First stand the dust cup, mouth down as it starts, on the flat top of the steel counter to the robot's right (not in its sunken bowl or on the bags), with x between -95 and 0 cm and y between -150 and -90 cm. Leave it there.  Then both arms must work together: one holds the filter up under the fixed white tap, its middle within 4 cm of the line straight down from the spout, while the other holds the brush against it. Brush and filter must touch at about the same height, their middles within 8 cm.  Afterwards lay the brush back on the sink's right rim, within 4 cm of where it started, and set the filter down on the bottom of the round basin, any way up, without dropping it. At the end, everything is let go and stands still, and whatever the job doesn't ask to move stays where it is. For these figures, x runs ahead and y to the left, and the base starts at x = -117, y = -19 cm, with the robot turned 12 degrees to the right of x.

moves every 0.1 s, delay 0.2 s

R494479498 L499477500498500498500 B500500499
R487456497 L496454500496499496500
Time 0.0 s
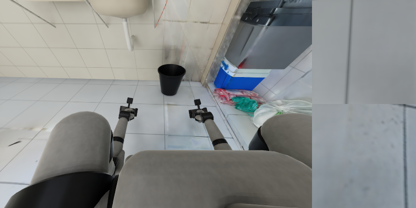C545 R587656382515567573597477501090e576602265 L444654385487566574597522498089e455601268

R485445497 L496438504497500495500
R485447497 L492438504497499496500
R484451496e493501503 L494442502496499496500
R485450496e491501507 L496442502496499495500
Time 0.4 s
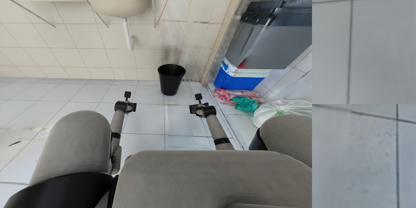C545 R582636380515566573597477500090e576602264 L444635384491572569599515497089e452598270

R482448497 L495440503497499495500
R481446498 L495438503497500496500
R483444499 L496439503497500496500
R483444499 L495438503497499495500
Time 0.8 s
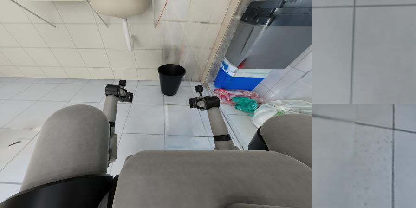C545 R576617377515568572597477501090e574602267 L442613384496578562600507498089e447591278

R482445499 L496438503497499495500
R482445499 L487440502497501497500e471442514
R489463499 L487457500497498500500
R487466499502497501500 L491463500499496502500
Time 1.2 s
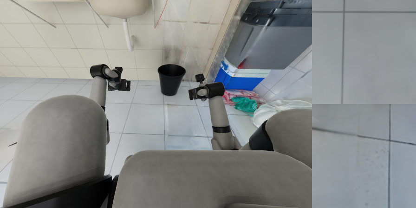C545 R570599376516567572597477500090e572599273 L443594384504581558600498495089e441581286

R483467496502495502500 L497469500499499500500
R487475497502496502500 L499477498498498500500
R487472498502497502500 L498473499498497501500
R483470494500495502500 L496467500500499501500
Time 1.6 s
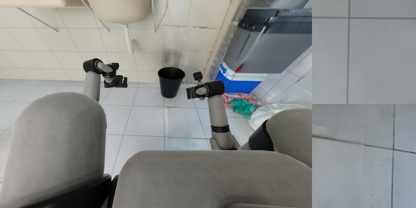C545 R566597376512564576598479503090e571600273 L441592385504581559600498496089e439578287

R487475497501496502500 L498475499499498501500
R487473497502496502500e495474492 L498472499
R483470495501495502500 L497466499
R480462494502494503500 L496462500500500501500
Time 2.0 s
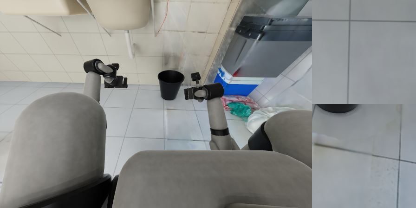C545 R561599374506563577598481508090e571601271 L441593385503581558600498497089e439578287

R487472497502496502500 L497473499499498502500
R486473497501496502500 L496470499499497502500
R482470494501495502500 L497466499
R479462495502494503500 L496462500500500501500
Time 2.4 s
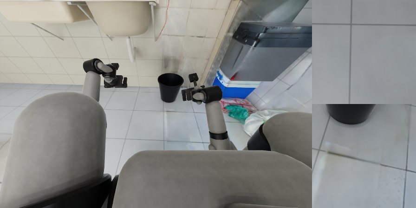C545 R555599372500561579598484512090e570602268 L440593385503581558600499497089e438577287

R487473497501496502500 L498473499499498501500
R487475497501496502500 L497470499499497502500
R482471494501494502500 L497467500500499501500
R486475496501496502500 L497475499499498501500
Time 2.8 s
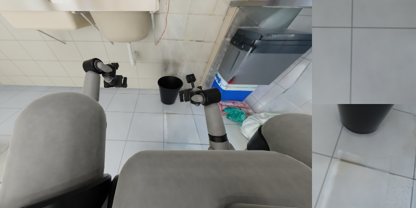C545 R550598371494560580597486517090e569603266 L440592385503581558600499497089e438577287

R486472497502496502500 L498472499
R483469495501495502500 L497465499
R479462494502494503500 L496461500500500501500
R487472497502496502500 L497473499499498501500
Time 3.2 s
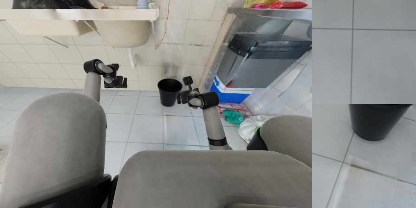C545 R544599369488558581597488523090e570604263 L440593385503581558600498497089e439578287

R486473497502495502500 L496470500499497502500
R483472494501494502500 L497467499
R478462494502493503500 L496462500500500501500
R486472496502496502500 L498472499499498501500
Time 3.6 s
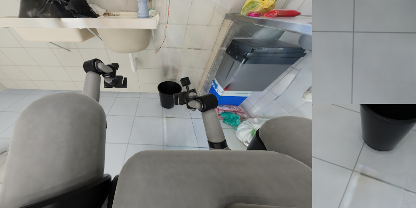C545 R538599368481555581595490528090e570605261 L440592385503581558600499497089e438577287

R486473496502496502500 L496470499499497501500
R483471494501495502500 L497466499
R480462494502494503500 L496462500500501501500
R487472497502496502500 L498473499498498501500
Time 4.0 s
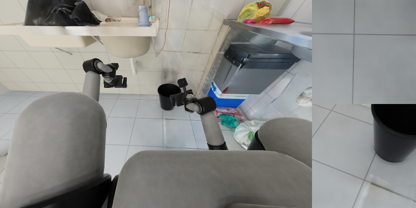C545 R532599366475552582594493534090e570605259 L440592385503581558600498497089e438577287

R488472497502496501500 L497470499499497501500
R485468496502496501500 L497467500500499501500
R488476496501497501500 L497476499499498501500
R488474496501496502500 L498473499
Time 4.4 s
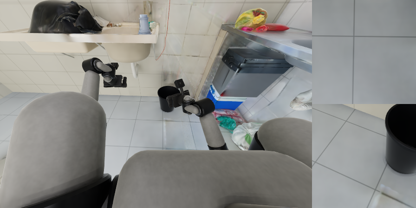C545 R526598364467549581592495540090e572605258 L440592385503581558600498496089e438577287

R485470495501495501500 L497466499
R479462494503494502500 L496462500500500501500
R487473497502496502500 L498473499499498501500
R489473497502496502500 L496470499499497502500
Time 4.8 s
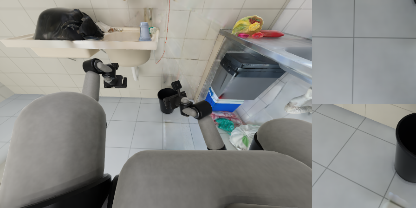C545 R520598362462546580589497545090e572605256 L440592384504581558600498496089e438577287

R485470495501495501500 L497466499
R480463494502494502500 L496462500500500501500
R487474497502496501500 L497472499499498501500
R488472497502497501500 L496470499499497502500
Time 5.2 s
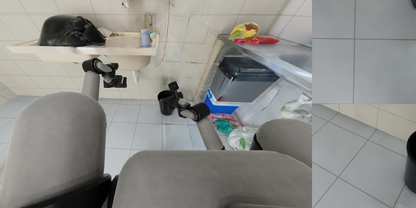C545 R515598361455542579587499550090e573605255 L440591384504581558600498496089e438577287

R485470495501495501500 L497467499499498502500
R480461493502494503500 L496462500500500501500
R488473497502496502500 L497473499499498501500
R488473496502496501500 L497470499499497501500
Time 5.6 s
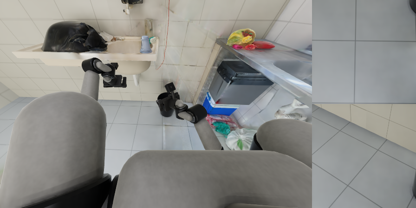C545 R509597359450539577584500554090e573605255 L439591384504581558600498496089e437577287

R486469495501496501500 L496467500500499501500
R489475496501497501500 L498475499499498501500
R490471498501498501500e506466503 L498472499
R488466496501498500500e505465507 L497466499
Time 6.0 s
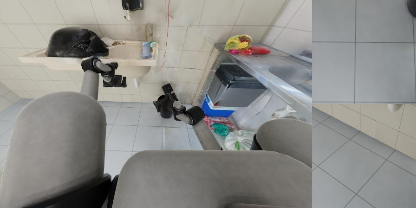C545 R505597358445535576581500558090e574605255 L439591385503581558600498496089e437576287

R486457495501497500500 L495462500500500501500
R493468499 L497473499499498501500
R493468499 L496470499499497502500
R491461498 L497466499
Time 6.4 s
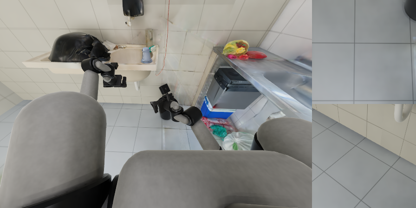C545 R501596357444535575580500560090e574604256 L439591385504581558600498496089e437576287

R490453497 L496461500500500501500
R494465500 L497472499499498501500
R494465500 L496470500499497502500
R493462499 L497467499499498501500
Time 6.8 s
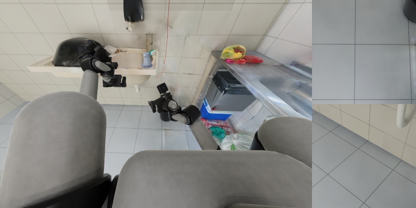C545 R498593356443534575579500561090e572604258 L439590385504581558600498496089e437576287

R491454497 L496462500500500501500
R494464500 L497473499499498501500
R494464500 L496470499499497502500
R493461499 L496467500500499501500
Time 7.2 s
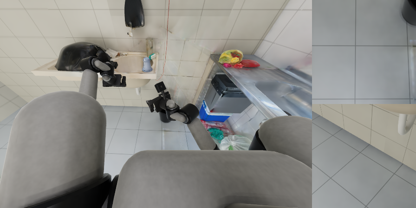C545 R495591355443534574579501561090e570604259 L439590385504581558600499496089e436575287

R495471498 L497475499499498501500
R494465500e491471497 L498472499
R496476500e492481498 L497480499
R495486498 L497489499
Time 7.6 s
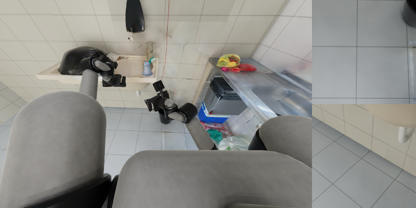C545 R494591355444535575580499560090e569605260 L438591384503581558600499496089e437577287

R498495499e499498500 L497497499
Re499502501 L497501499
Re499504501 L497502499
Re499504501 L498501500
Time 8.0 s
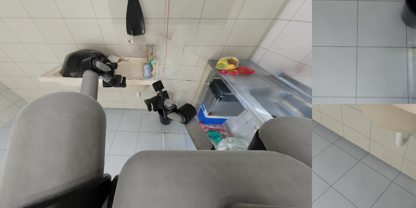C545 R493591355444535575580500560090e568605259 L438592384503582558600499497089e437576287

Re499504502
Re500504502
Re500504502
Re499504502
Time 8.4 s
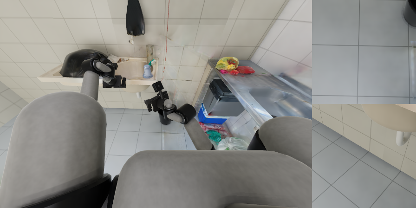C545 R493591354444535575580500560090e567605260 L438592384502582557600499498089e437576288

B505501499
B510501499
B515502498
B518502498
B519503498
B519503498
B519503498
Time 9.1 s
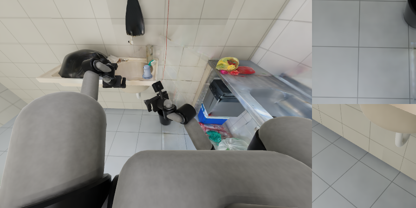C545 R493591354443535575580500560090e567605259 L438592384502582557600499498089e437576287

B519503498
B519503498
B519503498
B519503498
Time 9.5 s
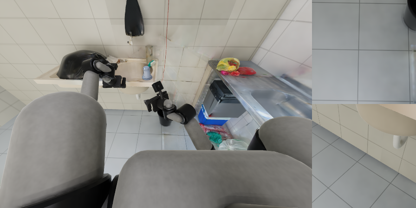C545 R493591354443535575580500560090e567605259 L438592384502582557600499498089e437576287

B519503498
B519503498
B518503498
B518503499
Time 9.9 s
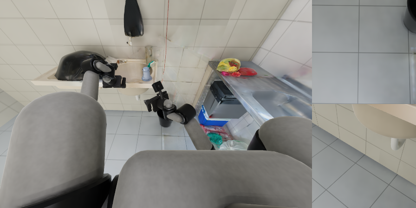C545 R493591354443535575580500560090e567605259 L438592384502582557600499498089e437576287

B518503499
B519503498
B519503498
B519503498
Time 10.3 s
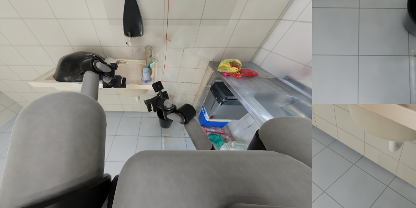C545 R493591354443535575580500560090e567605259 L438592384502582557600499498089e437576287

B519503498
B519503498
B519503498
B519503498
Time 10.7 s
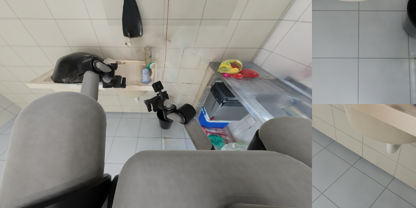C545 R493591354443535575580500560090e567605259 L438592384502582557600499498089e437576287

B519504498
B519504498
B519503498
B519503498
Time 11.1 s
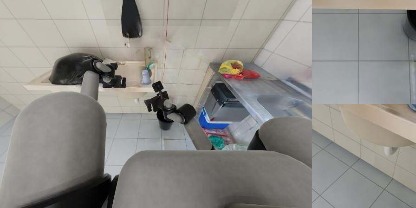C545 R493591354443535575580500560090e568605259 L438592384502582557600499498089e437576287

B519503499
B519503499
B519503498
B518503498
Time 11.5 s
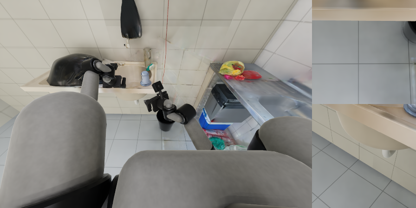C545 R493591354443535575580500560090e567605259 L438592384502582557600499498089e437576287

B518503498
B518503498
B519503498
B519503498
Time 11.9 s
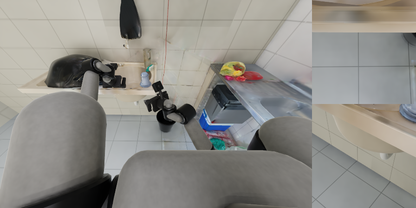C545 R493591354443535575580500560090e567605259 L438592384502582557600499498089e437576287

B519503498
B519503498
B519503498
B519503498
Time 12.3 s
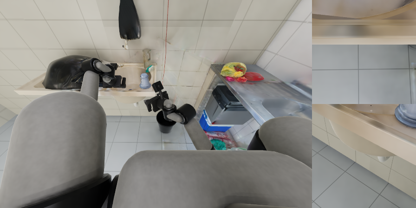C545 R493591354443535575580500560090e567605259 L438592384502582557600499498089e437576287

B519503498
B519503498
B519503498
B519503499
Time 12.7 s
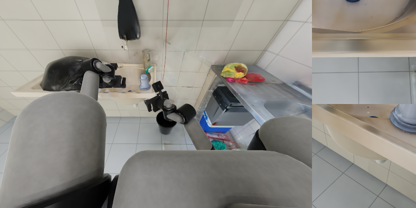C545 R493591354444535575580500560090e567605259 L438592384502582557600499498089e437576287

B519503499
B518503498
B518503498
B518503498
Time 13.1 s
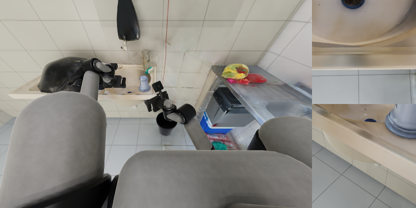C545 R493591354444535575580500560090e567605259 L438592384502582557600499498089e437576287

B519503498
B519504498
B519504498
B519503498
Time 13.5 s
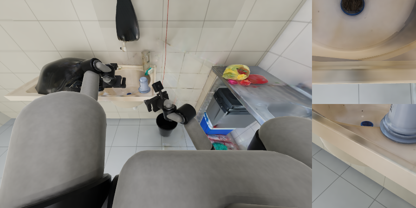C545 R493591354444535575580500560090e567605259 L438592384502582557600499498089e437576287

B519503498
B519503498
B519503498
B519503498
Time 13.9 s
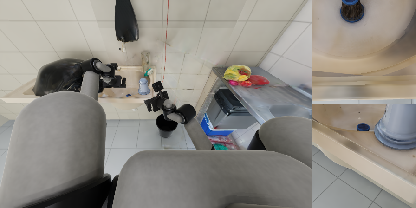C545 R493591354444535575580500560090e567605259 L438592384502582557600499498089e437576287

B519503499
B519503499
B519503498
B519503498
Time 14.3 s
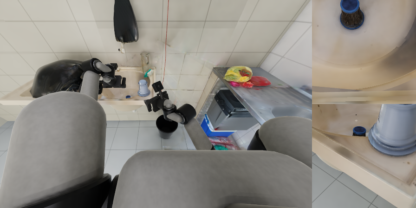C545 R493591354443535575580500560090e567605259 L438592384502582557600499498089e437576287

B518503498
B518503498
B518503498
B519503498
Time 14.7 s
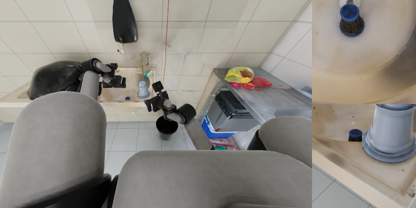C545 R493591354443535575580500560090e567605259 L438592384502582557600499498089e437576287

B519503498
B519503498
B519503498
B519503498
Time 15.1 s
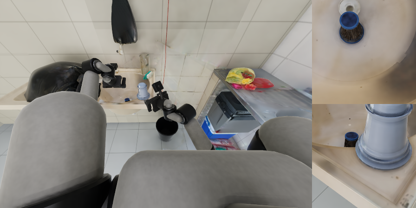C545 R493591354443535575580500560090e567605259 L438592384502582557600499498089e437576287

B519503498
B519504498
B519504498
B519504499
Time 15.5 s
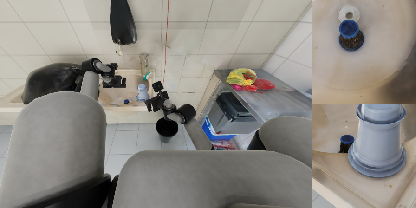C545 R493591354443535575580500560090e567605259 L438592384502582557600499498089e437576287

B519503499
B519503498
B519503498
B518503498
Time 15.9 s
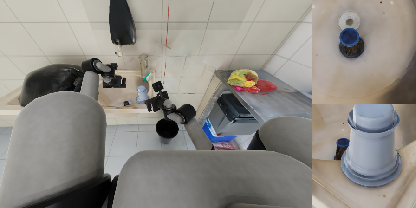C545 R493591354443535575580500560090e567605259 L438592384502582557600499498089e437576287

B513502499
B508502499
hold
hold
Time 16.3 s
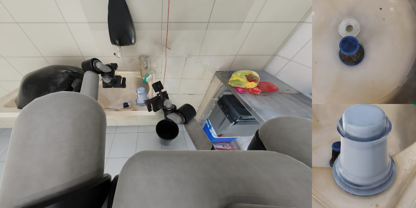C545 R493591354443535575580500560090e567605259 L438592384502582557600499498089e437576287

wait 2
R491506511
R483513521501500501500
R479515526
R479510526
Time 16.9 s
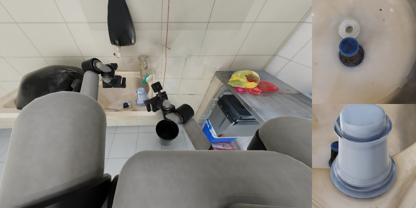C545 R490596358443535574580500560090e565604261 L438592384502582557600499498089e437576287

R478508527
R480506525
R488502517
R491500515e485497506
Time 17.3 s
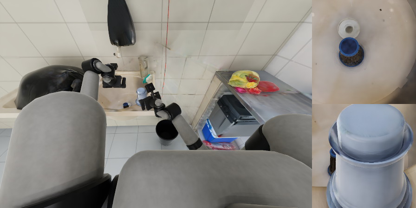C545 R481602367443535574579500561090e559603267 L438592384502582557600499498089e437576287

R490501515e485497506
R490502514
R492502511
R495499511
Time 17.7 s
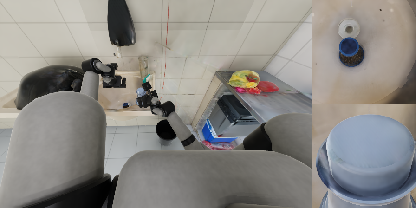C545 R477604372443535574579501561090e554602270 L438592384502582557600499498089e437576287

R495498509
R495498508
R496499508
R497499508
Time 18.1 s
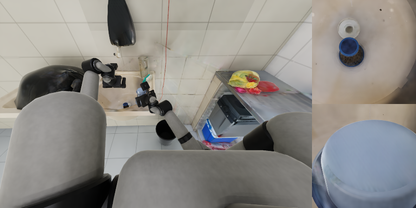C545 R474605375443535574579500561090e551601272 L438592384502582557600499498089e437576287

R497499507
R498498505
R499497503
R500497502
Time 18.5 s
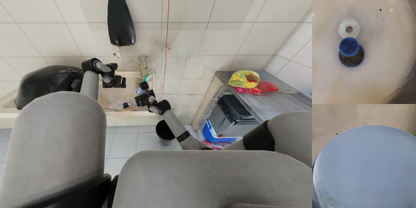C545 R473606377443535574579500561090e550600273 L438592384502582557600500498089e437576287

R500497502
R501497502
R501497502
R500498501
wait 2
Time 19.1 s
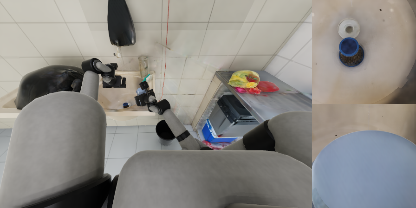C545 R473605378443534575579500561090e550600274 L438592384502582557600500498089e437576287

hold
hold
R500499500500499500460
R500499500500499500460
R501500500500500500460
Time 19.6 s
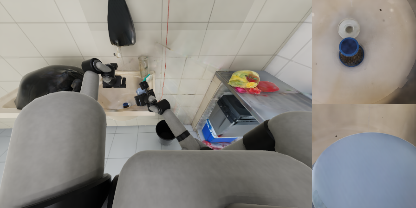C545 R473605378442534574579501561075e550600274 L438592384502582557600500498089e437576287

R500500499500500500460
R500499500500500500460
R500499500500500500460
R500484500
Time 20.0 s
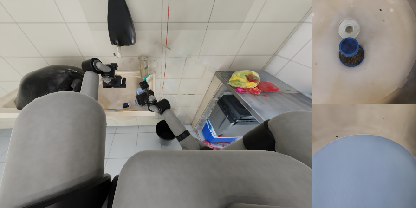C545 R473605378442534574579500561068e550600274 L438592384502582557600500498089e437576287

R500468500
R500450500
R498442501
R498462501
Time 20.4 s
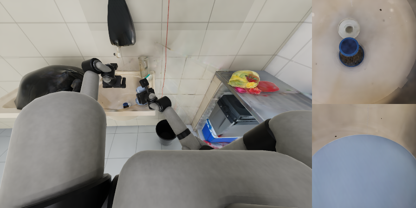C545 R475597378443535574579500561068e549599276 L438592384502582557600500498089e437576287

R497485500
hold
R499502498
hold
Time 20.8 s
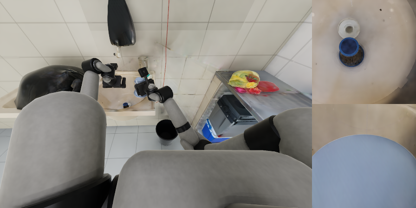C545 R474586379443533575579500561068e548597280 L438592384502582557600500498089e437576287

hold
hold
hold
hold
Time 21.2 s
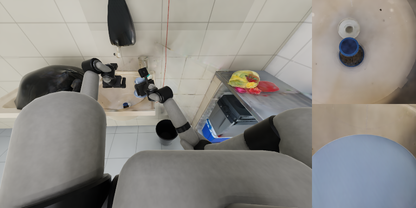C545 R474586379443533575579500561068e548597279 L438592384502582557600500498089e437576287

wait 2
R503500503500501500490e500499500
R512501510500503500490e501499501
R526503521500506499490e503498503
R542505532500510498490e506497506
R554506539500512497490e508496507
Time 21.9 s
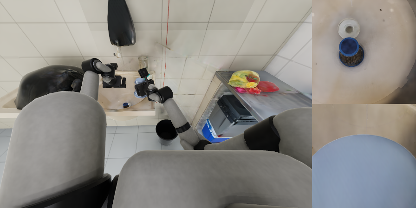C545 R478587382445534577581500558068e548597280 L438592384502582557600500498089e437576287

R566502544501514497490e509495509
R579499546502516497490e511495510
R590499545502517496490e513494510
R601499542502519496490e514493510
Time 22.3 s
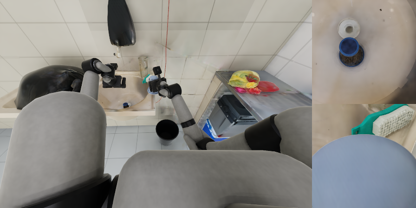C545 R504591398463537586592498540068e551596283 L438592384502582557600500498089e437576287

R611496536502521496490e515493510
R618493528502521496490e515492510
R624490519502522497490e516491510
R628488508503523497490e517490509
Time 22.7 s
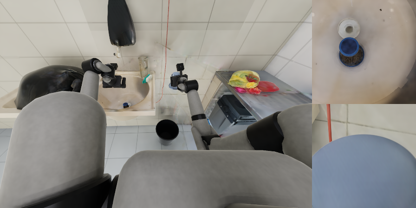C545 R550592412492537592599493511068e557593286 L438592384502582557600500498089e437576287

R628486496503522497490e517490508
R627486485502522498490e516490508
R623486474502522499490e516489507
R615485464503522499490e515489506
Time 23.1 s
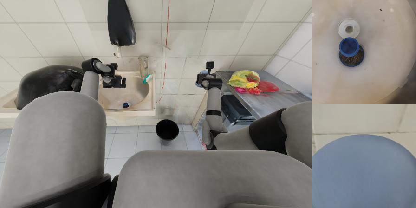C545 R604590410525536590597491477068e563590289 L438592384502582557600500498089e437576287

R607486456503521500490e514489505
R598489450502519501490e514489504
R587490447502518501490e513489504
R576491446503517501490e511490503
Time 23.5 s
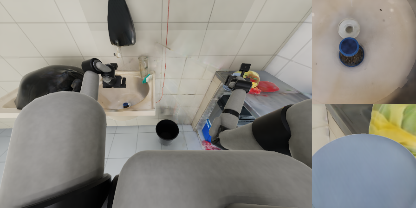C545 R649588392551535579585493448068e569587291 L438592384502582557600500498089e437576287

R564494448503515501490e510491502
R553496451502513501490e508492501
R542497457502511501490e507493501
R532496465503508501490e506493501
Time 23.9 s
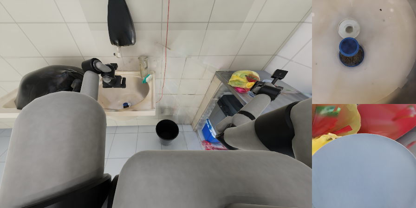C545 R677588369567535565570497429068e573584291 L438592384502582557600500498089e437576287

R523496475502505501490e504494501
R514496485501503500490e503495501
R506494495e501497501
R502494499
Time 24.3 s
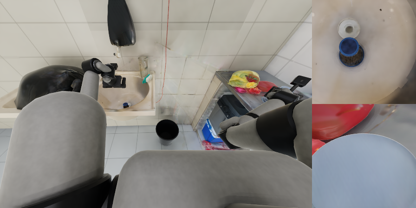C545 R686589358572535560564500423068e575583291 L438592384502582557600500498089e437576287

R502495500
R502496499
R502495499
R502496499
R502496499
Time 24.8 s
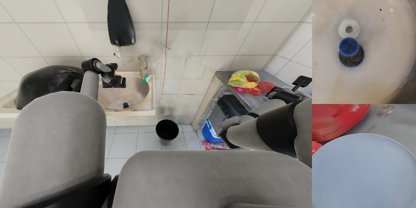C545 R686588358572535560564500423068e575583292 L438592384502582557600500498089e437576287

R501497499
R501498500
hold
hold
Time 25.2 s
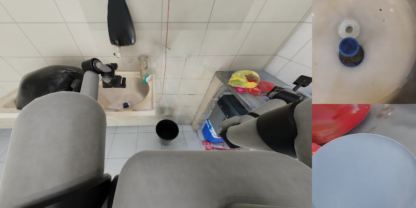C545 R687587358573534560564500423068e575582292 L438592384502582557600500498089e437577287

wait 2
R500514500 L509501500503501500460
R500529500 L517504500506503500460
R498541499 L523507500508504499468
R498533497 L516507499505503499489
R498524498 L523508499506505499500e511518490
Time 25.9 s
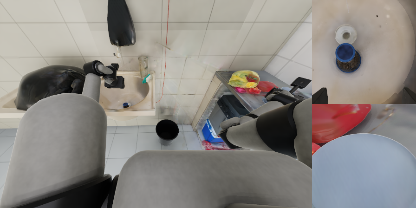C545 R688594358573532560564499423068e575583291 L442593385503577563600500496043e439580284

R498519501 L531507501509506500500e513521487
R498513502 L543508500509509498500
R498509500 L542508499506510497500
R499503500 L522502500504505499500
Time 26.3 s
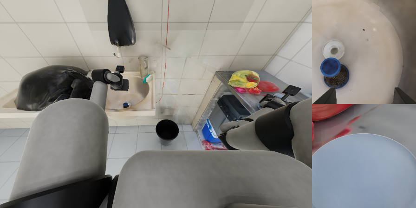C545 R687603358572534560564500423068e574585289 L454596385509570571599500488042e441586280

R499502500500501500523 L522499500503505500500e509506499
R499502499500501501523 L531498500503508500500e510505500
R498502500500501501520 L531500499501508498500
R498503500500501501505 L528499499501507498500
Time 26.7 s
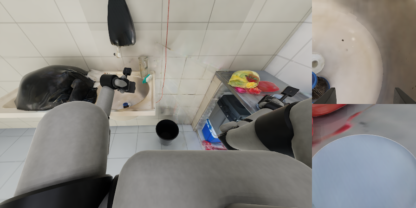C545 R687603358573533560564499423086e574585289 L464597385515567573598501479042e443589278

R498502500 L531497501503508499500
L528497500502508499500
R493487496 L524495500502507499500
R487474491 L525493502503507500500e505499504
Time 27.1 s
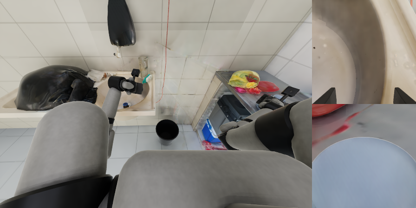C545 R688603357573533559563499422090e573585289 L477599384525566571595498469042e444590279

R486470491 L528495501503507500500e506499504
R488478493 L524496500502506499500
R490485494 L518495501502505499500
R491490494 L514495501501504499500
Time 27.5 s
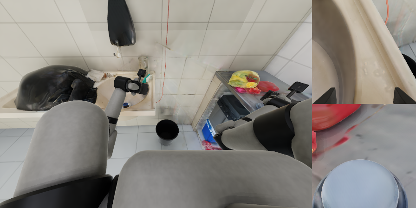C545 R684591353574532559562500421090e570586290 L484598384530564571592500462042e445590279

R491490497 L512496501501503500500
R492491499 L510498501501503500500
R494494499 L509498501
R495495498 L507498500
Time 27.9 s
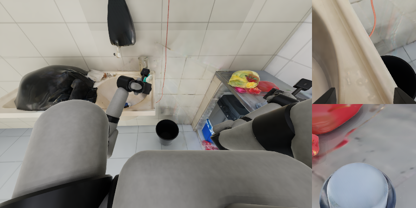C545 R681587351574533558562500421090e568587290 L489597385533563571591500458042e446589280

R495495499 L507498500501502499500
R495494500 L507498501
R495495500 L506498501500502500500
R496496500 L505499500
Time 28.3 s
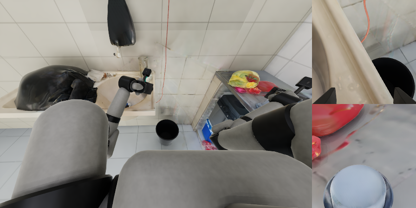C545 R680584350574533558562500421090e567587290 L491596385535562571590499456042e446589281

R497499500 L503498500
R497502501 L502499500
R498502501 L502499500
R498501502 L502499499
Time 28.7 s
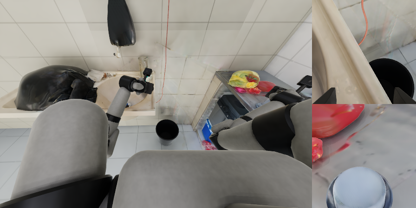C545 R679583349574533558562500421090e567587290 L492596385535562570590500456042e446589281

R498500502 L502499500
R498501501
hold
hold
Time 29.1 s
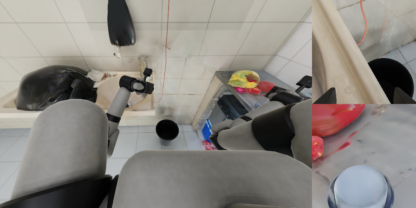C545 R679584350574533559562500422090e566588290 L492596385535562570589500455042e446589281

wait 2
B505504500
B509507500
B512510500
B514512500
B514513500
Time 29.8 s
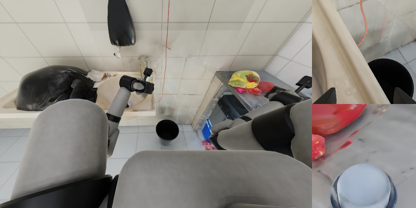C545 R679584350574533559562500422090e566588290 L492596385535562570589500455042e446589281

B514513500
B514513500
B514513500
B514513500
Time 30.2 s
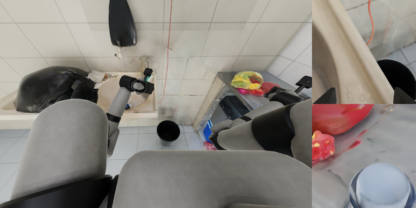C545 R679584350574533559562500422090e566588290 L492596385535562570589500455042e446589281

B514514500
B514514500
B514514500
B514513500
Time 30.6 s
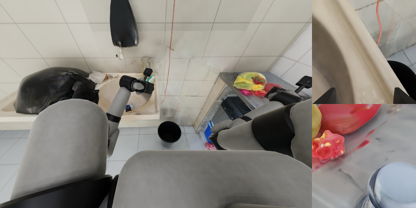C545 R679584350574533559562500422090e566588290 L492596385535562570589500455042e446589281

B514513500
B514513500
B514513500
B514513500
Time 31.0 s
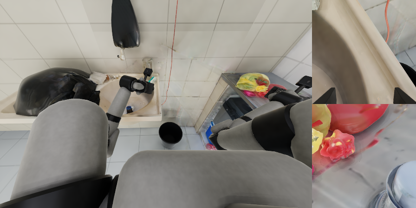C545 R679584350574533559562500422090e566588290 L492596385535562570589500455042e446589281

B514513500
B514513500
B514513500
B514513500
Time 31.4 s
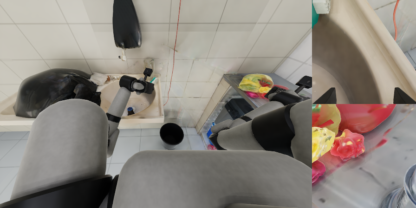C545 R679584350574533559562500422090e566588290 L492596385535562570589500455042e446589281

B514513500
B514513500
B513513500
B513513500
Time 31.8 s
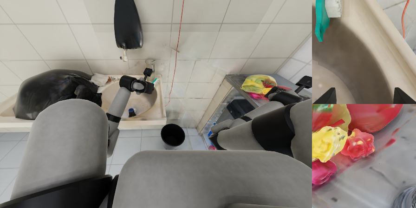C545 R679584350574533559562500422090e566588290 L492596385535562570589500455042e446589281

B514513500
B514513500
B514513500
B514513500
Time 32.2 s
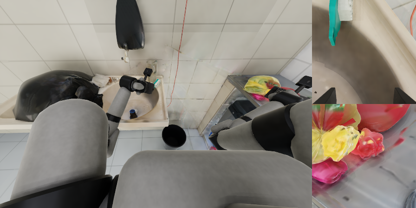C545 R679584350574533559562500422090e566588290 L492596385535562570589500455042e446589281

B514513500
B514513500
B514513500
B514513500
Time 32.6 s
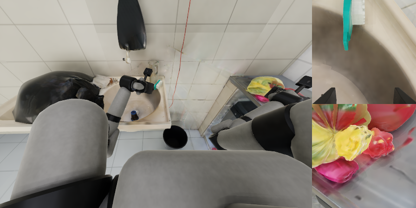C545 R679584350574533559562500422090e566588290 L492596385535562570589500455042e446589281

B510510500
B507507500
B503504500
hold
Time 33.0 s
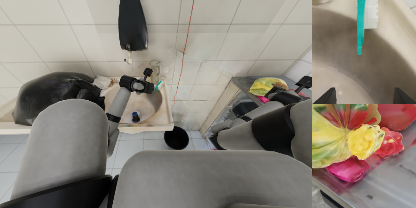C545 R679584350574533559562500422090e566588289 L492596385535562570589500455042e446589281

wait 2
R485501501499493500500 L502503505
R470503502499486500500 L504507510
R474506499499489500500 L504506508
R474511497498489501500 L505505509
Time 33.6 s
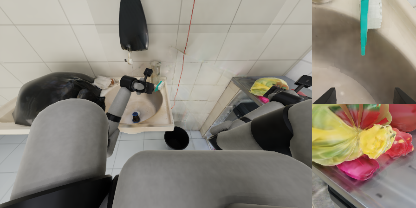C545 R673582351567532567570500429090e565591287 L493598387535562570589500455042e447588282

R467508500498486501500 L506506512
R475505499499489500500 L505506509
R476508498499489500500 L504504509
R468508500499485501500 L505506511
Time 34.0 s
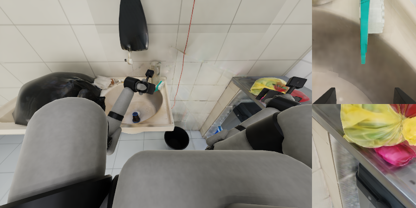C545 R662585351555534576581499442090e562597279 L495602390535563570589500455042e448587284

R473505500499488501500 L505505509e509501503
R474505499499489500500 L505505509501500499500e509502503
R467504501499486500500 L506507511
R474504500499488500500 L503508509
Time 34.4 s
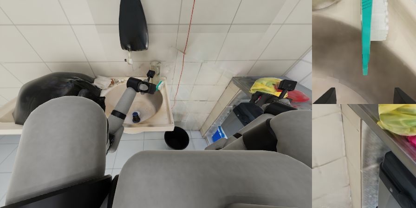C545 R650587352541535584590500457090e560602272 L497603394536561570589500455042e450587286

R475505499499488500500 L505505508
R468504500499485500500 L507504512
R473502501499488499500 L505505509
R476504500499489499500 L505505508
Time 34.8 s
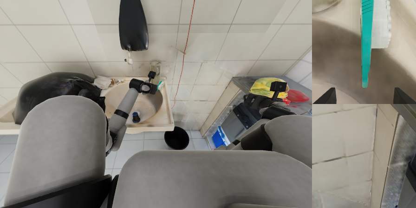C545 R637589352523536590597500476090e559605265 L498608398535562571590500456042e453586288

R473503500499487500500 L505504510
R473503500499488500500 L505505509
R485501500500493499500e498501494 L504502505
R488501501500494500500 L503501504
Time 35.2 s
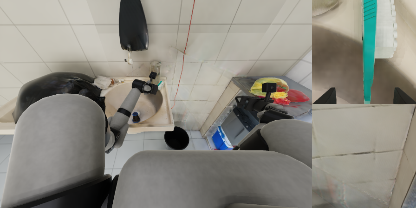C545 R627591353508537592600500491090e559607260 L500611401535562570590499456042e455585290

R487501501500494500500 L503501505
R487501500499494499500 L503502505
R489501500500495499500 L503501504
R492500500500496499500 L503500503
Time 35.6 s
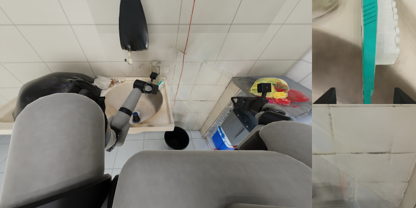C545 R622591353501538593600501499090e559607258 L500612403535562570590499456042e456585291

R491500500500496500500 L503500503
R491499500500496500500 L502500503
R491499501500495499500 L502500503
R492500501500496499500 L502500502
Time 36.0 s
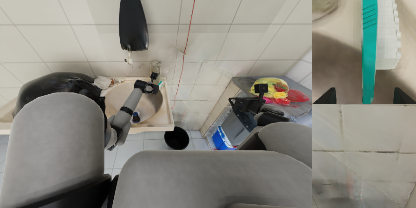C545 R619592353497538593600501503090e559608256 L501613404535562570590499456042e457584292

R496499501 L502500501
R498499500 L502499501
R499498500
R499498500 L501498501
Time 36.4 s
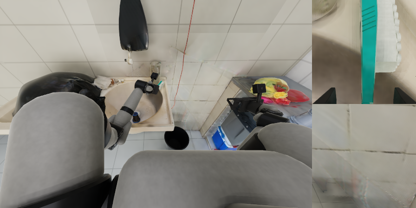C545 R617592353494538592600500506090e559608255 L501613405535562570590499456042e457584292

R499498500
R499498500
hold
hold
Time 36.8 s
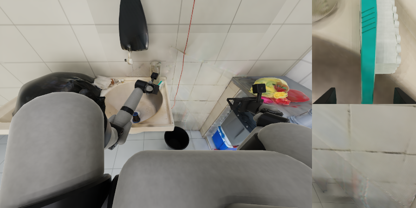C545 R617592353494538592600500507090e559608255 L502613405536561570590499456042e458584292

hold
R485500502499494500500 L500499500500499500460
R470501504498489499500 L500499500500499500460
R472502504498490499500 L499500500500499501474
R474503503497491499500 L498500499500500501495
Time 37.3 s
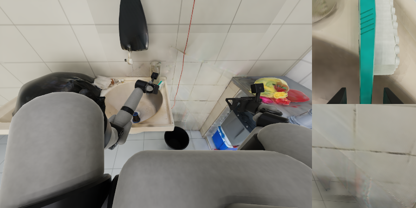C545 R610592354486539591599499515090e561608253 L502613405536561570589499455006e458584292

R469503505497488500500
R478499503498493499500
R489500500499497499500e557487466
R482504500497495497500e556484470
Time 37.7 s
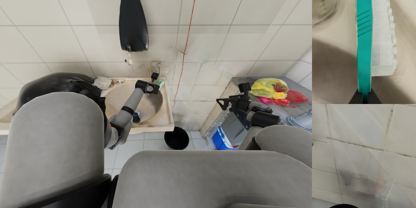C545 R599593357472540587595500531090e568608248 L502613405536561571589499455003e458584292

R473507501495490496500
R478504502496492498500
R475502503497491499500 L497489492
R471502505497490498500 L493480483
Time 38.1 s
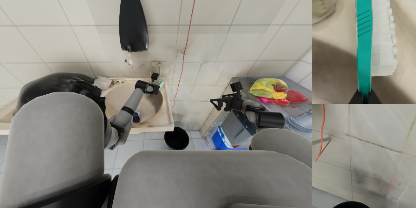C545 R589595357464543582591499541090e583604240 L502614405536561571589499455003e457584292

R475501505498491499500 L493480484
R479499504498493498500 L489488480
R475501503498493498500 L484493471
R473501504498492498500 L484495467
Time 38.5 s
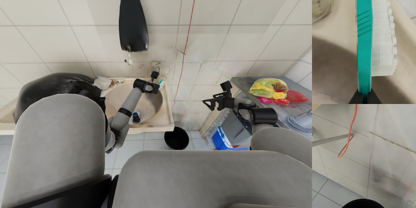C545 R579596358454547575585499553090e589601241 L501607398536561571589500454003e454587287

R472501504497493498500 L476497474499497500498
R468501504497493497500 L468495481499496500498
R474501502498495497500e517486511 L471495487500497500498
R478500502498496497500 L471496493500497500498
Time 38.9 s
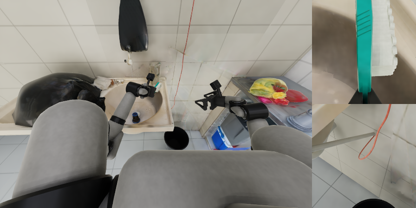C545 R564598359446550567578500563090e594597245 L492606387534561571590500457003e448591280

R475501502497496497500 L468497497499497500498
R472501501497496497500 L463495500499497500498
R486498503499499497500 L479496499
R486499502499499497500 L480496499500499499498
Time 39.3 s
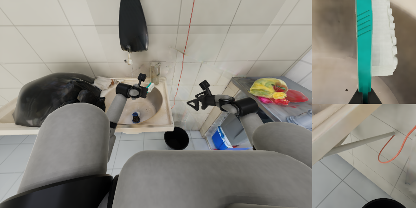C545 R553599359442554561573501568090e599593249 L478604386530561573592501462003e443591275

R477502501498499496500 L473495498500498498498
R471503500497498496500 L462495500500496499498
R486498503499500497500 L478495500
R486498503499500497500 L481496499499499499498
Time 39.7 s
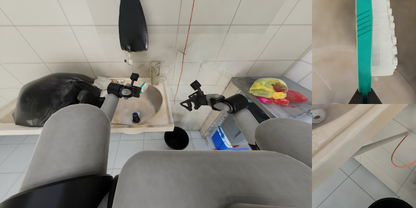C545 R542601358442558556570501571090e600591255 L467604386527561574594500466003e439590273

R478502502498500496500 L472496499499498499498
R469500500498499497500 L462495501500496500498
R485497504e498493516 L477497500
R485498503499501497491e498492516 L479498499499499499498
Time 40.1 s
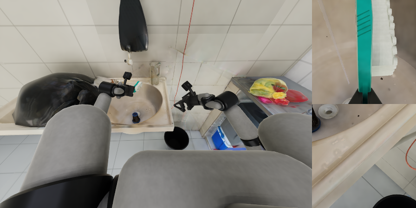C545 R532602357442563553568501573090e599590261 L456602387524561575595501469003e435588271

R477503499498500496491 L472497499499498499498
R468502497498499496495 L460495501500496500498
R483498502 L477496500
R482498501500501498500 L493499499
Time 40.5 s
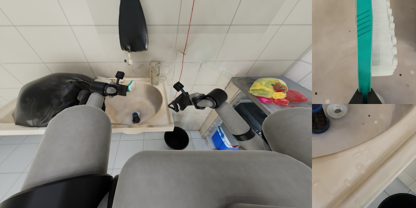C545 R523604355444566549567501574080e596589267 L445601387521561576596501473003e432586270

R475502498499502497500e486499515 L502499499
R465504493498500498500e481500517 L502497500
R468502495 L502498500
R469502495500501497500 L502498500
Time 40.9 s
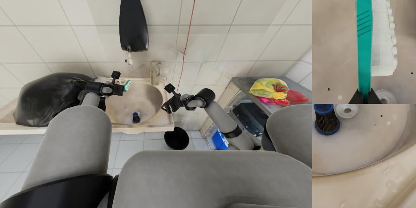C545 R512606353445569547567502574080e589591272 L442601387520562576596501474003e431585270

R469504493499501497500 L501498500
R479500497 L500498500
R484500498
R486502498500501498500
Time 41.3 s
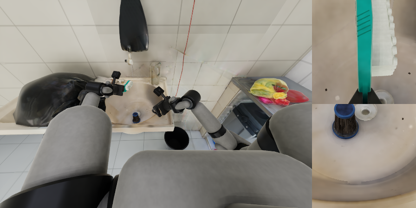C545 R500607350446570546567502575080e580593275 L443601387521562576596500473003e431585270

R484503496
R488501499500501498500
R491501498
R493501499
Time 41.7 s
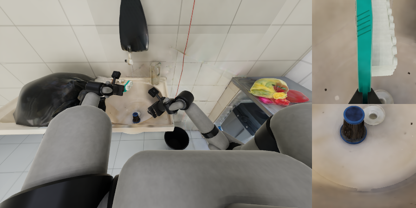C545 R494609348447571546567501575080e575595276 L443601387522562576596500473003e431585270

R494501499500502498500e486504498
R495501499e485505497
R492500498
R492500498
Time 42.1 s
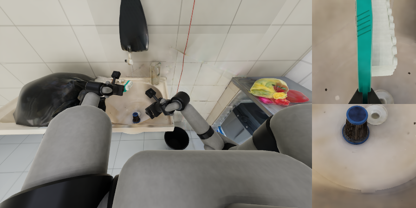C545 R492609348449572547568500573080e571596276 L443601387521562576596500473003e431585270

R496500499
hold
R502500502
R502500502
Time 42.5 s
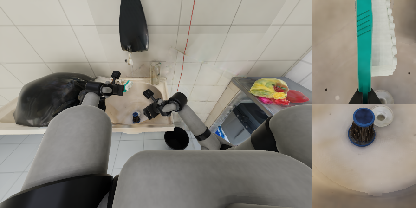C545 R489610347448572546567501574080e568597275 L443601387521562576596500473003e431585270

R501500502
hold
hold
hold
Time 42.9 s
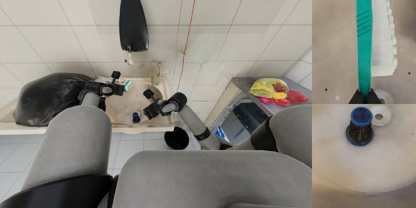C545 R489610347449572547568500574080e568597276 L443601387521562576596500473003e430585270

hold
B505504500
B509507500
B512510500
B514512500
R500498500 B514513500
B514513500
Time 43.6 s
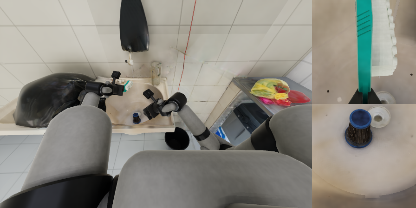C545 R490610347450573547568500573080e568597276 L443601387521562576596500473003e431585270

B514513500
B514513500
B514513500
B514514500
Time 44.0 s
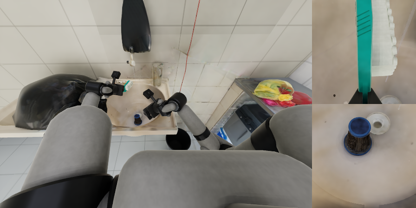C545 R490610347450573547568500573080e568597276 L443601387521562576596500473003e431585270

B514514500
B514514500
B514513500
B514513500
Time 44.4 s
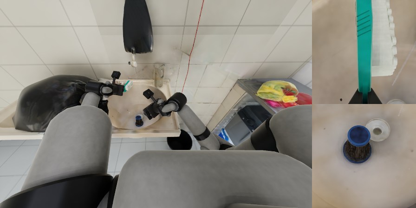C545 R490610347450573547568500573080e568597276 L443601387521562576596500473003e431585270

B514513500
B514513500
B511510500
B507507500
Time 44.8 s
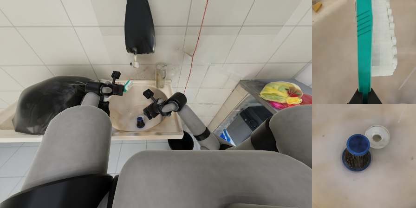C545 R490610347450573547568500573080e568597275 L443601387521562576596500473003e431585269

B504504500
hold
hold
hold
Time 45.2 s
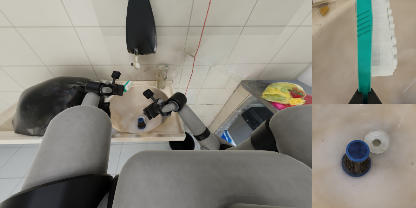C545 R490610347450573547568500573080e568597276 L443601387521562576596500473003e431585270

hold
R495512503497500497500
R489526506494500494500
R486533508493500493500
R490516506497500497500
R489515506497500497500
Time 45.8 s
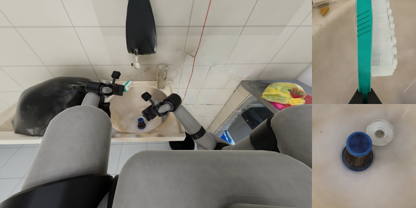C545 R487620348455580541568501573080e564597278 L443601387521562576596500473003e431585270

R486523507496500495500
R484531508495500494500e476495508
R488516506497499497500e483497503
R486515505496499499500
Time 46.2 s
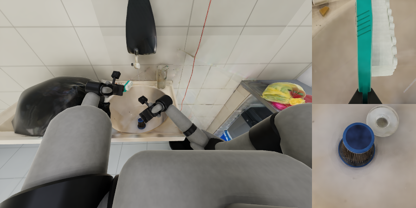C545 R483631351463585537569499572080e558595281 L443601387521562576596500473003e431585270

R484524506495500497500
R485533507494500494500
R489517505496500497500
R487512508499500500500
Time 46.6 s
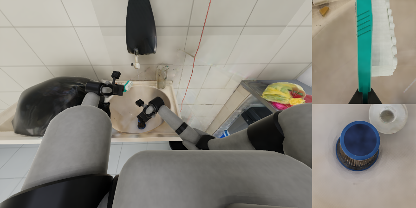C545 R479643353469590530569500572080e550593284 L443601387521562576596500473003e431585270

R485521510499500500500
R488530508497500498500
R492518506
R491510508
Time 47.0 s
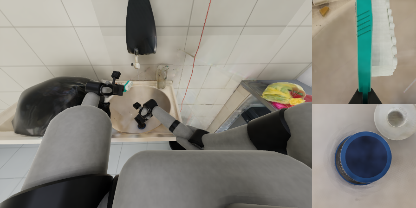C545 R474652355471592527569500573080e544589288 L443601387521562576596500473003e431585270

R490510509
R493513506
R495511505
R495506505
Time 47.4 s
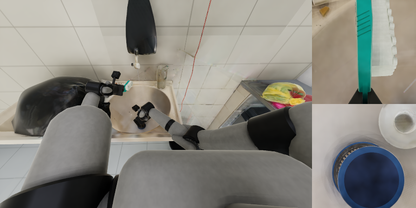C545 R472658357471592527569500573080e539586290 L443601387521562576596500473003e431585270

R495503504
R495504504
R496505504
R496504503
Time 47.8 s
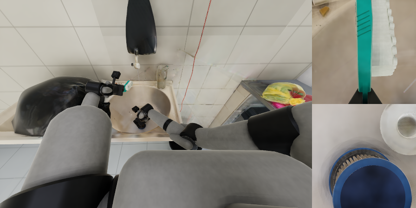C545 R470662359471592527569500572080e536584291 L443601387521562576596500473003e431585270

R496503503
R497501503
R498499502
R498497502
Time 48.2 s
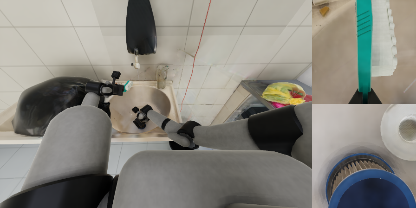C545 R470664359471592527569500572080e534582292 L443601387521562576596500473003e431585270

R498498501
R499498501
R500498501
hold
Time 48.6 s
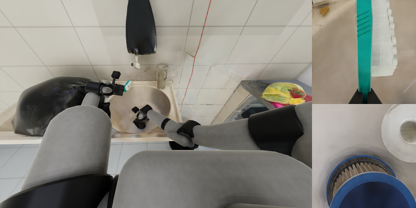C545 R469664359471592527569500572080e534582293 L443601387521562576596500473003e431585270

R500499501500500500460
R500499501500500500460
R500499500500500500460
R499499499499500500460
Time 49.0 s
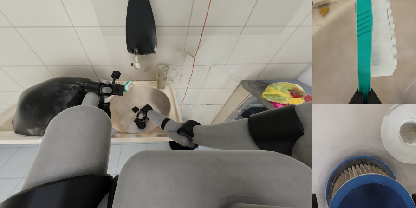C545 R469664360471592527569500572048e534582293 L443601387521562576596500473003e431585270

R500499499499500500460
R500499499500500500460
hold
hold
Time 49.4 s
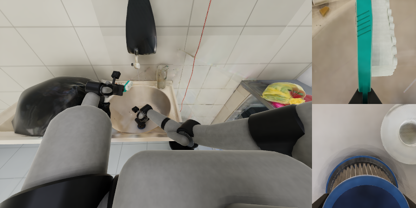C545 R469663360470591527569501572048e534582293 L443601387521562576596500473003e431585270

R504485497
R507471494
R506477496
R510479500501499500490
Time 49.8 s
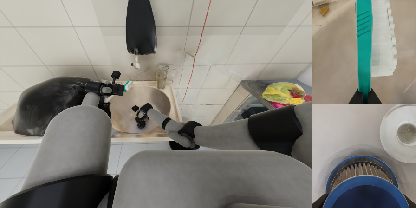C545 R469657359469591527569502572048e537584292 L443601387521562576596500473003e431585270

R513474501502499501490
R512471504503499502490
R510470510504498503490 L502499501501501502498
R511471514505497505490 L504500502501503504498
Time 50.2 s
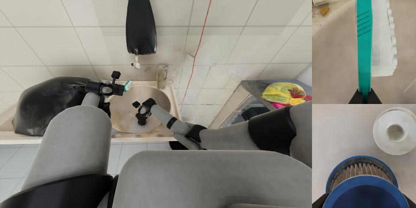C545 R473646361467590530569501573048e544586291 L443601387521562576596500473003e430585270

R512471516505498505490 L504500502501503505498
R510472518505498505490 L507502503502505506498
R506472521505497507490 L507500505504506508498
R506472523506498507490 L507501505503506508498
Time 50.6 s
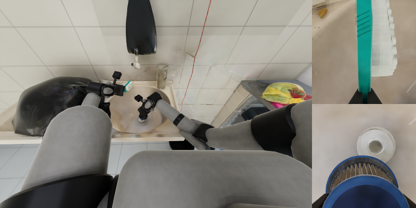C545 R476635366460585534565501576048e550586292 L444602388521561577595506469003e429584269

R503473524506498507490 L506501505503505508498
R498474525506497508490 L506499505503505509498
R498474526506498507490 L506500505503506508498
R498476527506498506490 L506500505503506508498
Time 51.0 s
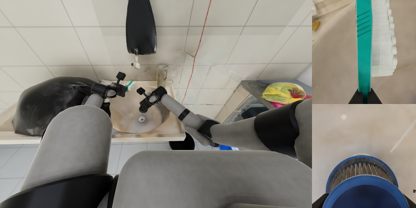C545 R476625376449577539563501578047e555582295 L447603390521560578591517462003e427582269

R495478528506498507490 L505500505503505509498
R494477529506498508490 L507500505503505508498
R492475528506497508490 L506500504503505507498
R492475524506497507490 L505500503503504507498
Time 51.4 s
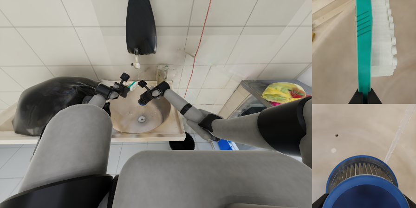C545 R476617387441568544561501579047e555578299 L450604391521558579586528457003e426580270

R494478521505498505490 L505500502502504506498
R494483517504499504490 L504499502501503504498
R495487511503499503490 L501498502501502503498
R497492505 L505500499
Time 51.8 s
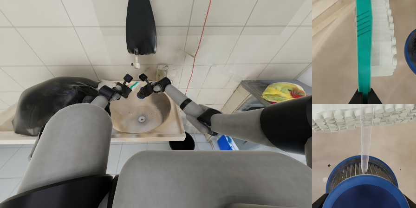C545 R474610396435561546559501581047e553574302 L452605392521558579581535453003e425578270

R499495502 L508502496
R500497501 L509503496
R499497501 L506501497
R499497501 L505501497
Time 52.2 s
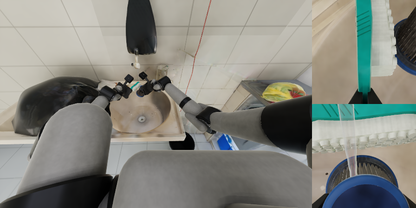C545 R473609397434559546558501581047e552573302 L454606391522558579580536452003e425578270

R499496501 L505501497
R499496501 L507501497
R499497500 L507502496
R499497500 L507501497
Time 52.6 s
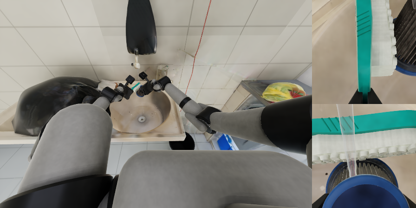C545 R473609397434559546558501581047e552573302 L455607390521558579580536452003e425579269

L506501498
L506501498
R499498500 L506501498
R500498500 L506501498
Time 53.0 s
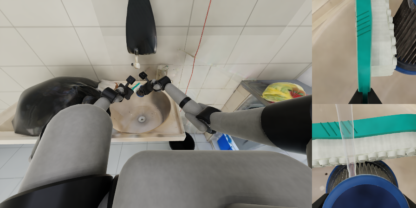C545 R473609397434559546558500581047e552573302 L455607390521557579580537453003e425579269

R499498500 L505501498
R499498500 L504501499
R499498500 L503500499
R499498500 L502500499
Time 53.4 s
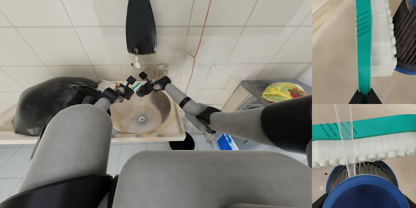C545 R473609397434559547558500581047e552573302 L456607390520557580580538453003e426579269

R499498500 L502500499
R499497500 L502500499
R499497500
R499497500
R499497500
R499498500
R499497500
R499498500
R499498500
R499498500
R499498500
R499498500
R499498500
hold
R500498500
R500498500 L502499505
L505500509
R499498499 L503498504
R497497498 L497497497
R497497498 L493497492
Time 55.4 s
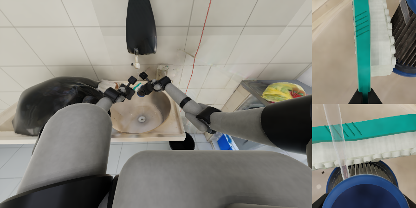C545 R474609397435560547559499581047e552573302 L457608391520557579580537453003e426580270

R498497499 L492498490
R499498500 L494500494
L496500499
L499500503
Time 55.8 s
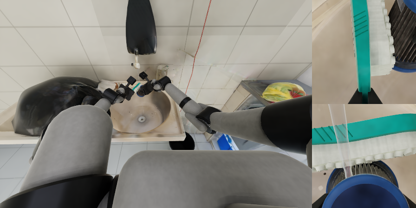C545 R474609397434559547558500581047e552573302 L456607389521557580580537453004e426580268

L501500506
L496496510
R500498500 L489492512
R502507488497501497490 L480488510500498499497
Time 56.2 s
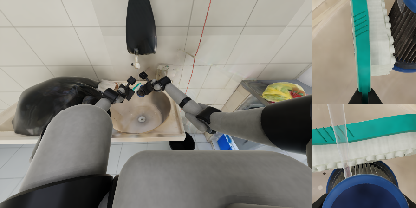C545 R474609397435559547558500581047e552574302 L457607390521557579580537452004e426579269

R505517476495502494490 L474485509499496497498
R506520480495502494490 L477488507500496498498
R513529480493503493490 L479490504499494498498
R518536475492505490490 L485490500498493495498
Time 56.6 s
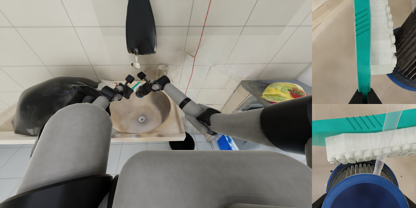C545 R470608391435561545558501582047e553575301 L453606392524559577582531452003e426579270

R516538470492504489490 L486488500498492493498
R515532479493503491490 L489489502500495496498
R516531481494504491490 L490488502500495496498
R516534477493504490490 L487488500499492494498
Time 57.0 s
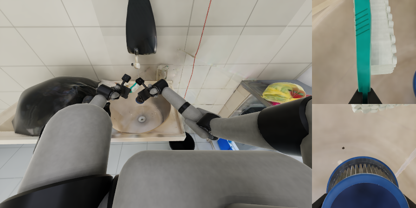C545 R472616382442570542560502580047e553579298 L452607390525561575587519455003e427580270

R513538469492504489490 L487487499499491493498
R513530480494503492490 L488489501500494497498
R508530483494502493490 L488490501500494497498
R506534481494503491490 L486489500498492494498
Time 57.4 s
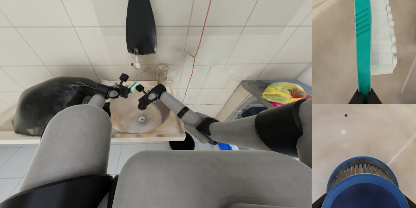C545 R475626374451578539563501577047e552582295 L452606388527562574591508460003e429583270

R505540476493504490490 L485488499498491493498
R502544477492503491490 L487489502500494497498
R501545482493503491490 L488491504502496501498
R498543483494503491490 L488491504502497502498
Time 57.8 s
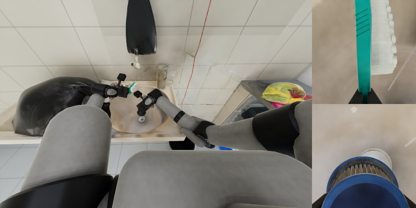C545 R472636367458584534566502575047e548584293 L451605387529562573594497465003e431585270

R500528487496502494490 L488492504502497503498
R501527489497501494490 L488491504502497503498
R503532491497502493490 L488491504502497503498
R503534490496502494490 L490492503501498502498
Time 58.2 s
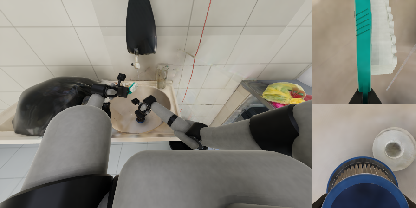C545 R469646363464588530567503574047e541584292 L451606387529563573594497466003e431585270

R504527491497502495490 L493494502
R508524495498502496490 L495495502
R509522496498501496490 L497497501
R511521495498501496490 L498498501
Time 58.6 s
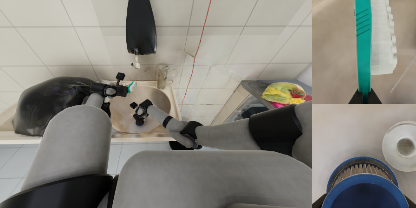C545 R466654361467590529568502573047e536583293 L449604387527562574594498467003e431585270

R510519495498500497490 L498499500
R509517496
R510517494498501497490
R511517495498501497490
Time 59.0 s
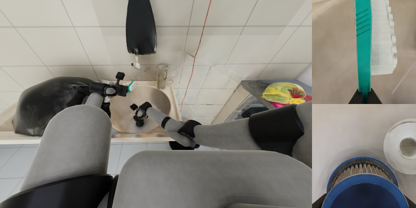C545 R466659361467590528568502573047e534582293 L449603388527562574594498467003e431585270

R510517496499501497490
R511515494498500496490
R511511495498500497490
R510510495498500497490
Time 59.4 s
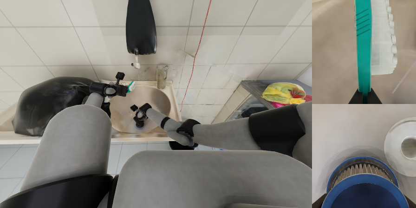C545 R466661361468590529568501573047e533581293 L449603387527562574594499467003e431585270

R511511494498501497490
R511510494498501497490
R511510495498501497490
R509507497
R508506497
R505504497
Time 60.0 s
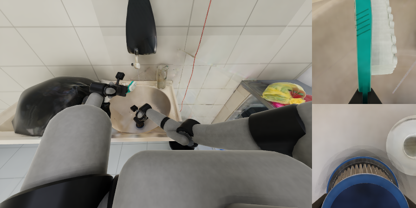C545 R467662361468590528569502573047e533581293 L449603387527562574594499467003e431585270

R503502498
hold
hold
hold
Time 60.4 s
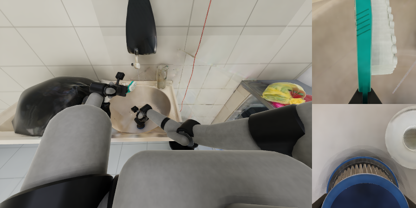C545 R468663360469591527569502573047e533581293 L449603387527562574594499467003e431585270

R501499500501500499534
R501499501501500499534
R500499500500500500530
R499498500500499501510
R499498500
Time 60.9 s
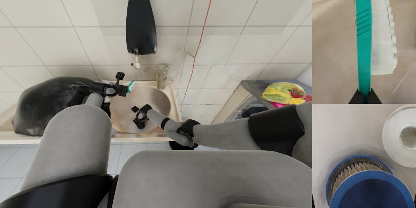C545 R468663360470591528569501572079e533581293 L449603387527562574594499467003e431585270

R500499500
R498499500
R498498499
R498498499
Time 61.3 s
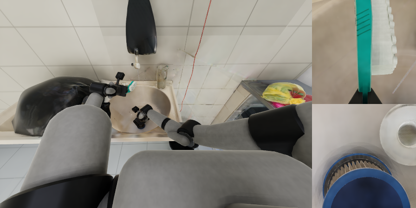C545 R469664360470591528569501572080e534582293 L449603387527562574594499467003e431585270

R499497501
R503485496
R507471493
R511465494
R511483495
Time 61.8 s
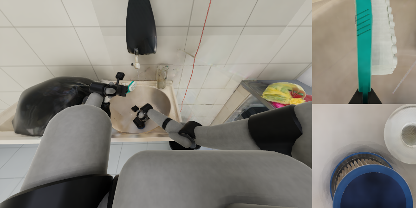C545 R469656359468591527568502573080e537584292 L449603387527562574594499467003e431585270

R512485493
R514477491500500499500
R514467494502500501500
R510479497
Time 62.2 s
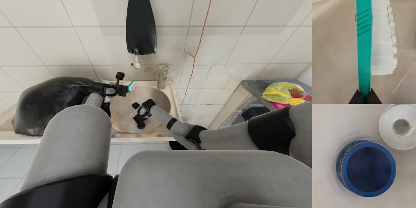C545 R473647356468591527568502573080e543588289 L449603387527562574594499467003e431585270

R515482496502500501500
R521478493503499501500
R524471496504499502500
R516483497
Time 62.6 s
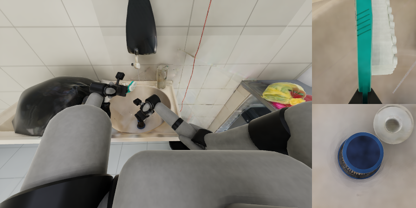C545 R478636355465588531568501573080e550590287 L449603387527562574594499467003e431585270

R518484498503499502500 L505499498
R522478497504498504500 L510500496
R527473497505498504500 L513500495
R520485499 L511500497
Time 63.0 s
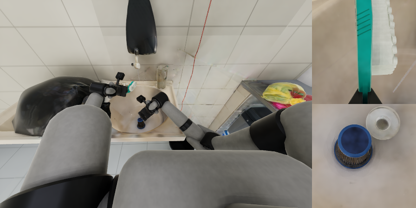C545 R484627353459585535566501576080e559592285 L449604387526562574595499468003e431585270

R521485501502499502500 L520501492
R524480501503499505500 L531502487
R531474504505499505500 L541504485
R521486501503499502500 L528503490
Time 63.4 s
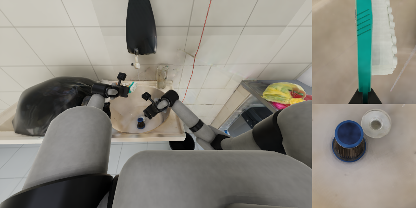C545 R492619353455581538564501577080e569592283 L455603384525562575595501468003e433588269

R522487502503498503500 L526500492
R526481504504498505500 L532500491
R535479507505499504500 L541500490501502499498
R522488503503499503500e531483497 L528502493
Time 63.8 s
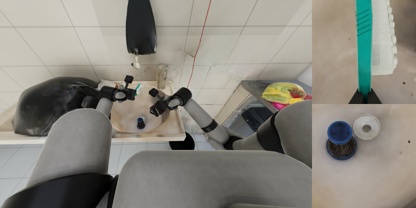C545 R502612354449576540562501578080e580590280 L467605380525562574595500468003e438593268

R522489502503498503500e533481495 L525500497501501499498
R531485506504498503500 L531498499501502500498
R537483507505498504500 L543497497500504499498
R524490502503499503500 L527494500
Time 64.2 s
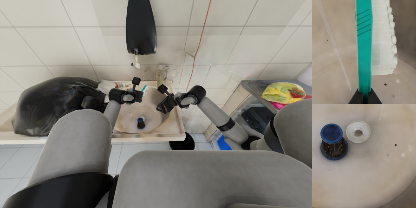C545 R512606356443570542560500580080e592584277 L479608377527562573594499465003e443595268

R523495499501499502500 L525492503502502499498
R528492500502498504500e528481484 L532495504502503500498
R537489503504498504500e533475480 L542496503501504499498
R527496501 L527496504e520503508
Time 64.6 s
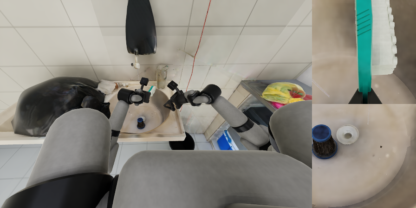C545 R522601357437564544558500582080e602579272 L491607377530562572592500462003e449597270

R524499498500499501500 L525494505501502500498e521503508
R528497498501498504500 L535496504500504499498
R540496501503499503500 L544498503500505498498
R525500498e517479486 L528495504501503499498
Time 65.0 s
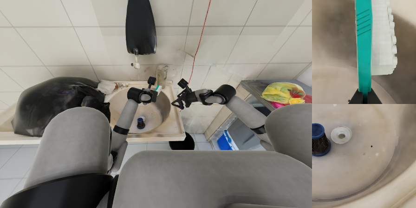C545 R534598358434560546556499583080e611573265 L502607378532562572591500459003e455597274

R523504496499498501500e515478488 L517497514
R527499499501498502500 L514501520e516496513
R532498502502500501500 L515502520501501499498e518496512
R522503497499499502500 L519500514501503497498
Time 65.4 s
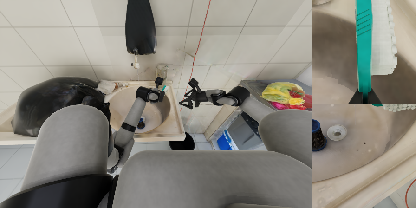C545 R545596359431556546554498584080e617566259 L508609383532563571591501458003e460597278

R515503497 L514498511
R509501500 L510500509
R502500499e503490499 L510502507
Re503490500 L508504505
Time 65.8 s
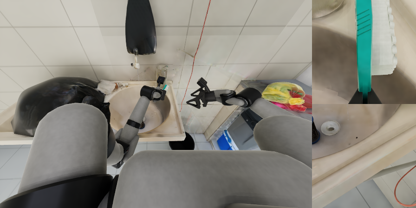C545 R552597358430555545553499585080e620563256 L512611387534561571590500457003e464596281

R502499501 L508503504
R501499502 L508501504
R501498501 L508501504
R501498501 L508501504
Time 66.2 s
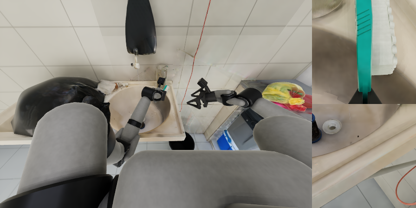C545 R552597358429555544553500585080e620562256 L513614389534562571590500457003e465595281

L507502503e508500501
Re502492501 L507501500e508500500
Re502492501 L507500499
L505499498
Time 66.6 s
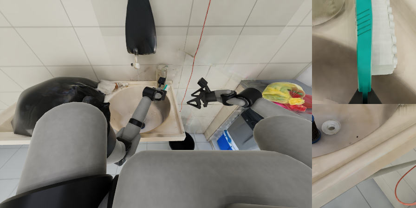C545 R552597358429555545553500585080e620561256 L514614391534560572590501456003e466595282

L505499499
L505499499
L505500498
L503499499
L502499499
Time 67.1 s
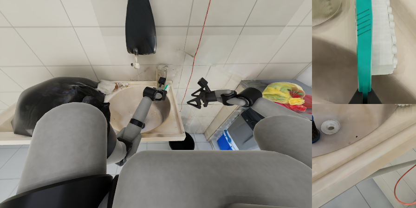C545 R552597358430555545553499585080e621560256 L514614391535560572590500456003e466595282

L502499499
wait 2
L501499500499500500538
L501499500499500500538
L500499500500500500528
L499499500500500501508
hold
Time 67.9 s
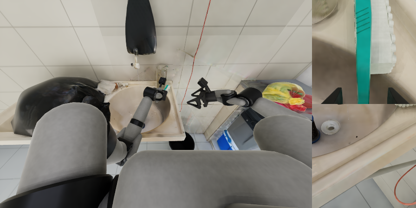C545 R552597358430555545553500585080e621560256 L515614391535561571590499456039e467596282

L500498500
hold
L495484493
L490469486
L486454483
L482455482
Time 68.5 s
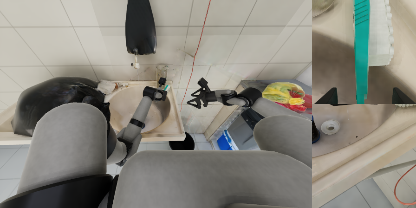C545 R552597358430555545553500585080e621560256 L515609387536562570589499455040e466596282

L485473490
L494491498
L496500501
L496500501
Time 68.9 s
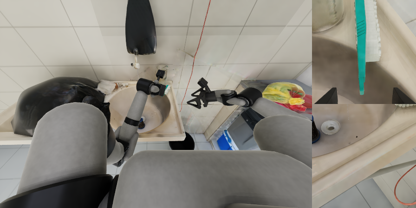C545 R552597358430555545553500585080e621560256 L511598382537561570589499454040e464595281

L497500501
L497500501
L497499501
L498499501
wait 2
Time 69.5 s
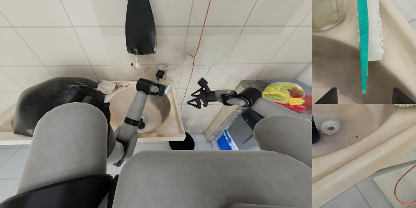C545 R552597358430555545553500585080e621560256 L510598382536561570589500455040e464595281

hold
hold
hold
hold
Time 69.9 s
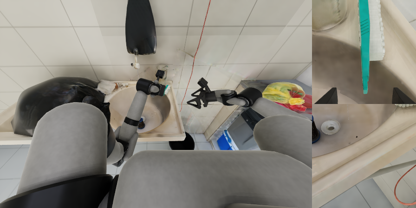C545 R552597358430555545553500585080e621560256 L510598383536561570589500455040e464595281

hold
hold
hold
hold
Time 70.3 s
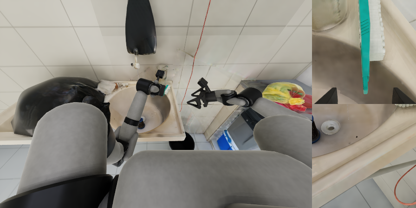C545 R552597358430555545553500585080e621560256 L510598383536561571589500455040e464595281

hold
hold
hold
hold
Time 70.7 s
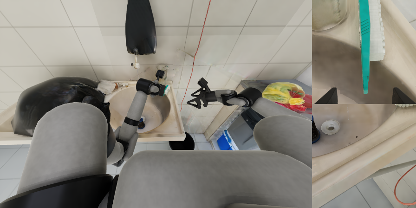C545 R552597358430555545553500585080e621560256 L510598383536561571589500455040e464595281

done
